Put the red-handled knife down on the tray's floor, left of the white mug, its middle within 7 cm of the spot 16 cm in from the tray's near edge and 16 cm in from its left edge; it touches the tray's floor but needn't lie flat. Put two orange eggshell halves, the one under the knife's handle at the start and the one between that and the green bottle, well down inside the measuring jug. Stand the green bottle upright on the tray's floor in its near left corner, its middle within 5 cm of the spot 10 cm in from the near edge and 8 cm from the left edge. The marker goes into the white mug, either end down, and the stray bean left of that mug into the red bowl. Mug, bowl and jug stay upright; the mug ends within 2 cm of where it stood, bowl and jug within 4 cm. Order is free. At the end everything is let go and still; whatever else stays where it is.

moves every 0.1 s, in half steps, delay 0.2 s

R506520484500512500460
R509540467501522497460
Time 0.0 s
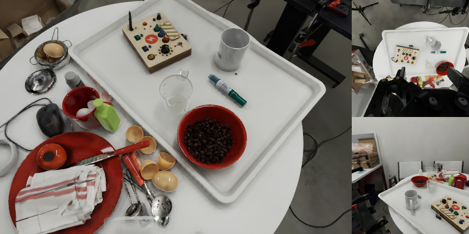C563 R527521416492598482568492427083e648442460

R513560449501532497460
R514572438501538497468
R512566446501536497478
R511568448499538498487
R510568446499542498500
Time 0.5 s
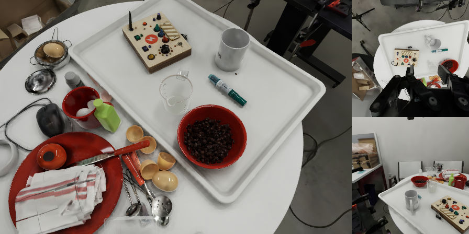C563 R530529410492598484557491418046e647441458

R508562452500538500500
R511564448500538500500
R510568446499540498500
R509562454499538498500
R510566451501538497500
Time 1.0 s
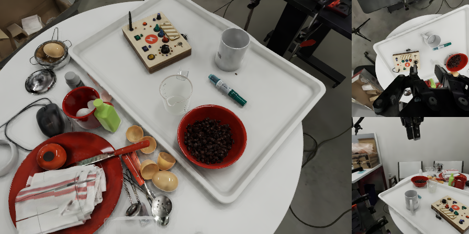C563 R532541400490599487537491407038e643439453

R509568449501540497500
R508562452499538498500
R509566449499538498500
R510570446499540498500
R508564452501538497500
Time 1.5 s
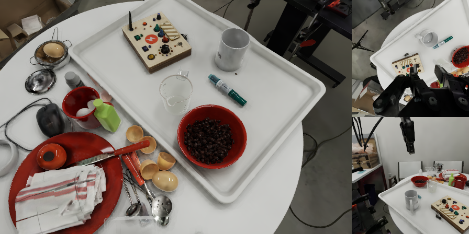C563 R535553390490599490515491401038e636436446

R509568449501538497500
R509570445500540496500
R506564448498538496500
R507568446498538496500
R505570442498540496500
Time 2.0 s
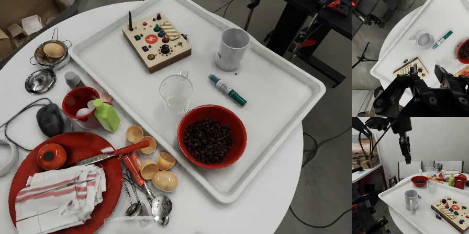C563 R539566380489599494489492401038e626434436

R503562445501536497500
R500566440501538497500
R498570436501540497500
R498564441501536497500
R499570438500536496500
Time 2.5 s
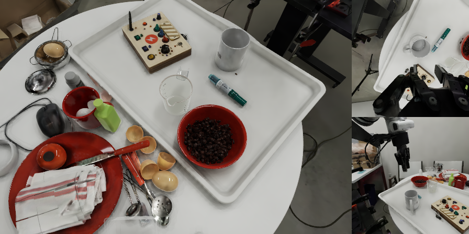C563 R542577372490599496468493405038e616434427

R500574436500538496500
R498566441498536496500
R500574440498538496500
R502580439498540496500
R501570446498534496500
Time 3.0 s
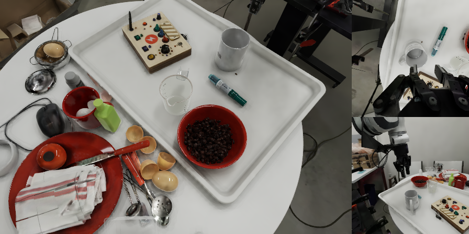C563 R544589363491600499447495415038e602438418

R499578452500536496500
R494586456501540497500
R492574464502534499500
R493584468501536497500
R492590470499538498500
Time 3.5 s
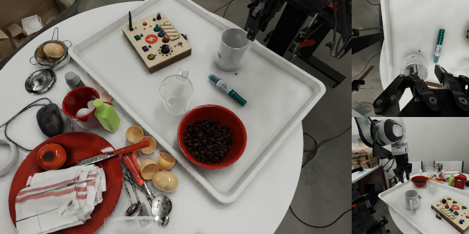C563 R547603356495600501427497431038e589446408

R489578477500534500500
R489580481500534500500
R488576484500532500500
R487572486500530500500
R488562488500526500500
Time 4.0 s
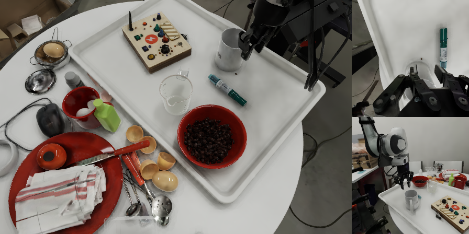C563 R547615353497600503415499447038e582454398

R489552490500522500500
R489544490500518500500
R489536490500516500500
R489530492499514503500
R489526492499512503500
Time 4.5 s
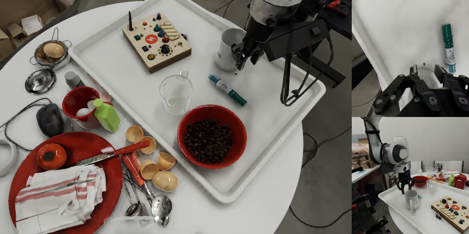C563 R547625353499600504409501459038e578461392

R490524494499512503500
R492524493499512503500
R492520493499510503500
R492516493499508503500
R491510491
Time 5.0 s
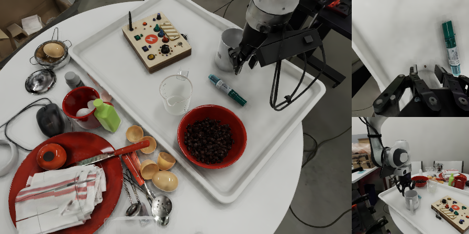C563 R547630354500600504406501465038e576465389

R491506491
R491504491
R492502493
R495502494
R497502495
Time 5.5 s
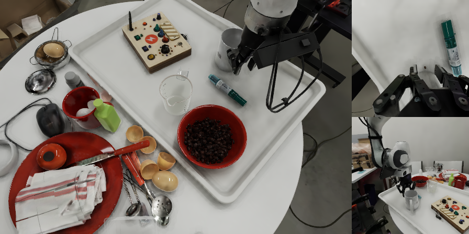C563 R546631353500600503406501467038e576466388

hold
hold
hold
hold
hold
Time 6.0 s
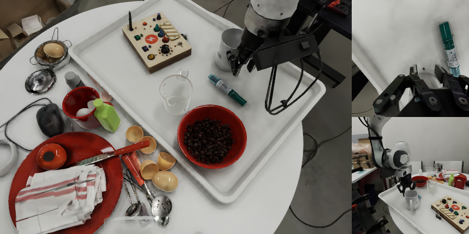C563 R546631352499600503405500468038e576467387

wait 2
R500504504500498500478
R496510506500498500478
R497512508500496500482
R495516509499496498491
R495518509499494498500
R495516507499494498500
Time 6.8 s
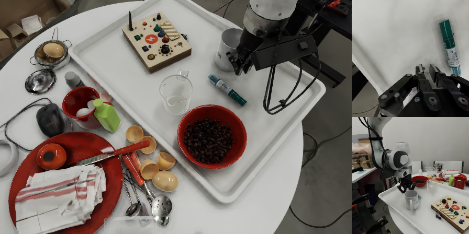C563 R546632353499600503405500468016e576467387

R493516508500492500500
R491518509500492500500
R493518508500492500500
R494516505499492498500
R496516502499492498500
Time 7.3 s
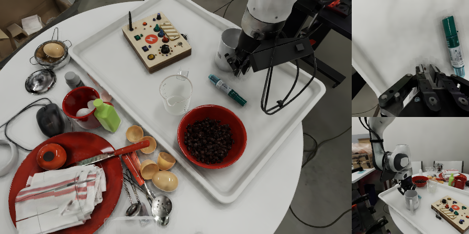C563 R545635354499600503405500467016e575469386

R496514502499494498500
R496514502500494500500
R496514502
R496514502
R496514502500494500500
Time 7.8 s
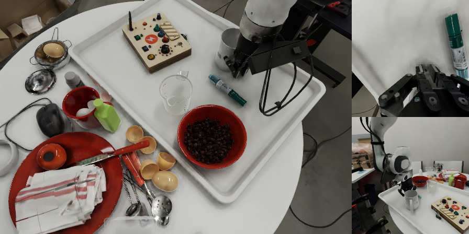C563 R545637355499600504406500467016e574472385

R496514502500494500500
R498516501500494500500
R500500500500500500500
hold
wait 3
R500500500500498500484
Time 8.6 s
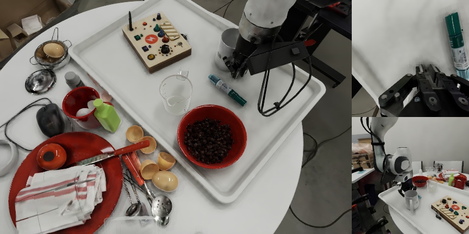C563 R545638355499600503405500467015e574472385

R500500500500498500485
R500500500500498500488
hold
hold
hold
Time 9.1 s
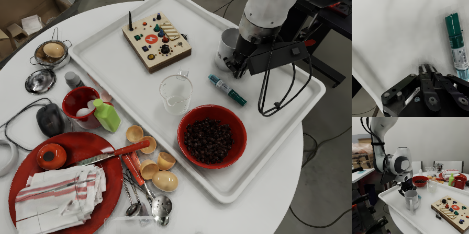C563 R545638355499600503406500467004e574472385

hold
hold
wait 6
R502476486500496500496
R504450471498490501496
R493422439496484502496
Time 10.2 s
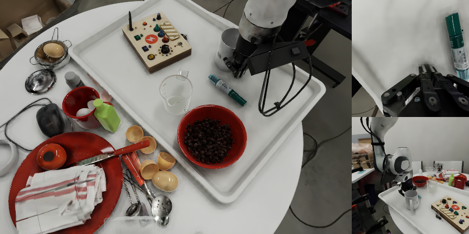C563 R545638355499600503406500466004e574471385

R486398411496480502496
R477402407500480500496
R471414412503484501496
R466434421502486499496
R476458450504490498496
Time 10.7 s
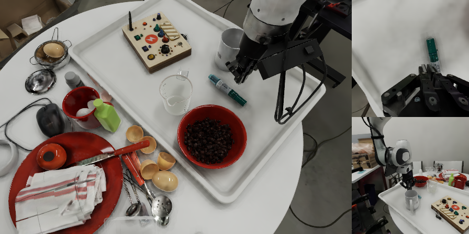C563 R542627341496600499410496457004e577467387

R473470449504490498496
R469474444504490498496
R462474430503488496496
R470482443503492496496
R466490439503490496496
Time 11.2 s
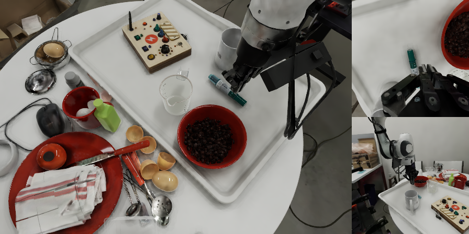C563 R535619329494600498414494450004e579465387

R462496434501490497496
R455498424501488497496
R462500440503490496496
R463518442503488496496
R468534447501486497496
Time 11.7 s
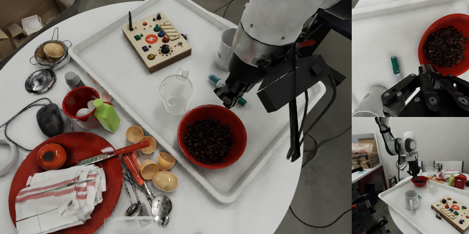C563 R529616316493600496418492444004e577469384

R469542449501486497496
R471544454501488497496
R476532465503492496496
R482530477504494498496
R487526486504494498496
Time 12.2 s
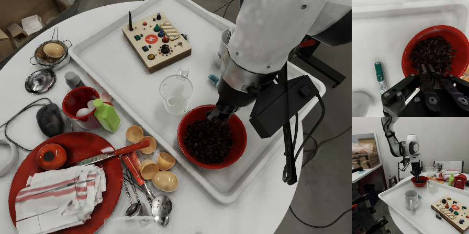C563 R524621307493600494423491437004e574477380

R489524492504494498496
R493522495504494498496
R493520495
R493518495
R493518495502496499496
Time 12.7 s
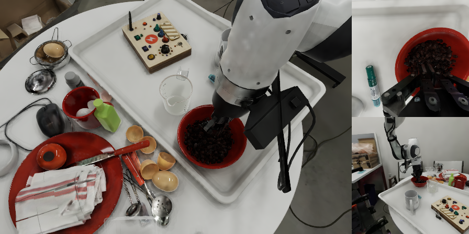C563 R522627304493600494426491434004e572483378

R493516495
R493510495
R493504495
R493500495
R494498496
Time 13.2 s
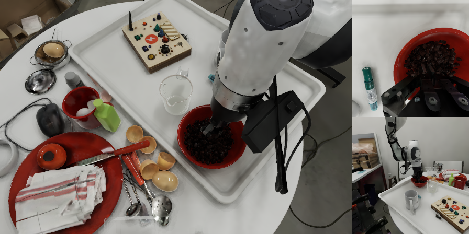C563 R522630304494600495427492433004e572485378

R495498498
R496498500
hold
hold
R500500504
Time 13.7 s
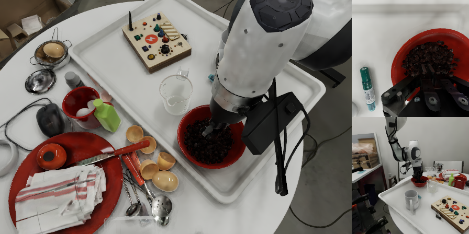C563 R522630303493600494427491432004e571486377

hold
hold
hold
hold
hold
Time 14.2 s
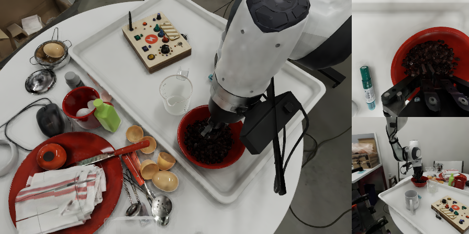C563 R521630304494600495427492432004e571486378

hold
hold
R500500500500500500520
R500500500500500500520
R500500500500500500518
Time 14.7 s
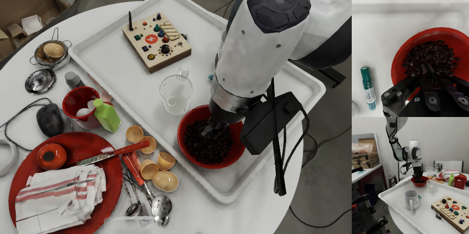C563 R521630304494600495427492432006e571486378

R500500500500500500509
hold
hold
hold
hold
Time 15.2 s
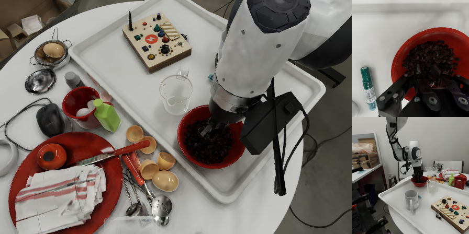C563 R521630304494600495427492432024e571486378

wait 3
R501476502
R503454505503500501500
R516426528506500499518
R531402551509500500518
R548410577511500499514
R565428598511500499505
R567450603509500500500
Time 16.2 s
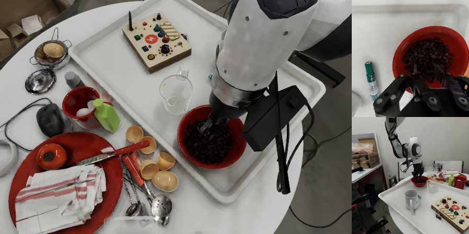C563 R521623305494600497427493432039e572481380

R565474608507500501500
R561486608505500502500
R557494599
R551506591502500504500
R544512578
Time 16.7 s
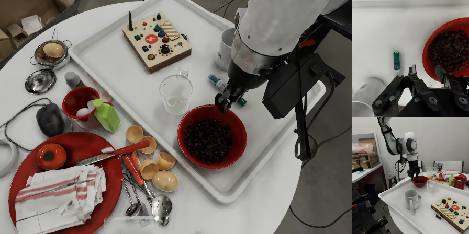C563 R531618320496600503427499432042e577469384

R537514567502500504500
R531512554
R522504541
R514504529
R508506521498500505500
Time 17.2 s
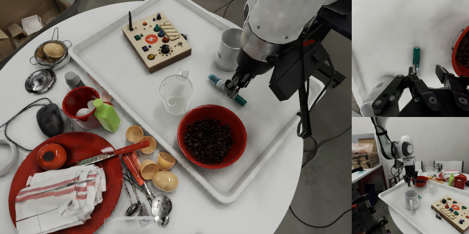C563 R538623332497600506427502432042e579467385

R506508517
R504510513
R505514511
R503518510
R503518510
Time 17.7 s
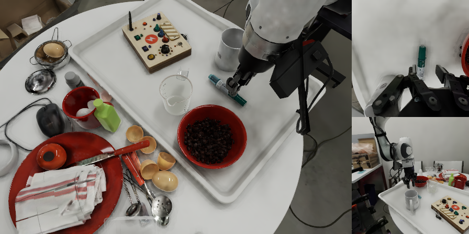C563 R539625334496600508427502432042e579468384

R502512508
R501506506
R500502504
R497498504
R500498504
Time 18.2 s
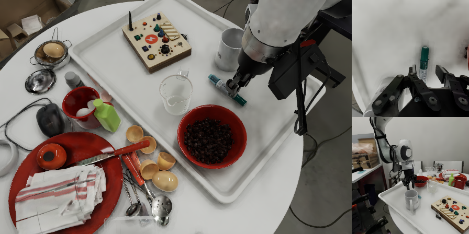C563 R539628335496600507427502432042e579469383

R503498505
R502498504
R502496504
R501496502
R500494500
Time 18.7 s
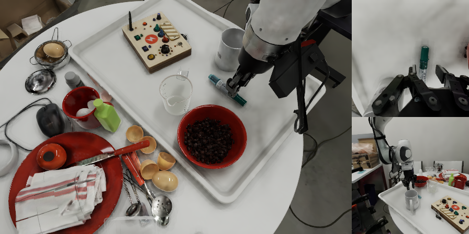C563 R539628336494600506427500432042e579469382

R500494500
R500494500
R500496500
hold
hold
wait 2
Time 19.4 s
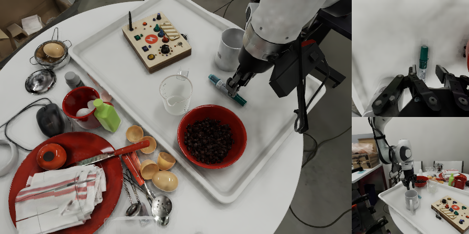C563 R539628336494600506427500432042e579469382

R497514504502498499500
R496524506
R494528505
R494536505
R492538502
R490540498500496500500
R488536493
R487536491
R485536487
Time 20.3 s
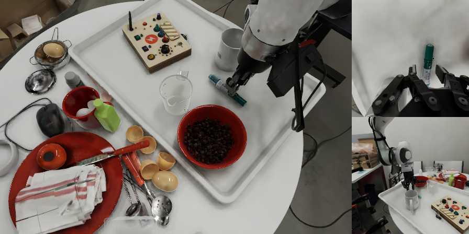C563 R540631338495600507427501432042e579470382

R485538487
R484536485
R484532485
R484526485
R486522485
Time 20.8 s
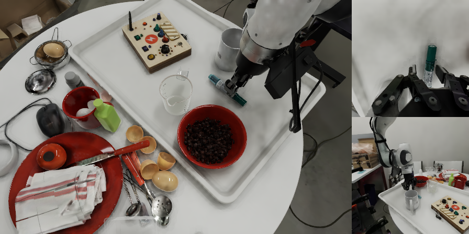C563 R540634339495600507427501432042e578472381

R487520486
R488518488
R492514493
R496510495500498500460
R499502498500498500460
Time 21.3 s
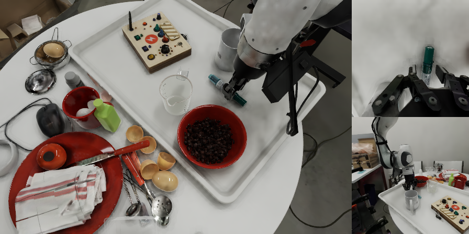C563 R538636337494600507427500431042e577475379

R500498500500500500462
R501496502500500500471
R501494502500500500478
R501496502500500500478
R503496501500500500478
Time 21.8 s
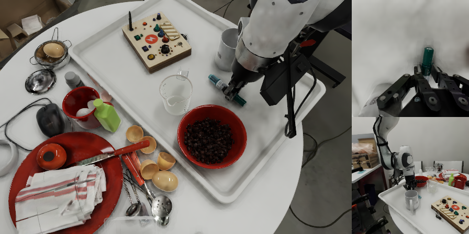C563 R538637337494600506428500430022e577476379

R503496501
R503496501
R501496502
R502496504
R502496504
R503496501
R503496501
R503496501
R504496503
R504496503
R504498503
R504498503
R504500503
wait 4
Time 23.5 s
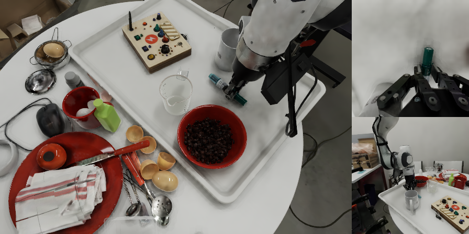C563 R538637337494600507428500431022e577475379

hold
R499470498
R499440498
R500402500
R503376505
R512382516501494488490
R520400524499486480490
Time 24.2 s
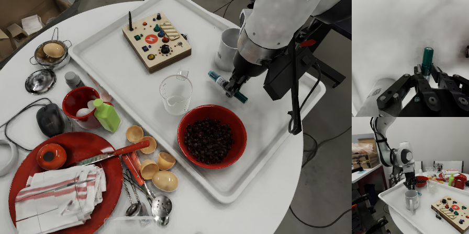C563 R537630336493600505428498430022e578471382

R524418537496476469490
R522430550493470463490
R520438555490466460490
R519438553489466459490
R523442549489464459490
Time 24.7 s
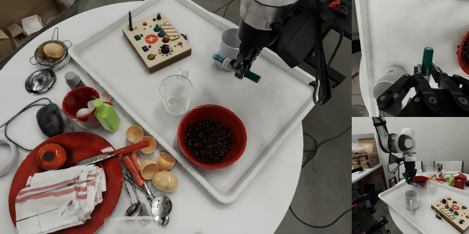C563 R540613340506600502437506422022e579458396

R523442544489464459490
R524446540486464458490
R523448538486464458490
R517450536486464458490
R512452534486464458490
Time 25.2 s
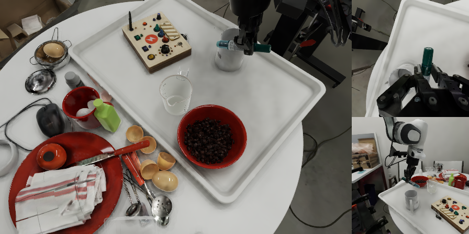C563 R545604350532595500459513410022e575454410

R508456531485466459490
R506460530485466459490
R505468529486466458490
R505476529485466456490
R502482528485468456490
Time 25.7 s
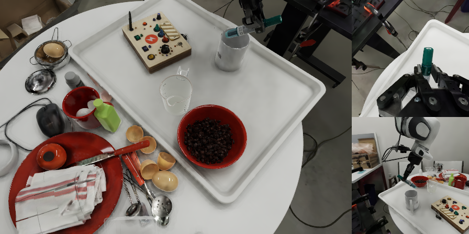C563 R550596360554584503486513402022e572453417

R501488530485468456490
R496496533485466456490
R490502534488464457490
R476524525493474463490
R463544516497486470490
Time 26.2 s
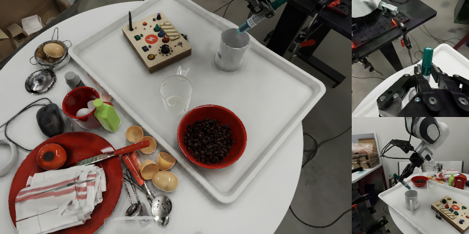C563 R556592369574566511512503401022e564460418

R452562507501494475490
R446570504505498478490
R452556501506498484490
R453554498507498488490
R455548499506496490490
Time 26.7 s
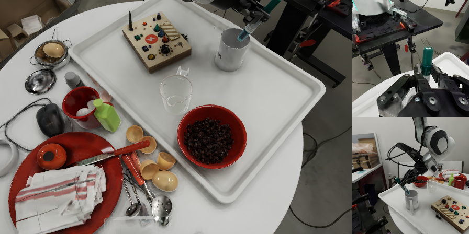C563 R554599370582555514517498402022e556472418

R456544501506496490490
R460536504507496492490
R461534506508496494490
R463530507506496495490
R463530507506496495490
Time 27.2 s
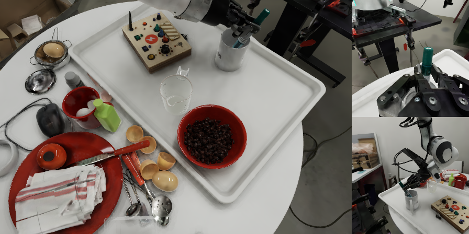C563 R551605369586550514517498401022e550482416

R466528508506496495490
R465530510506496495490
R467530509507496497490
R468526511507496497490
R472520511507496497490
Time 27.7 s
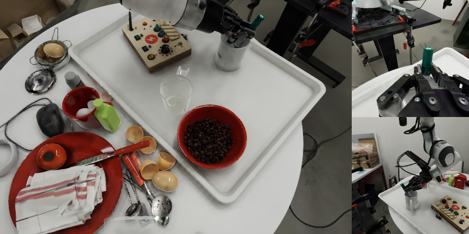C563 R549609368587547514517497402022e548488414

R473516513506496499490
R475514512506496499490
R476510514507496501490
R476510514507496501490
R478510510
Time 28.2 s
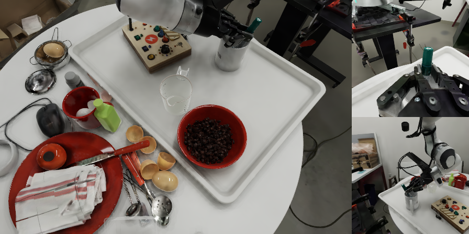C563 R548610368588545515517498402022e547492414

R482508504
R489504501
R495500498
hold
hold
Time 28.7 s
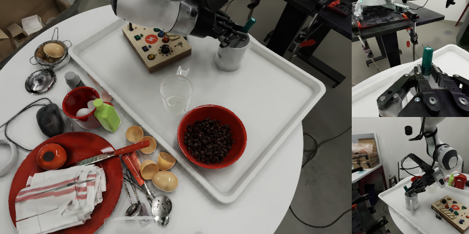C563 R545612370588545517519500402022e546494413

hold
hold
hold
hold
R503498501500500500518
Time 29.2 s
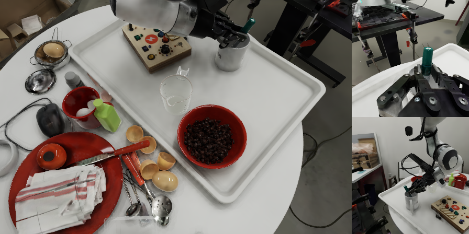C563 R545612369588545517519501402022e546495413

R503498501500500500518
R501498502500500500518
R503498501500500500510
hold
hold
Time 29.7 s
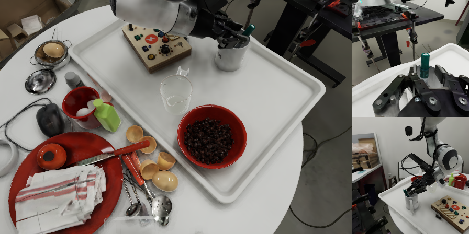C563 R545612369588545517519501402040e546494413

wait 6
R480476496496500511500
R461456492493498519500
R438448477491498531487
R425450465488496539487
R430462460488496539490
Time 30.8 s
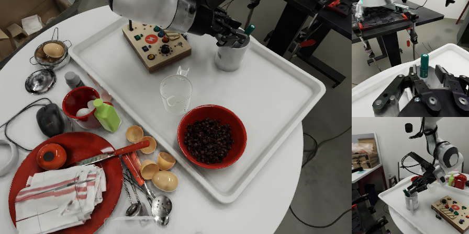C563 R541608368585550517519501402037e548491413

R434484450490496538500
R437506439489496537500
R436522431489496537500
R452526446492498528500
R444526445493498528500
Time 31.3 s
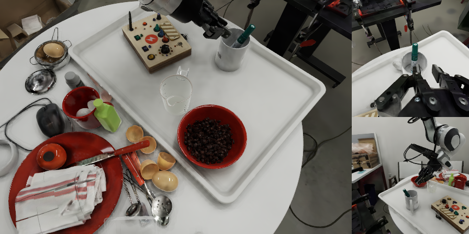C563 R529602360573567515521499402027e552482412

R435524438492498530500
R421524429490498534500
R434520441493500528500
R431522440493500528500
R425524436492498530500
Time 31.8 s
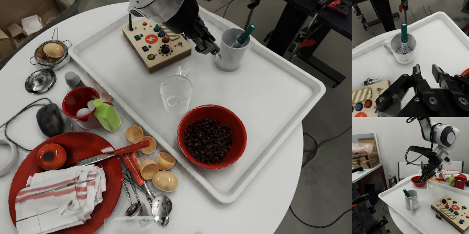C563 R520604348558580512524498403027e554481407

R416528427491498536500
R431526440493498528500
R430528438493500528500
R423532433492500530500
R414536424491500533500
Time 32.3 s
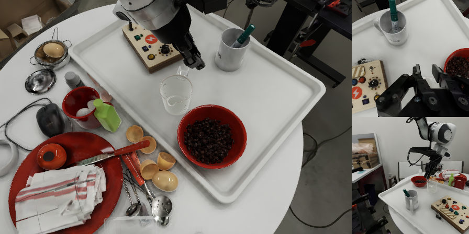C563 R511605338544589509526498403027e555481403

R430534438492500526500
R429536435492500526500
R422536431492498528500
R413536424490498534500
R428534437493500528500
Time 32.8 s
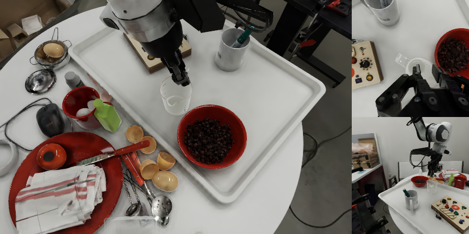C563 R501607327528596505527498404027e557484398

R429534435493500528500
R422534431492500530500
R413536422490498534500
R428534437493500528500
R427538435492500526500
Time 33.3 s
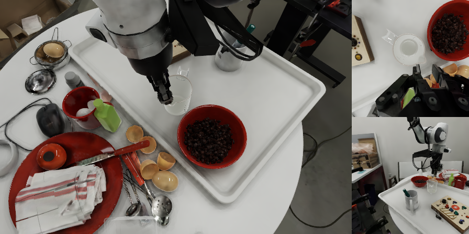C563 R491608317513599501529498404027e558488393

R421538432493500528500
R412540423492498530500
R427540435494498525500
R430548438492498526500
R432550442492500528500
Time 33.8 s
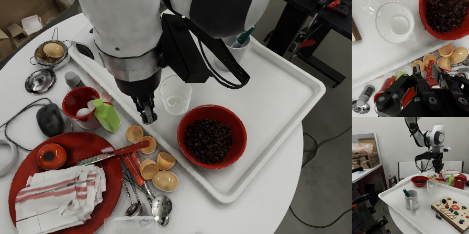C563 R480610305496600498530499405027e559497386

R433552448490500529500
R440550453492500528500
R451542463495500522500
R459540471494500520500
R465538477494498520500
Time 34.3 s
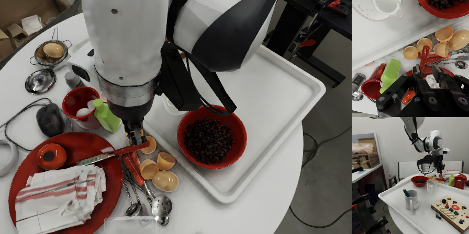C563 R473616297483598493531499405027e560506382

R469540482494498520500
R473540486496498520500
R477540489495500518500
R480538490495500518500
R480538490495500518500
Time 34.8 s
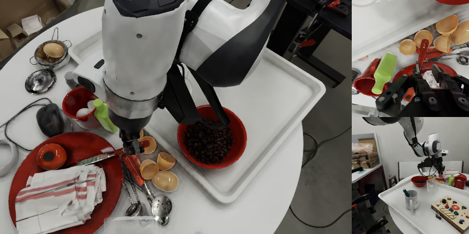C563 R470619294474596491532500405027e561511380

R484532494495498513500
R488528497498498510500
R488522499499498507500
R489518501
R491518500
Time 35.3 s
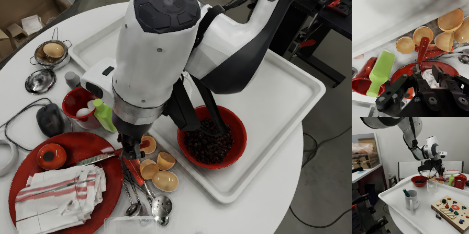C563 R468621293468594489532500405027e562513379

R491518500
R493518499
R495514498
R496508495
R496502495
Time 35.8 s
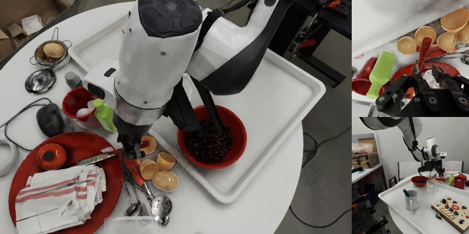C563 R468623293467594489533501405027e562514379

R496498497
R497496499
hold
hold
hold
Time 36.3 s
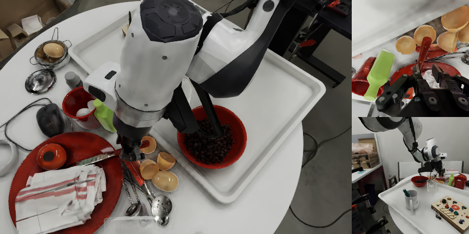C563 R467624293466593488533500406027e562516379

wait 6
R495512504499506498500
R490522507499512498500
R489520505502510499500
R488524503502510499500
R488524499500508500500
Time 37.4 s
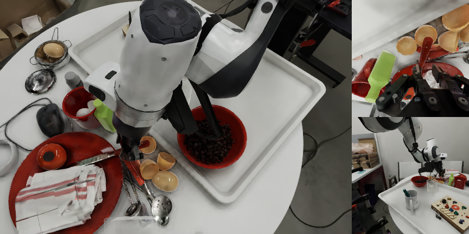C563 R467625294466593489530500405027e562517379

R491518495499508498500
R496518495
R499518494
R502514495
R502516495
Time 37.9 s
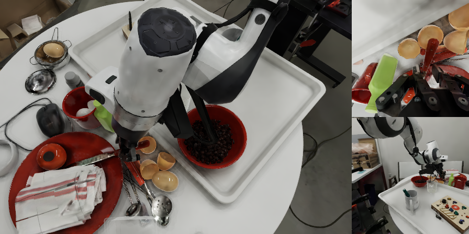C563 R465629295465593491526501404027e563523379

R505516496
R503514496
R503510496
R502504495
R500500496
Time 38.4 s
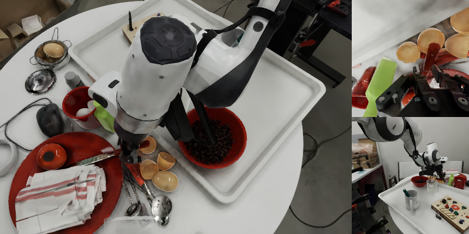C563 R465632295465593491526501403027e563526379

R501500497
hold
hold
R500502500500498500473
R500500500500498500473
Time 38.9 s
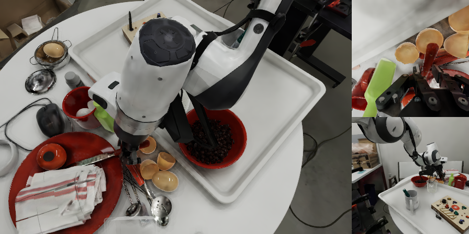C563 R465632294466593491525500403027e563528379

R500500500500498500477
R500500500500498500486
R500500500500498500486
R500500500500498500486
hold
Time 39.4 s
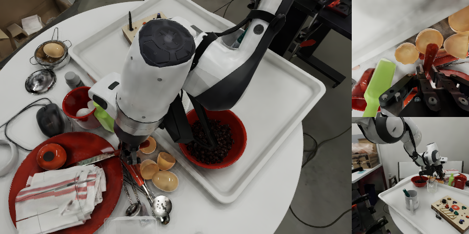C563 R465632294466593491525500403014e564528379

hold
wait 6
R507472501
R515444504
R545414516
R578390529503502501490
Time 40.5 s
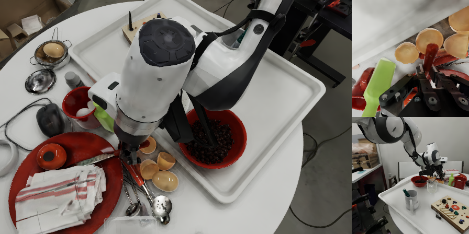C563 R465631293465593490526499403014e564524378

R600398547
R622420570507506497490
R616472584510506493490
R621498599509506491490
R592500580506504495490
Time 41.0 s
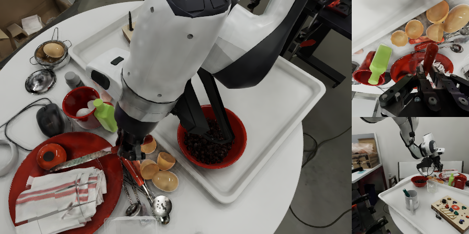C563 R471613291462592487527498404014e566504377

R590482572
R594466566
R605458567500504500490
R591462556
R596462560
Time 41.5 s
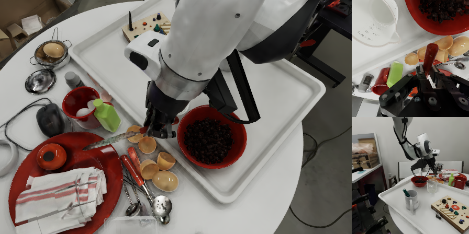C563 R484615302464593491525500403014e571489377

R597464564
R605466570500504500490
R590470559
R595468559
R598468561498502501490
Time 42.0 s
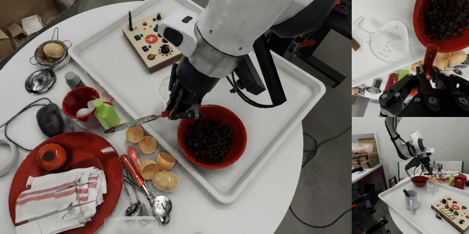C563 R496611310463593492524501403014e578477377

R605466567
R593470555
R598470557
R599470559
R606468564497502499490
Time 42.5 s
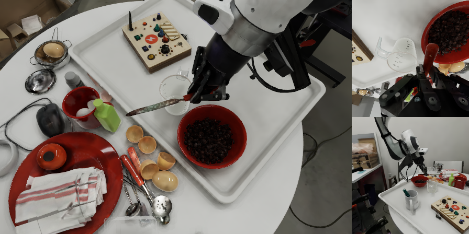C563 R508608318462592493523502403014e588469377

R592474553
R598474555
R602474555496502497490
R608472563496502495490
R594476552496502495490
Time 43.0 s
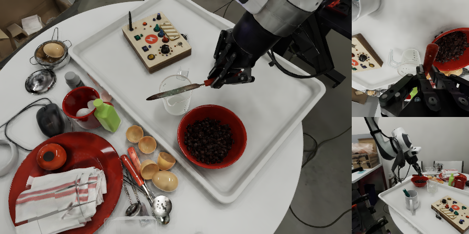C563 R520605326460591493523503403014e598462377

R599478554496502495490
R601478558496502495490
R611480564496502495490
R597484553495502494490
R599498554495502494490
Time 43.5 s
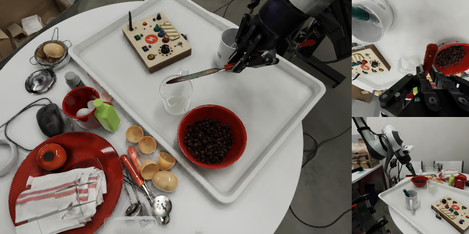C563 R531602334458591493522503403014e610458377

R600510556495504494490
R606520562496504495490
R587520551497504495490
R573544545
R558564538
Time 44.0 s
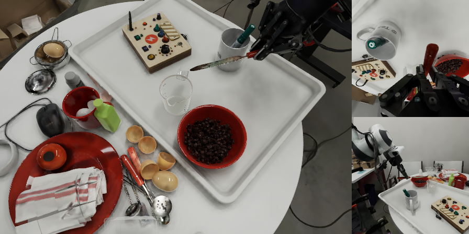C563 R547602343459591492522502402014e623457377

R552582539497504499490
R544572532
R536584525
R528590517
R525594510496504497490
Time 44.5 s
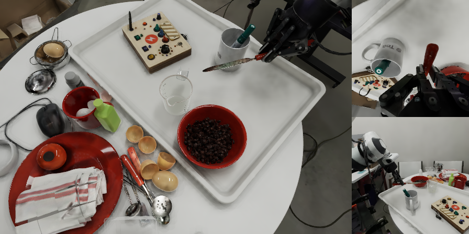C563 R553611347458591492521501402014e629464371

R519586507
R513580505
R512570503
R514562502497504495490
R516554501497504495490
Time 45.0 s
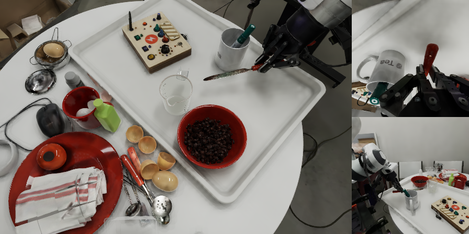C563 R554624349457590493521502402014e632478362

R519546502497504495490
R521534501497504495490
R521530503497504493490
R522530505497504493490
R522530505495504494490
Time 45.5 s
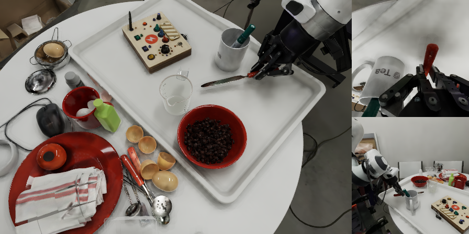C563 R553630348456590493520503402014e632486358

R520532506497504493490
R521532507497504493490e480514492
R521526507497504493490
R520520506497502493490
R520514506497500493490
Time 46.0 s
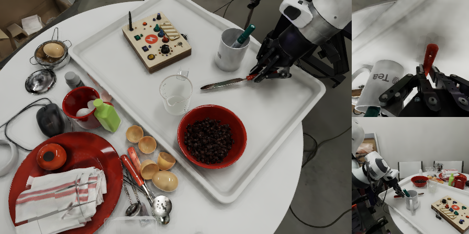C563 R553633348456589493519502402014e632489357

R520510506498500492490
R520510506498500492490
R522510505499500494490
R520508504499500494490
R514502502
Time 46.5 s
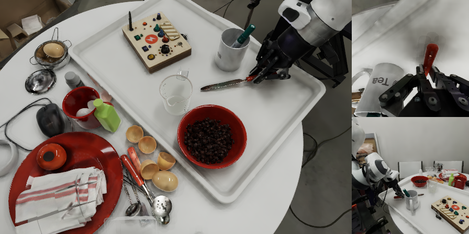C563 R554635349456590493519501402014e631490357

R508498503
R505496502
R505496502
R505496502
R504496503
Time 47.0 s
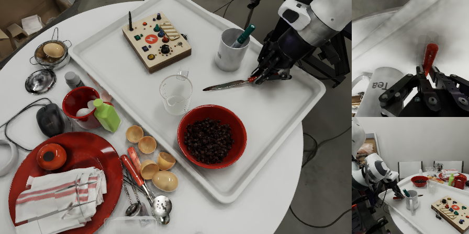C563 R555636349458590492519500402014e630490357

R503496505
R501498506
R501498506
R500498504
hold
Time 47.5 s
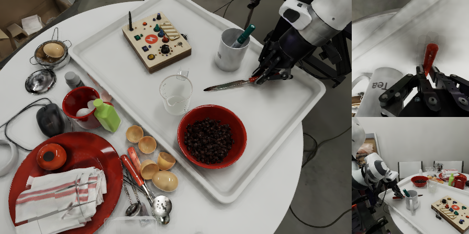C563 R556636349459591492519500402014e630490357

hold
hold
hold
R498500501500500500518
R498500501500500500518
R498500501500500500518
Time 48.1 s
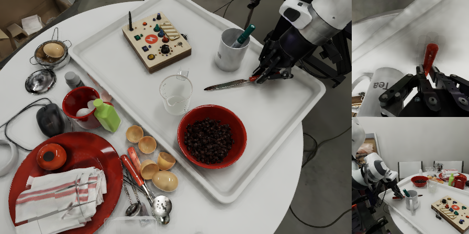C563 R556635349459591492519500402014e629489357

R498500501500500500509
hold
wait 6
R502472495
R503444492500496500500
R512402479501494497500
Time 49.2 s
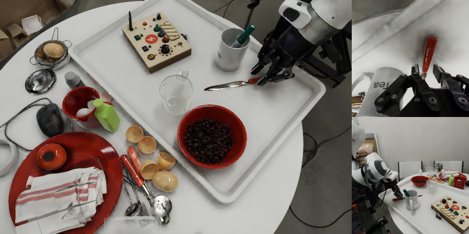C563 R556635349459591492519500402032e629488358

R523372469503492496500
R536352460504492494500
R545344456505494493500
R540344454505492491500
R533348453504492489500
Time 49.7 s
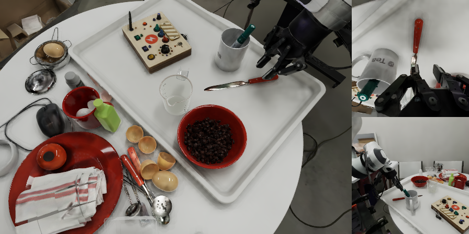C563 R556616342459591490523500403032e628469368

R491370453503490488515
R453388454503488488515
R423426459502488490511
R404456462501490493500e414482533
R403480465502492495500
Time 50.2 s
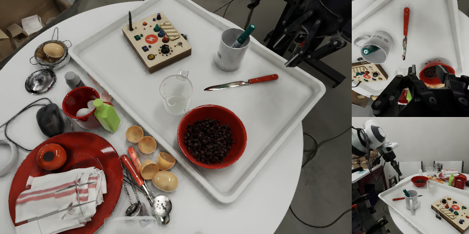C563 R554595334464593490529501404045e623449387

R434498470503494496500
R440512467504496498500
R436518464504496498500
R421524465505496497500
R433526468
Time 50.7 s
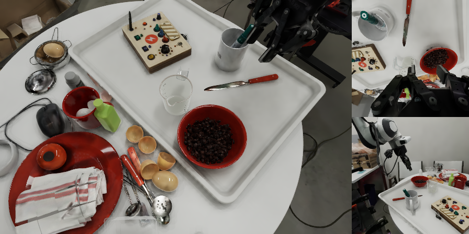C563 R538589332468594488533500406046e608446393

R427530469504496498500
R426534467503496496500
R418536464505496496500
R435536467505498496500
R433538463505498496500
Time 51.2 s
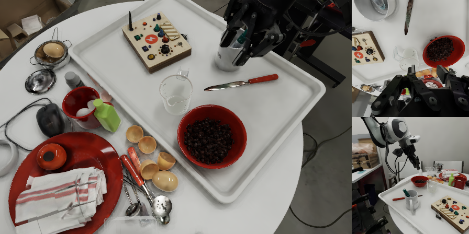C563 R524589330469594488536500407046e599449393

R432540460504496494500
R422542458503496492500
R438540463501498493500
R433544463501498493500
R432546460501496493500
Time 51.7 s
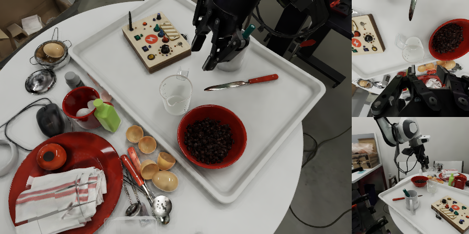C563 R509590328470595489539501408046e590454392

R423548455501496493500
R442546457501498493500
R439548456501498493500
R436550455500496491500
R426550451500496491500
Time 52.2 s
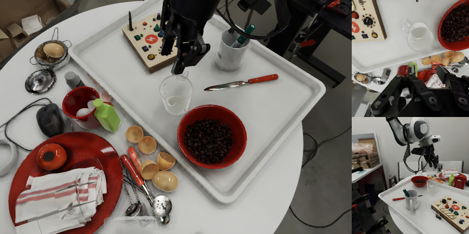C563 R494591327471595489541502409046e581459392

R442548457500498491500
R438550454500498491500
R436552451499496489500
R426554447497496490500
R443552452497498490500
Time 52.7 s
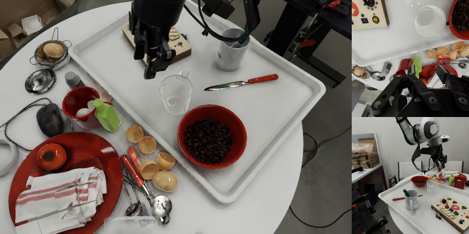C563 R480593325472595490543503410046e573467391

R439554452497498490500
R441556451497496490500
R442554448496496491500
R446554448496498491500
R466554452496498491500
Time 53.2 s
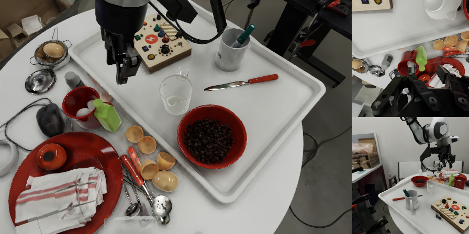C563 R466594323474596491546504411046e566476391

R475556452496498491500
R484558452496498491500
R489558454496498491500
R493556457496500491500
R496556460496500491500
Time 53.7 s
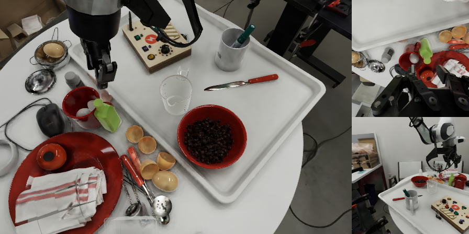C563 R457596322475596491547504412046e561485390

R499554461496500491500
R501554460493498490500
R501552460493498490500
R506550462493500490500
R511548463494500492500
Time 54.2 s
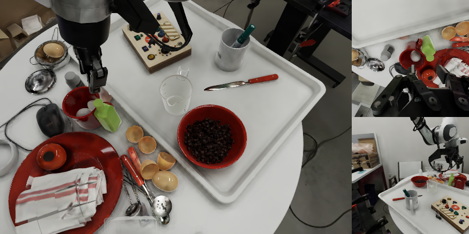C563 R453598320475597491548504413046e559490390

R518546464494500492500
R523544465496500491500
R524544466496500491500
R522542467496500491500
R517538472495500494500
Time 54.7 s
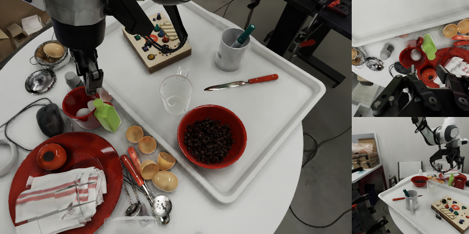C563 R452599320476597491548504413046e558493390

R510530480
R504516489
R499504494
R499494498
R499492503
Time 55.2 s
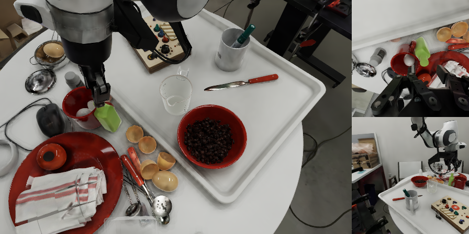C563 R454605316480597488548500413046e557498388

R502494504
R503496505
R503498505
R503498505
R503498505
R503498505
R503498505
R503498505
R504498505
R504498505
R506498504
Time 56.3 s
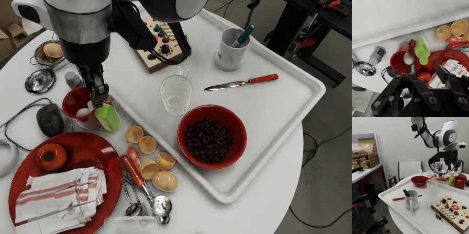C563 R454604316479597488548500413046e557498388

R505500502
R504500503
hold
hold
hold
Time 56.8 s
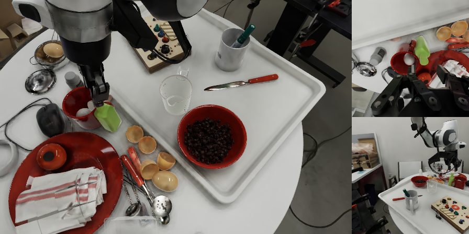C563 R454604316479597488548500413046e557497388

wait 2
R497516495
R495530494
R494536492
R492542493
R489542490
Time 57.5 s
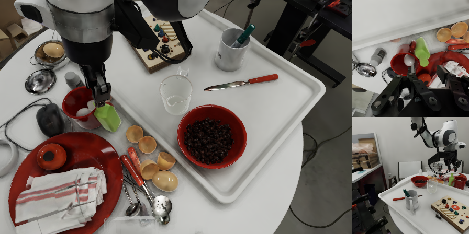C563 R455605316480597489549500413046e557497388

R485538487
R481528485
R479526484496500506500
R479526484496500506500
R477528484496500506500
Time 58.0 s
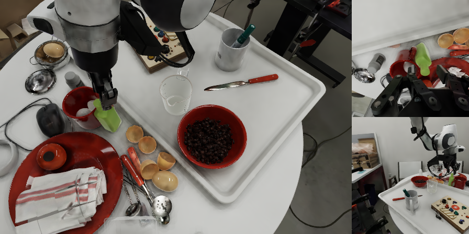C563 R457610317482598490549500413046e557500388

R477530484496502506500
R477524484496502506500
R476518483495502507500
R478514482495502507500
R478512482494502505500
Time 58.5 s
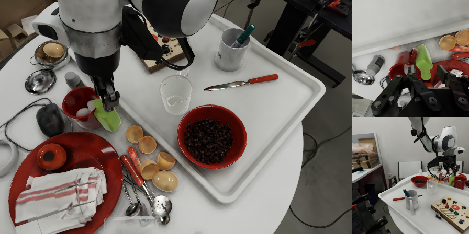C563 R457613318482598491549501413046e557502388

R479512484495502504500
R479512484495502504500
R479510484495502504460
R481502487495502504460
R484496490497500504460
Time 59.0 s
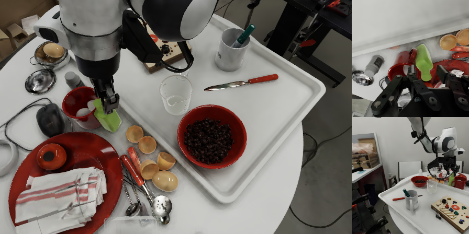C563 R456614317481598490549501413044e557503387

R490492494499500503467
R495490498498500501477
R500494500500500500482
R502496504500500500482
R504498503502500499482
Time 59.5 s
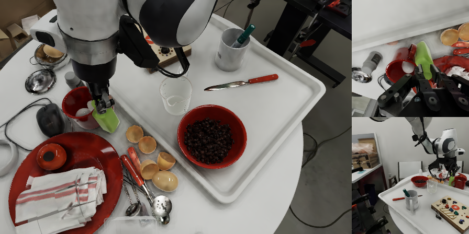C563 R454615315479597488549500413018e556507387

R504498505
R504498505
R504498505
R504498505
R504498505
R504498505
R504498505
R504498505
R504498505
R504498505
R504498505
R504498503
R504498503
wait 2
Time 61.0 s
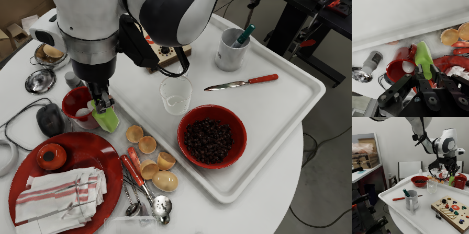C563 R454614315479597489549501413018e556506387

hold
hold
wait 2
R505472496
R507444492
R519400489
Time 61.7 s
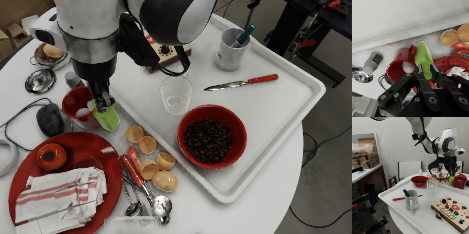C563 R454614316479597489549501413018e557505387

R530368488
R539348493
R542340500
R556354511
R569370520
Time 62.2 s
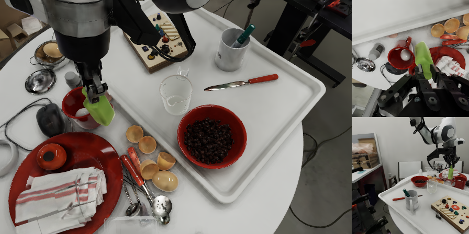C563 R456592312478597488549500413018e561490388

R586422527
R600466532
R607496533
R578508524
R575512522
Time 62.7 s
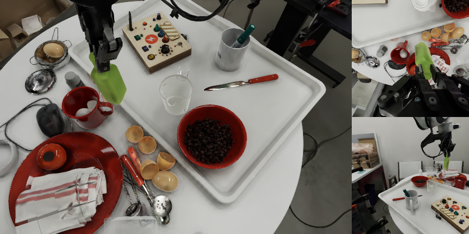C563 R469575314480598490548500413018e568472391

R574512520495500504490
R582514518495500507490
R563508512495500507490
R566508513496500506490
R568506512496500506490
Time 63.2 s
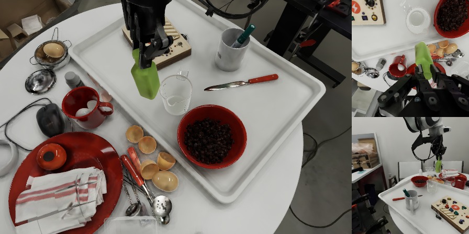C563 R485579319482598491548501412018e575462394

R577508512495500507490
R559504507495498507490
R563506507494498505490
R564506509494498505490
R571508510495500507490
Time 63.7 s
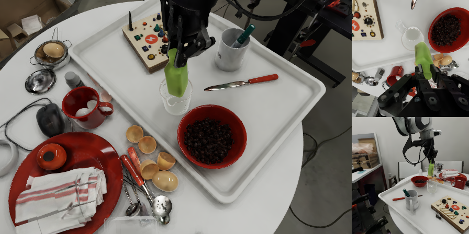C563 R499583322482598491548501412018e582456395

R555504504495500507490
R559504503495498507490
R563504503495498507490
R571506506494498505490
R555502500494498505490
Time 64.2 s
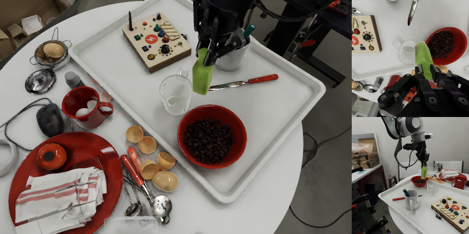C563 R513587326481598491548501412018e588452397

R558502501494498505490
R558502501494500505490
R568506503492500506490
R552502497492498506490
R556502497492498506490
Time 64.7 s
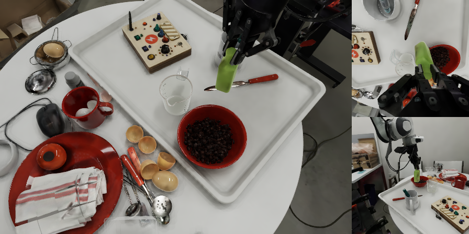C563 R528591329481598492548502412018e593449397

R559502498494498505490
R568504498494498505490
R552500493494498505490
R556502493492498506490
R559502494492500506490
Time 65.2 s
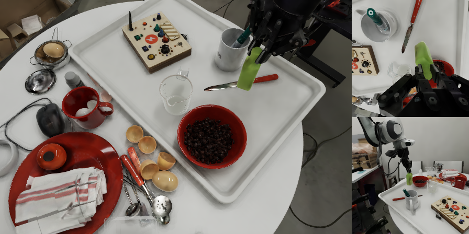C563 R542594333481598492548502412018e599446397

R569506496491500504490
R553502490493498503490
R555504489493498503490
R555506489491498504490
R565510491491498504490
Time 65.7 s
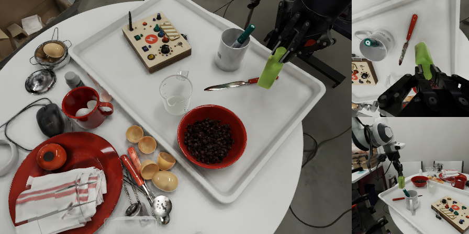C563 R557598337481598493548503412018e606445396

R551508486491498504490
R549520486493498503490
R543528484493498503490
R539534484493496503490
R531536481494496505490
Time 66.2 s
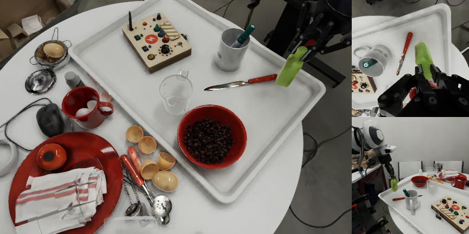C563 R570601340481598492547502412018e612445394

R513538476494496505490
R500536471492498506490
R487534469492498506490
R482530467492498506490
R481522465494498505490
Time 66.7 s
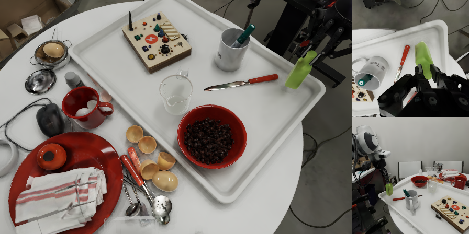C563 R578608342481598492548502412018e617448388

R481520460494498505490
R481520456492498506490
R482522453491498504490
R482524453491498504490
R482520453494498505490
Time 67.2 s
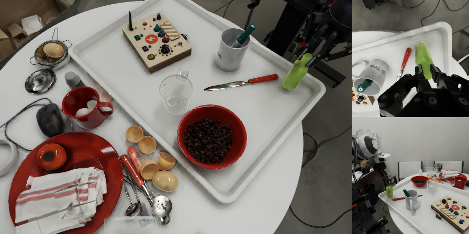C563 R578611344481598492547502412018e618451384

R482514453494498505490
R481510451493498503490
R484506452493498503490
R485506454493498503490
R483506455493498503490
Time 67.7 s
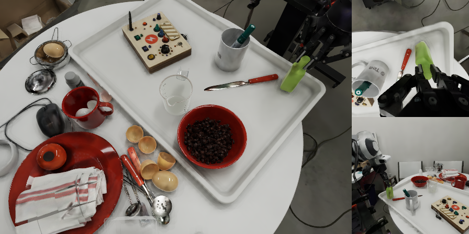C563 R578613343480598492547502412018e618453381

R484506461493498503490
R486508476
R490506489
R495502498
hold
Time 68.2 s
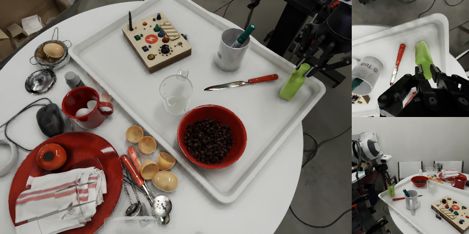C563 R576614338479597489547500412018e618455379

R501496502
R502496504
R502496504
R502496504500498500528
R504496503500500500528
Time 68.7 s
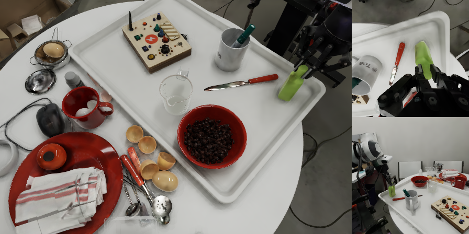C563 R576614337479597488548500412018e618456378

R504496503500500500527
R504496503500500500519
R504496503500500500509
R504496503
R504496503
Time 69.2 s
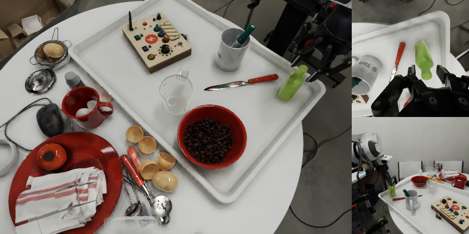C563 R575614337478597488548500412046e618456378

R504496503
R504496503
R504496503
hold
hold
R496498502
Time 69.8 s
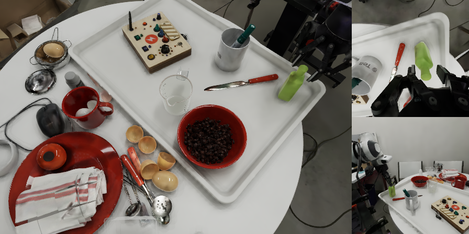C563 R576614338479597488548500412046e619456379

R496470500
R496442500500498500500
R471426494502494499484
R446418490504492498484
R422440486504492498488
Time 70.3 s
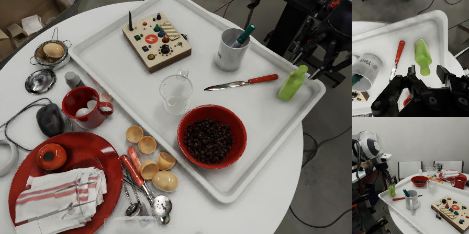C563 R575610337478597487549499413044e618454381

R405466483504494498500
R397490476504494498500
R423504477504494500500
R423514473504494500500
R421522469506494499500
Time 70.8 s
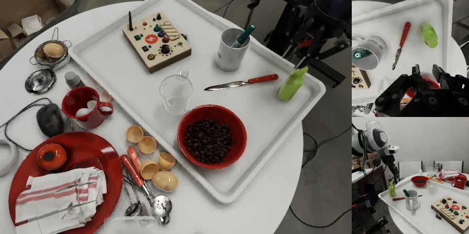C563 R562601335480597486551498414030e608447392

R410528466506494499500
R424528470506496499500
R419532470506496499500
R417534467506496499500
R408536462506496499500
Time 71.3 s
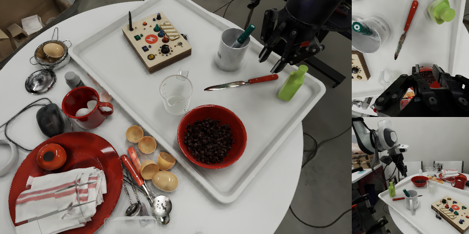C563 R548601332480597485554498416030e598449393

R424534468
R422536467504498498500
R419536466503496496500
R408536462503496496500
R424534468
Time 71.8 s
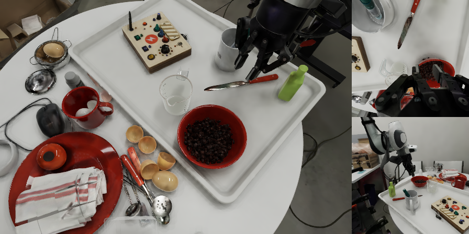C563 R535603329479597486556500417030e590454392

R420536468
R418538464505498496500
R409538459505496496500
R425534465
R421536465
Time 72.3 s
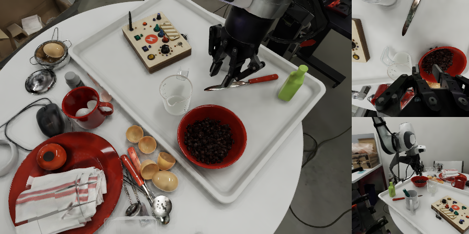C563 R521604325479597486558501419030e581459392

R418538464502498495500
R408538460
R424536466
R419538466500498496500
R416540465
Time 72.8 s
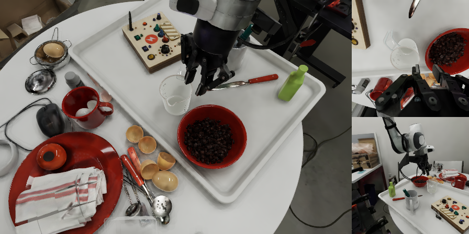C563 R506606321480597486560501420030e573465392

R406540461500498496500
R422538467
R419540466
R416544465499500494500
R406546461501498493500
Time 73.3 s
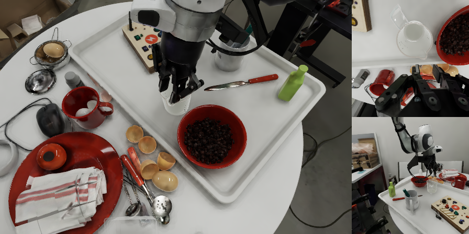C563 R493608318479597486562502421030e567473392

R420544468499500494500
R420556468499500494500
R426566471
R429568472499500494500
R432568475
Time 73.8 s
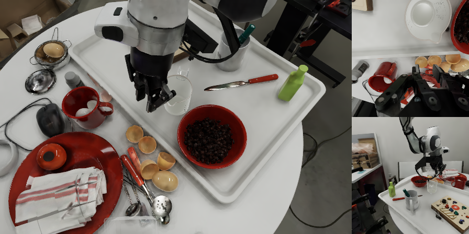C563 R480611314480597486564502423030e561484391

R446558480497500495500
R456556483
R468554489
R476552492
R480548494
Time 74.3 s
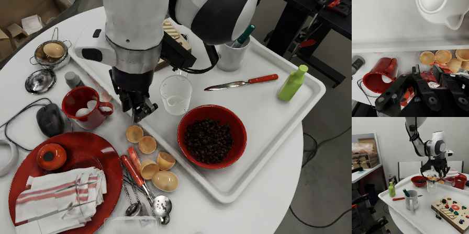C563 R472618311481597486566502425030e557496389

R482546495499502494500
R483544497
R483544497
R484542499
R487538500
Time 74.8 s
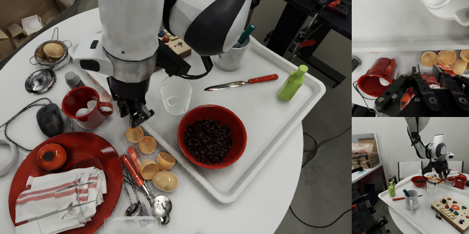C563 R470622310482597486566502425030e556501389

R487532502
R490528503
R492524502498504496500
R493524503498504496500
R493524503498504496500
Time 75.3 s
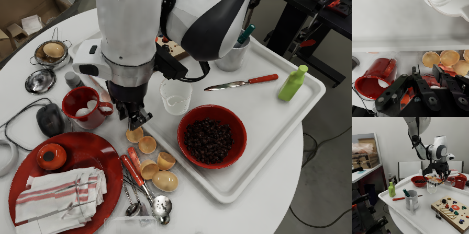C563 R469624309481597486567502426030e556504388

R493520503
R492512502
R491504500
R495498498
R498496496
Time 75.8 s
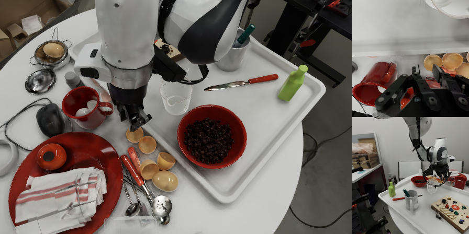C563 R468628310483597485565500424030e555507389

R501496497
hold
hold
hold
hold
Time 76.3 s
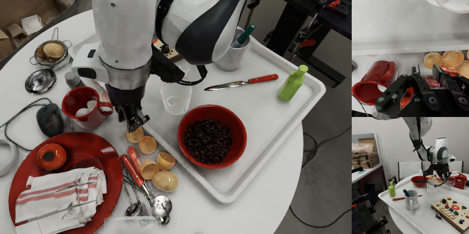C563 R468627309483597485565500424030e555508389

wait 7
R502500504
R502500504
R500510504
R499520503
R496526502
R496528500
R494522496
R490518494
R487516491
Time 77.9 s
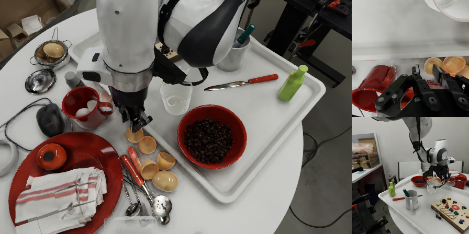C563 R469630311484598486566500424030e555509389

R485514492
R484516490
R484518490
R486516489
R486512489
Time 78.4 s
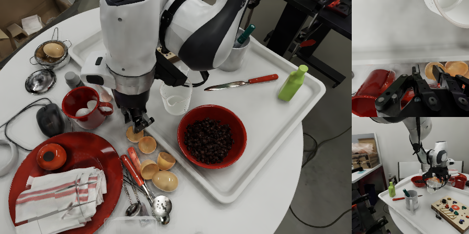C563 R470633311485598487565500424030e555511389

R483508488
R483504488
R484502490
R487502491
R489502492
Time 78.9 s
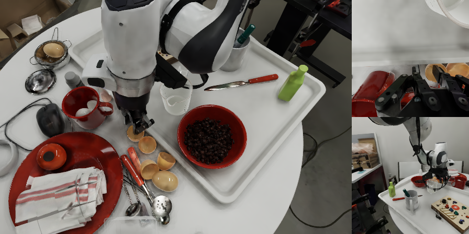C563 R469635311484598487565500424030e555513388

R493502495498500501470
R496502497498500501470
R499500498500500500474
R500500500499500498484
R503500501499500498492
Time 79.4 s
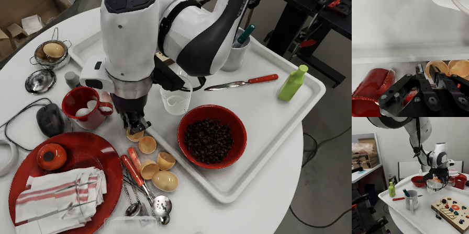C563 R468635310483597486565500424012e555515388

R508506507501500497494
R507506505501500497494
R507506505501500497494
R507506505
R507506505
R507506505
R507506505
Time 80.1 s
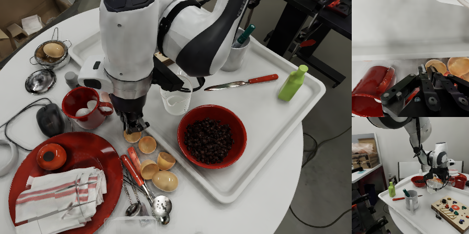C563 R467634309482597485566500424006e555515388

R507504505
R507504505
R507504505
R507504505
R507504505
R507504505
R507504505
R507504505
R504474505
R504444503
R527406518505500496494
R550370534505500493494
R581352554507500492494
R575376550505502493494
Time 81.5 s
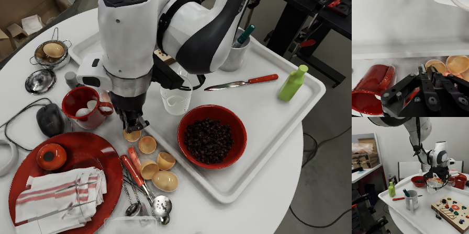C563 R468630310483597485566500425006e555509389

R597382564505502493494
R600400565504504494494
R602408564502504495494
R578426547
R554442529
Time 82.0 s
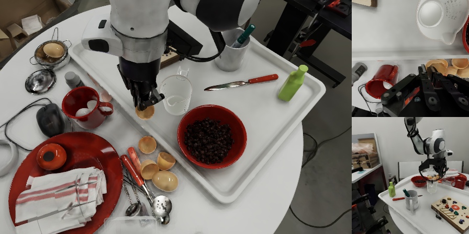C563 R480614318487599489567501426006e558487393

R534456515
R520466504496504502494
R515476499
R510484497
R503492496
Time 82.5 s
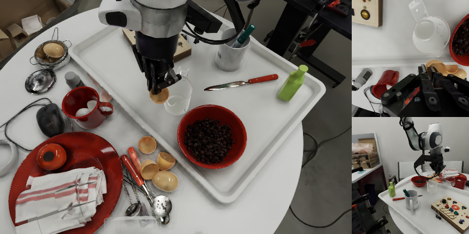C563 R486608322488599489566500425006e562477396

hold
R495502498
R495504498
R495504498
R495504498
R496504495
R496504495
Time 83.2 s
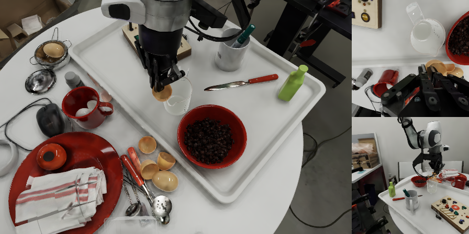C563 R487606322488599489565500424006e563474397

R496504495
R496504495
R496504495
R496504495
R496504495
R496502495
R496502497
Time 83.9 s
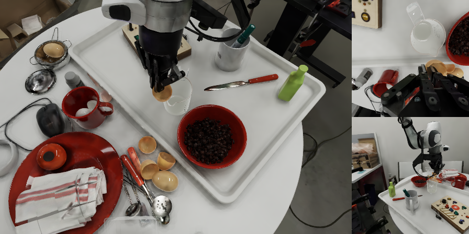C563 R487606322487599489566500425006e562475396

hold
hold
hold
hold
hold
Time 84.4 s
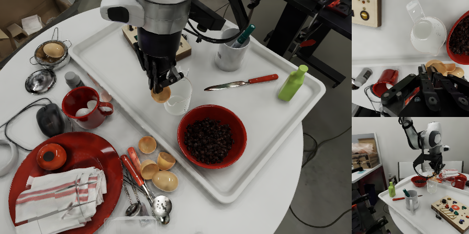C563 R487607322487599489566500425006e562475396

R518498520505500496494
R536498538508500489495
R557502559516500483494
R572504576520500477495
R564512564515500481495
R550520549509500487495
R538532533505500491495
R530540525502500495495
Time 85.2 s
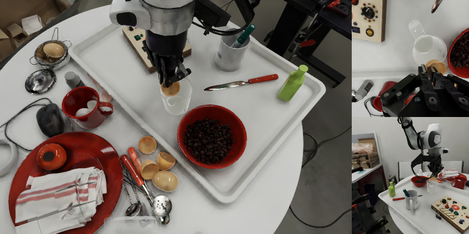C563 R493610329495600496565501424006e562475397

R519544517
R511546514
R506542513
R503536510
R499528507
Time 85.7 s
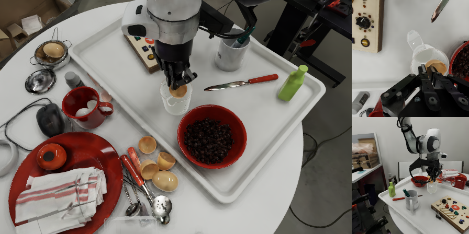C563 R497618331498600498565500424006e561477397

R495516504
R495514503
R493514503
R493518503
R493520503
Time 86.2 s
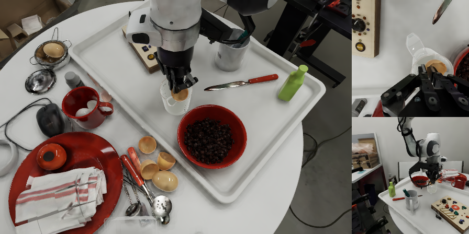C563 R498622332499600497565499424006e560480396

R493518503
R494512501
R494506501
R492502502
R493500503
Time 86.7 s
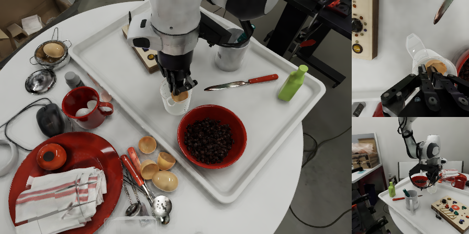C563 R498625332499600497565499424006e559482396

R493500503
R496500502
hold
hold
hold
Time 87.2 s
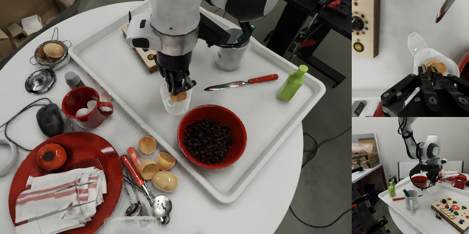C563 R497625332497600498565500424006e559482395

hold
hold
hold
hold
hold
R501500502500498500514
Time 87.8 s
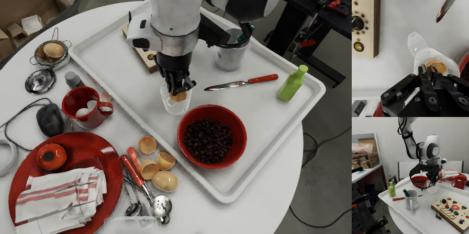C563 R497625332497600498565500424006e559482394

R501500502500498500509
R501500502500500500507
hold
hold
hold
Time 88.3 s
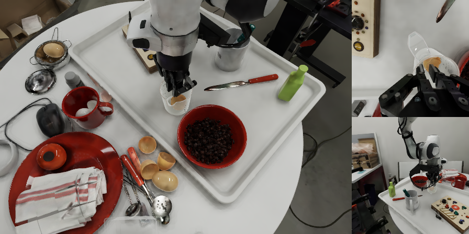C563 R497625332497600498565500424014e560481394

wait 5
R503472501
R502446499497500504500
R497408495495500507516
R498378492491500509516
R489406472493500508513
R482446453494500505500
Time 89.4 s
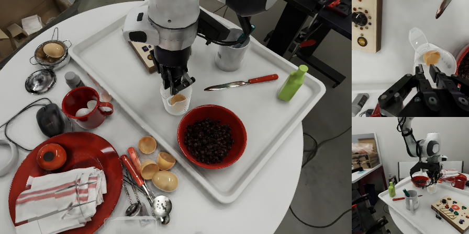C563 R494617330494600495565500424026e561479395

R475488439495498504500
R467522427
R454538418496500502500
R443548414496502502500
R440558418497502504500
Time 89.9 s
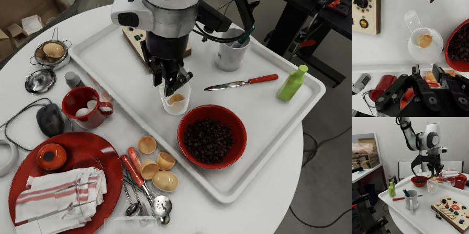C563 R489610321489599490566500425030e563478394

R441558424
R448556434499502503500
R453548443
R462536458
R468534471503504501500
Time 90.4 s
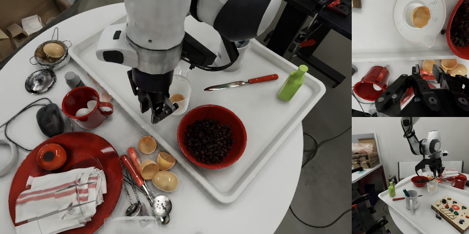C563 R483617309486598487567499425030e560490388

R474532479501504502500
R479530484
R482528486
R482526486501502502500
R483526488
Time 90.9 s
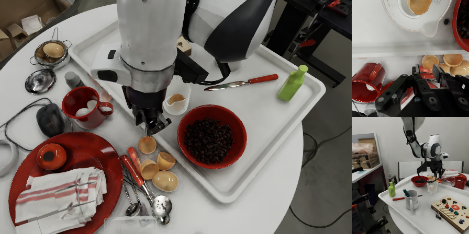C563 R479622304485598486566499425030e559499386

R483526488501502502500
R484522490
R485518492
R486512494
R487510495
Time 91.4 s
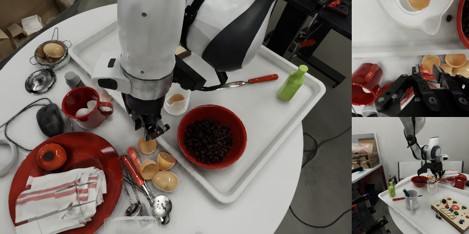C563 R478626303484598485566499425030e559503385

R488508497
R490508498
R493508499
R496506502
hold
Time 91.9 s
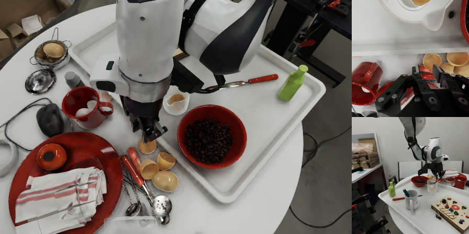C563 R477626302483597485566500425030e559505384

hold
hold
hold
hold
hold
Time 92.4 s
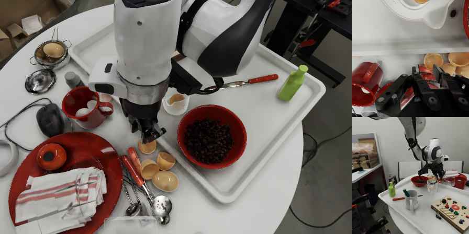C563 R476627302484598486566500425030e559506384

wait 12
R500508500
R499520498
R498526496
R496532495
R493526495
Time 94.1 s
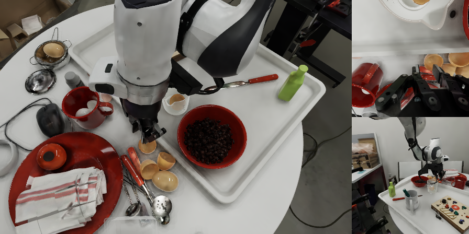C563 R477628302484598486566500425030e559506384

R489524492
R489522490
R488520488
R488522488
R488524488
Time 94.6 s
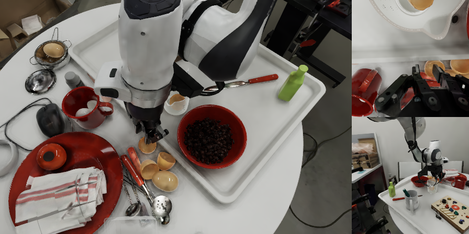C563 R478631303485598487566500425030e559508384

R485520487495500504500
R485516487495500504500
R484510485495500504500
R484508485495500504500
R484508485495500504500
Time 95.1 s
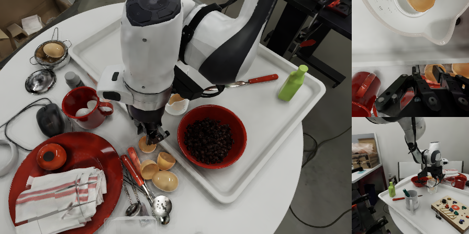C563 R478634304485598487566500425030e559510383

R485508487495500504500
R486508489495500504500
R489506490497500504470
R493504495497500504470
R496500495498500501474
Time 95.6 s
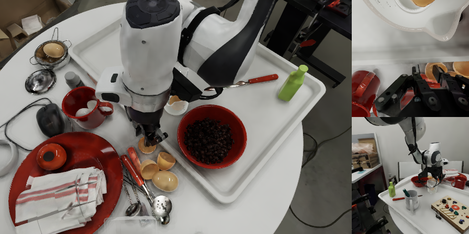C563 R477635303484598486566500424028e559512383

R499498498500500500484
R501498502500500500493
R504500503500500500494
R504500505502500499494
R504500503500500500494
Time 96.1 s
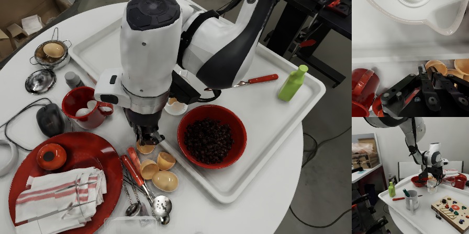C563 R476635302483597485566500424006e559513383

R504500503
R504500503
R504500503
R504500503
R504500503
R504500503
R504500503
R504498505
R504498505
R504498505
R504498505
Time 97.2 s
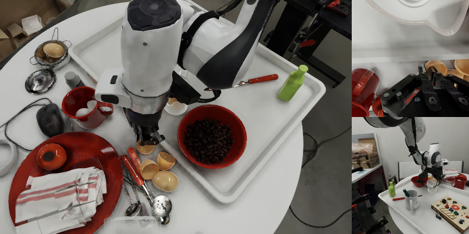C563 R476635302482597485566500425006e559513383

R504498503
hold
hold
hold
hold
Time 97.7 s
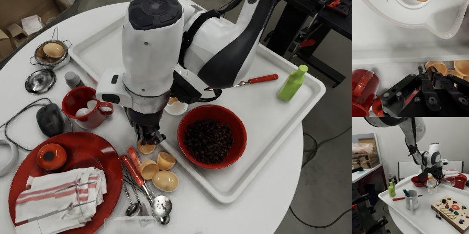C563 R476635302483597485566500425006e559512383

hold
R497468499
R495438498501500497495
R509400522503500496495
R523374549505500493495
R545370585506500490495
R563374612508500489495
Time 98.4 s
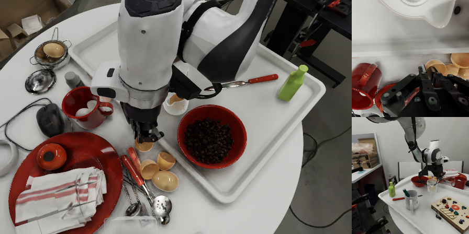C563 R475626302482597485566501425006e559504385

R560410593506500490495
R562428583505498491495
R561440571501496493495
R547460546499496494495
R531472523496496497495
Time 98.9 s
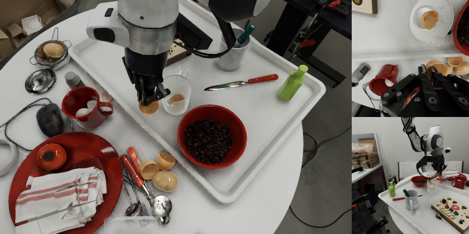C563 R481610318485598490564502423006e561483391

R518482500495494498495
R509488487493494499495
R504492480493494499495
R499492479494494501495
R498492481494496501495
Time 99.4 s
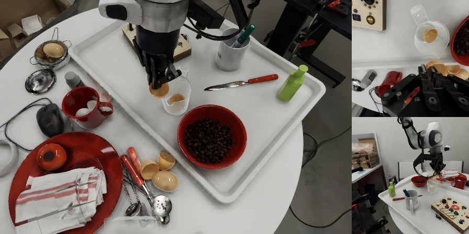C563 R486607324487599492564502423006e564475395

R497494488
R497496493
R496498497
hold
hold
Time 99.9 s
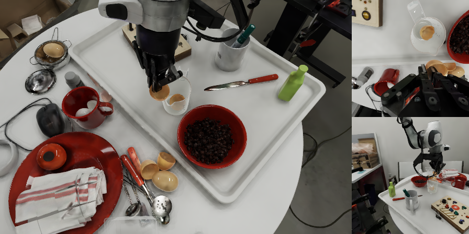C563 R486606322487599489565500424006e563475395

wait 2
R520502519505500493495
R541504538512500488495
R559512558515500481495
R571516570519500480495
R556530557516500483495
R541542543510500489495
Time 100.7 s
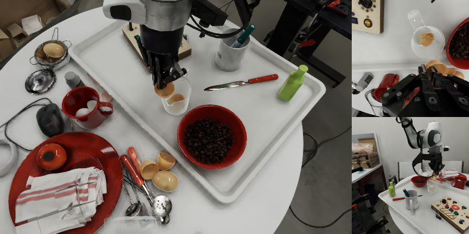C563 R490607326491599492565500424006e563474396

R526550525507500492495
R515554517505500496495
R505546511
R499546507
R493542503
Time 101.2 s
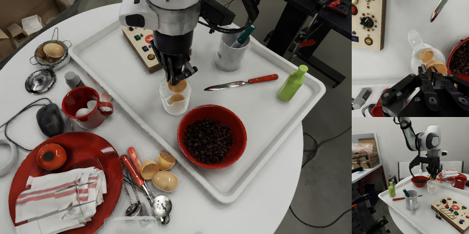C563 R497614332498600497565499424006e563474396

R490540503
R489532501
R487530500
R484530499
R484532499
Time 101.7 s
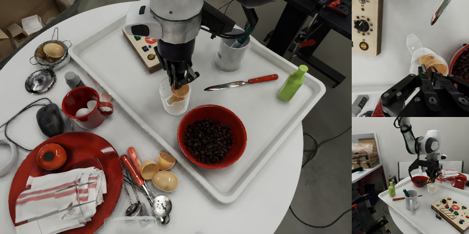C563 R498618332499600497565499424006e562476395

R484534499
R484532499
R483528497
R483522497
R483518497
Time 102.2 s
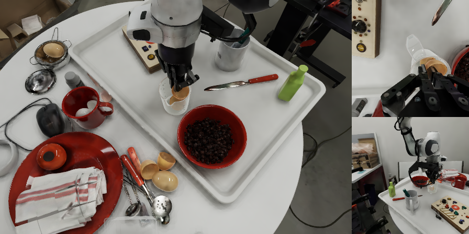C563 R498621332499600497565498424006e561478395

R484514499
R486514498
R486514498
R488514497
R490512498
R495508498
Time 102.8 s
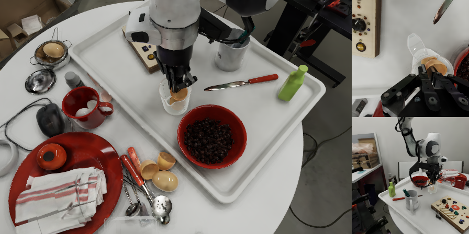C563 R497622332498600497565499424006e561479395

hold
hold
R499496503
R501496502
R501496502
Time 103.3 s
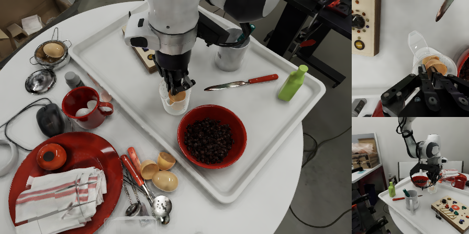C563 R496624332498600497566500424006e560481393

R504496503
R504496503
R504496503
R504496503
R504496503
R504496503
R504496503
R504496503
R504496503
R504498503
R504498503
R504500503
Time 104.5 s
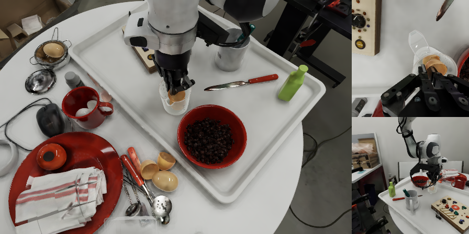C563 R496624332497600498565500424006e560481393

R504500503
R504500503
R503500501502500499514
R501498502500500500509
R500500500500500500508
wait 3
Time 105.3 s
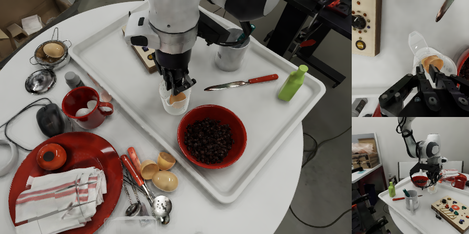C563 R496624332497600498565500424014e561481393

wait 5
R500476500
R500450500
R496410497500500500540
R496380495501500497540
R492360488503500496540
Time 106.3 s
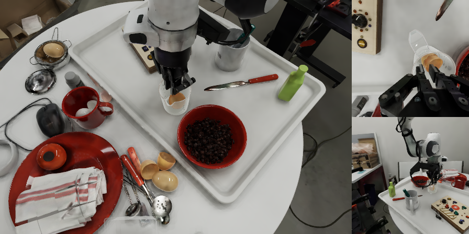C563 R495621332496600497565500424016e562479394

R491354482500500496533
R493374481499500494524
R493396481499500494515
R498440486499498494507
R498472487497498495500
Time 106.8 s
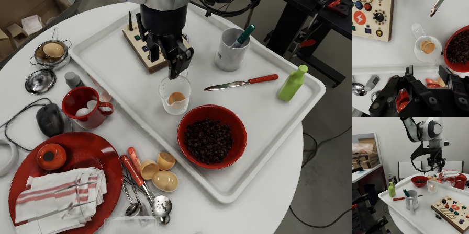C563 R492597329495600499565503424057e567468398

R501496488497498493500
R504506489497498493500
R504506489497498493500
R503506488497496493500
R499504489497496495500
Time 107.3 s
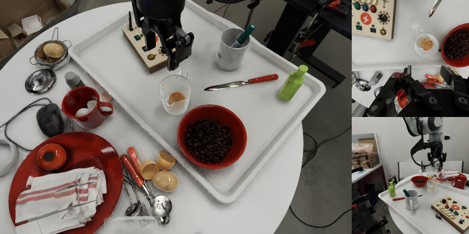C563 R491591329495600499564503423060e569464399

R496504491
R494504492
R495504494
R496502495
hold
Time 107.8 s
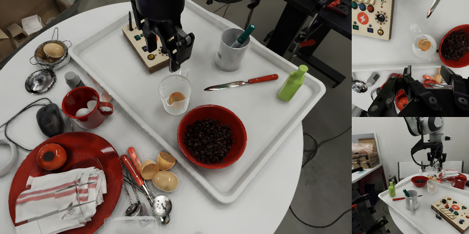C563 R492591328498600498566500425060e569465399

hold
hold
hold
hold
hold
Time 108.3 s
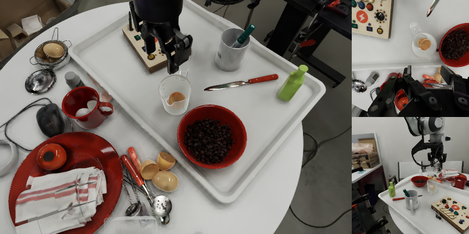C563 R491591328498600498566500425060e568466399

hold
hold
hold
hold
hold
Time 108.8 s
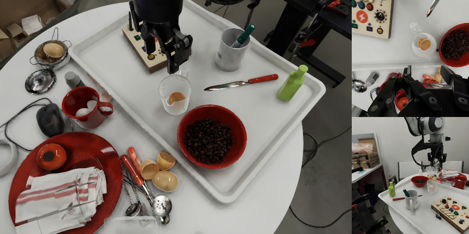C563 R491591328498600498566500425060e568466399

hold
hold
hold
hold
hold
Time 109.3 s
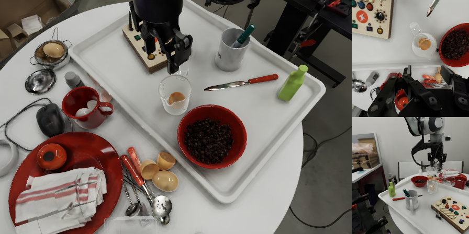C563 R491591328498600498566500425060e568466399

done
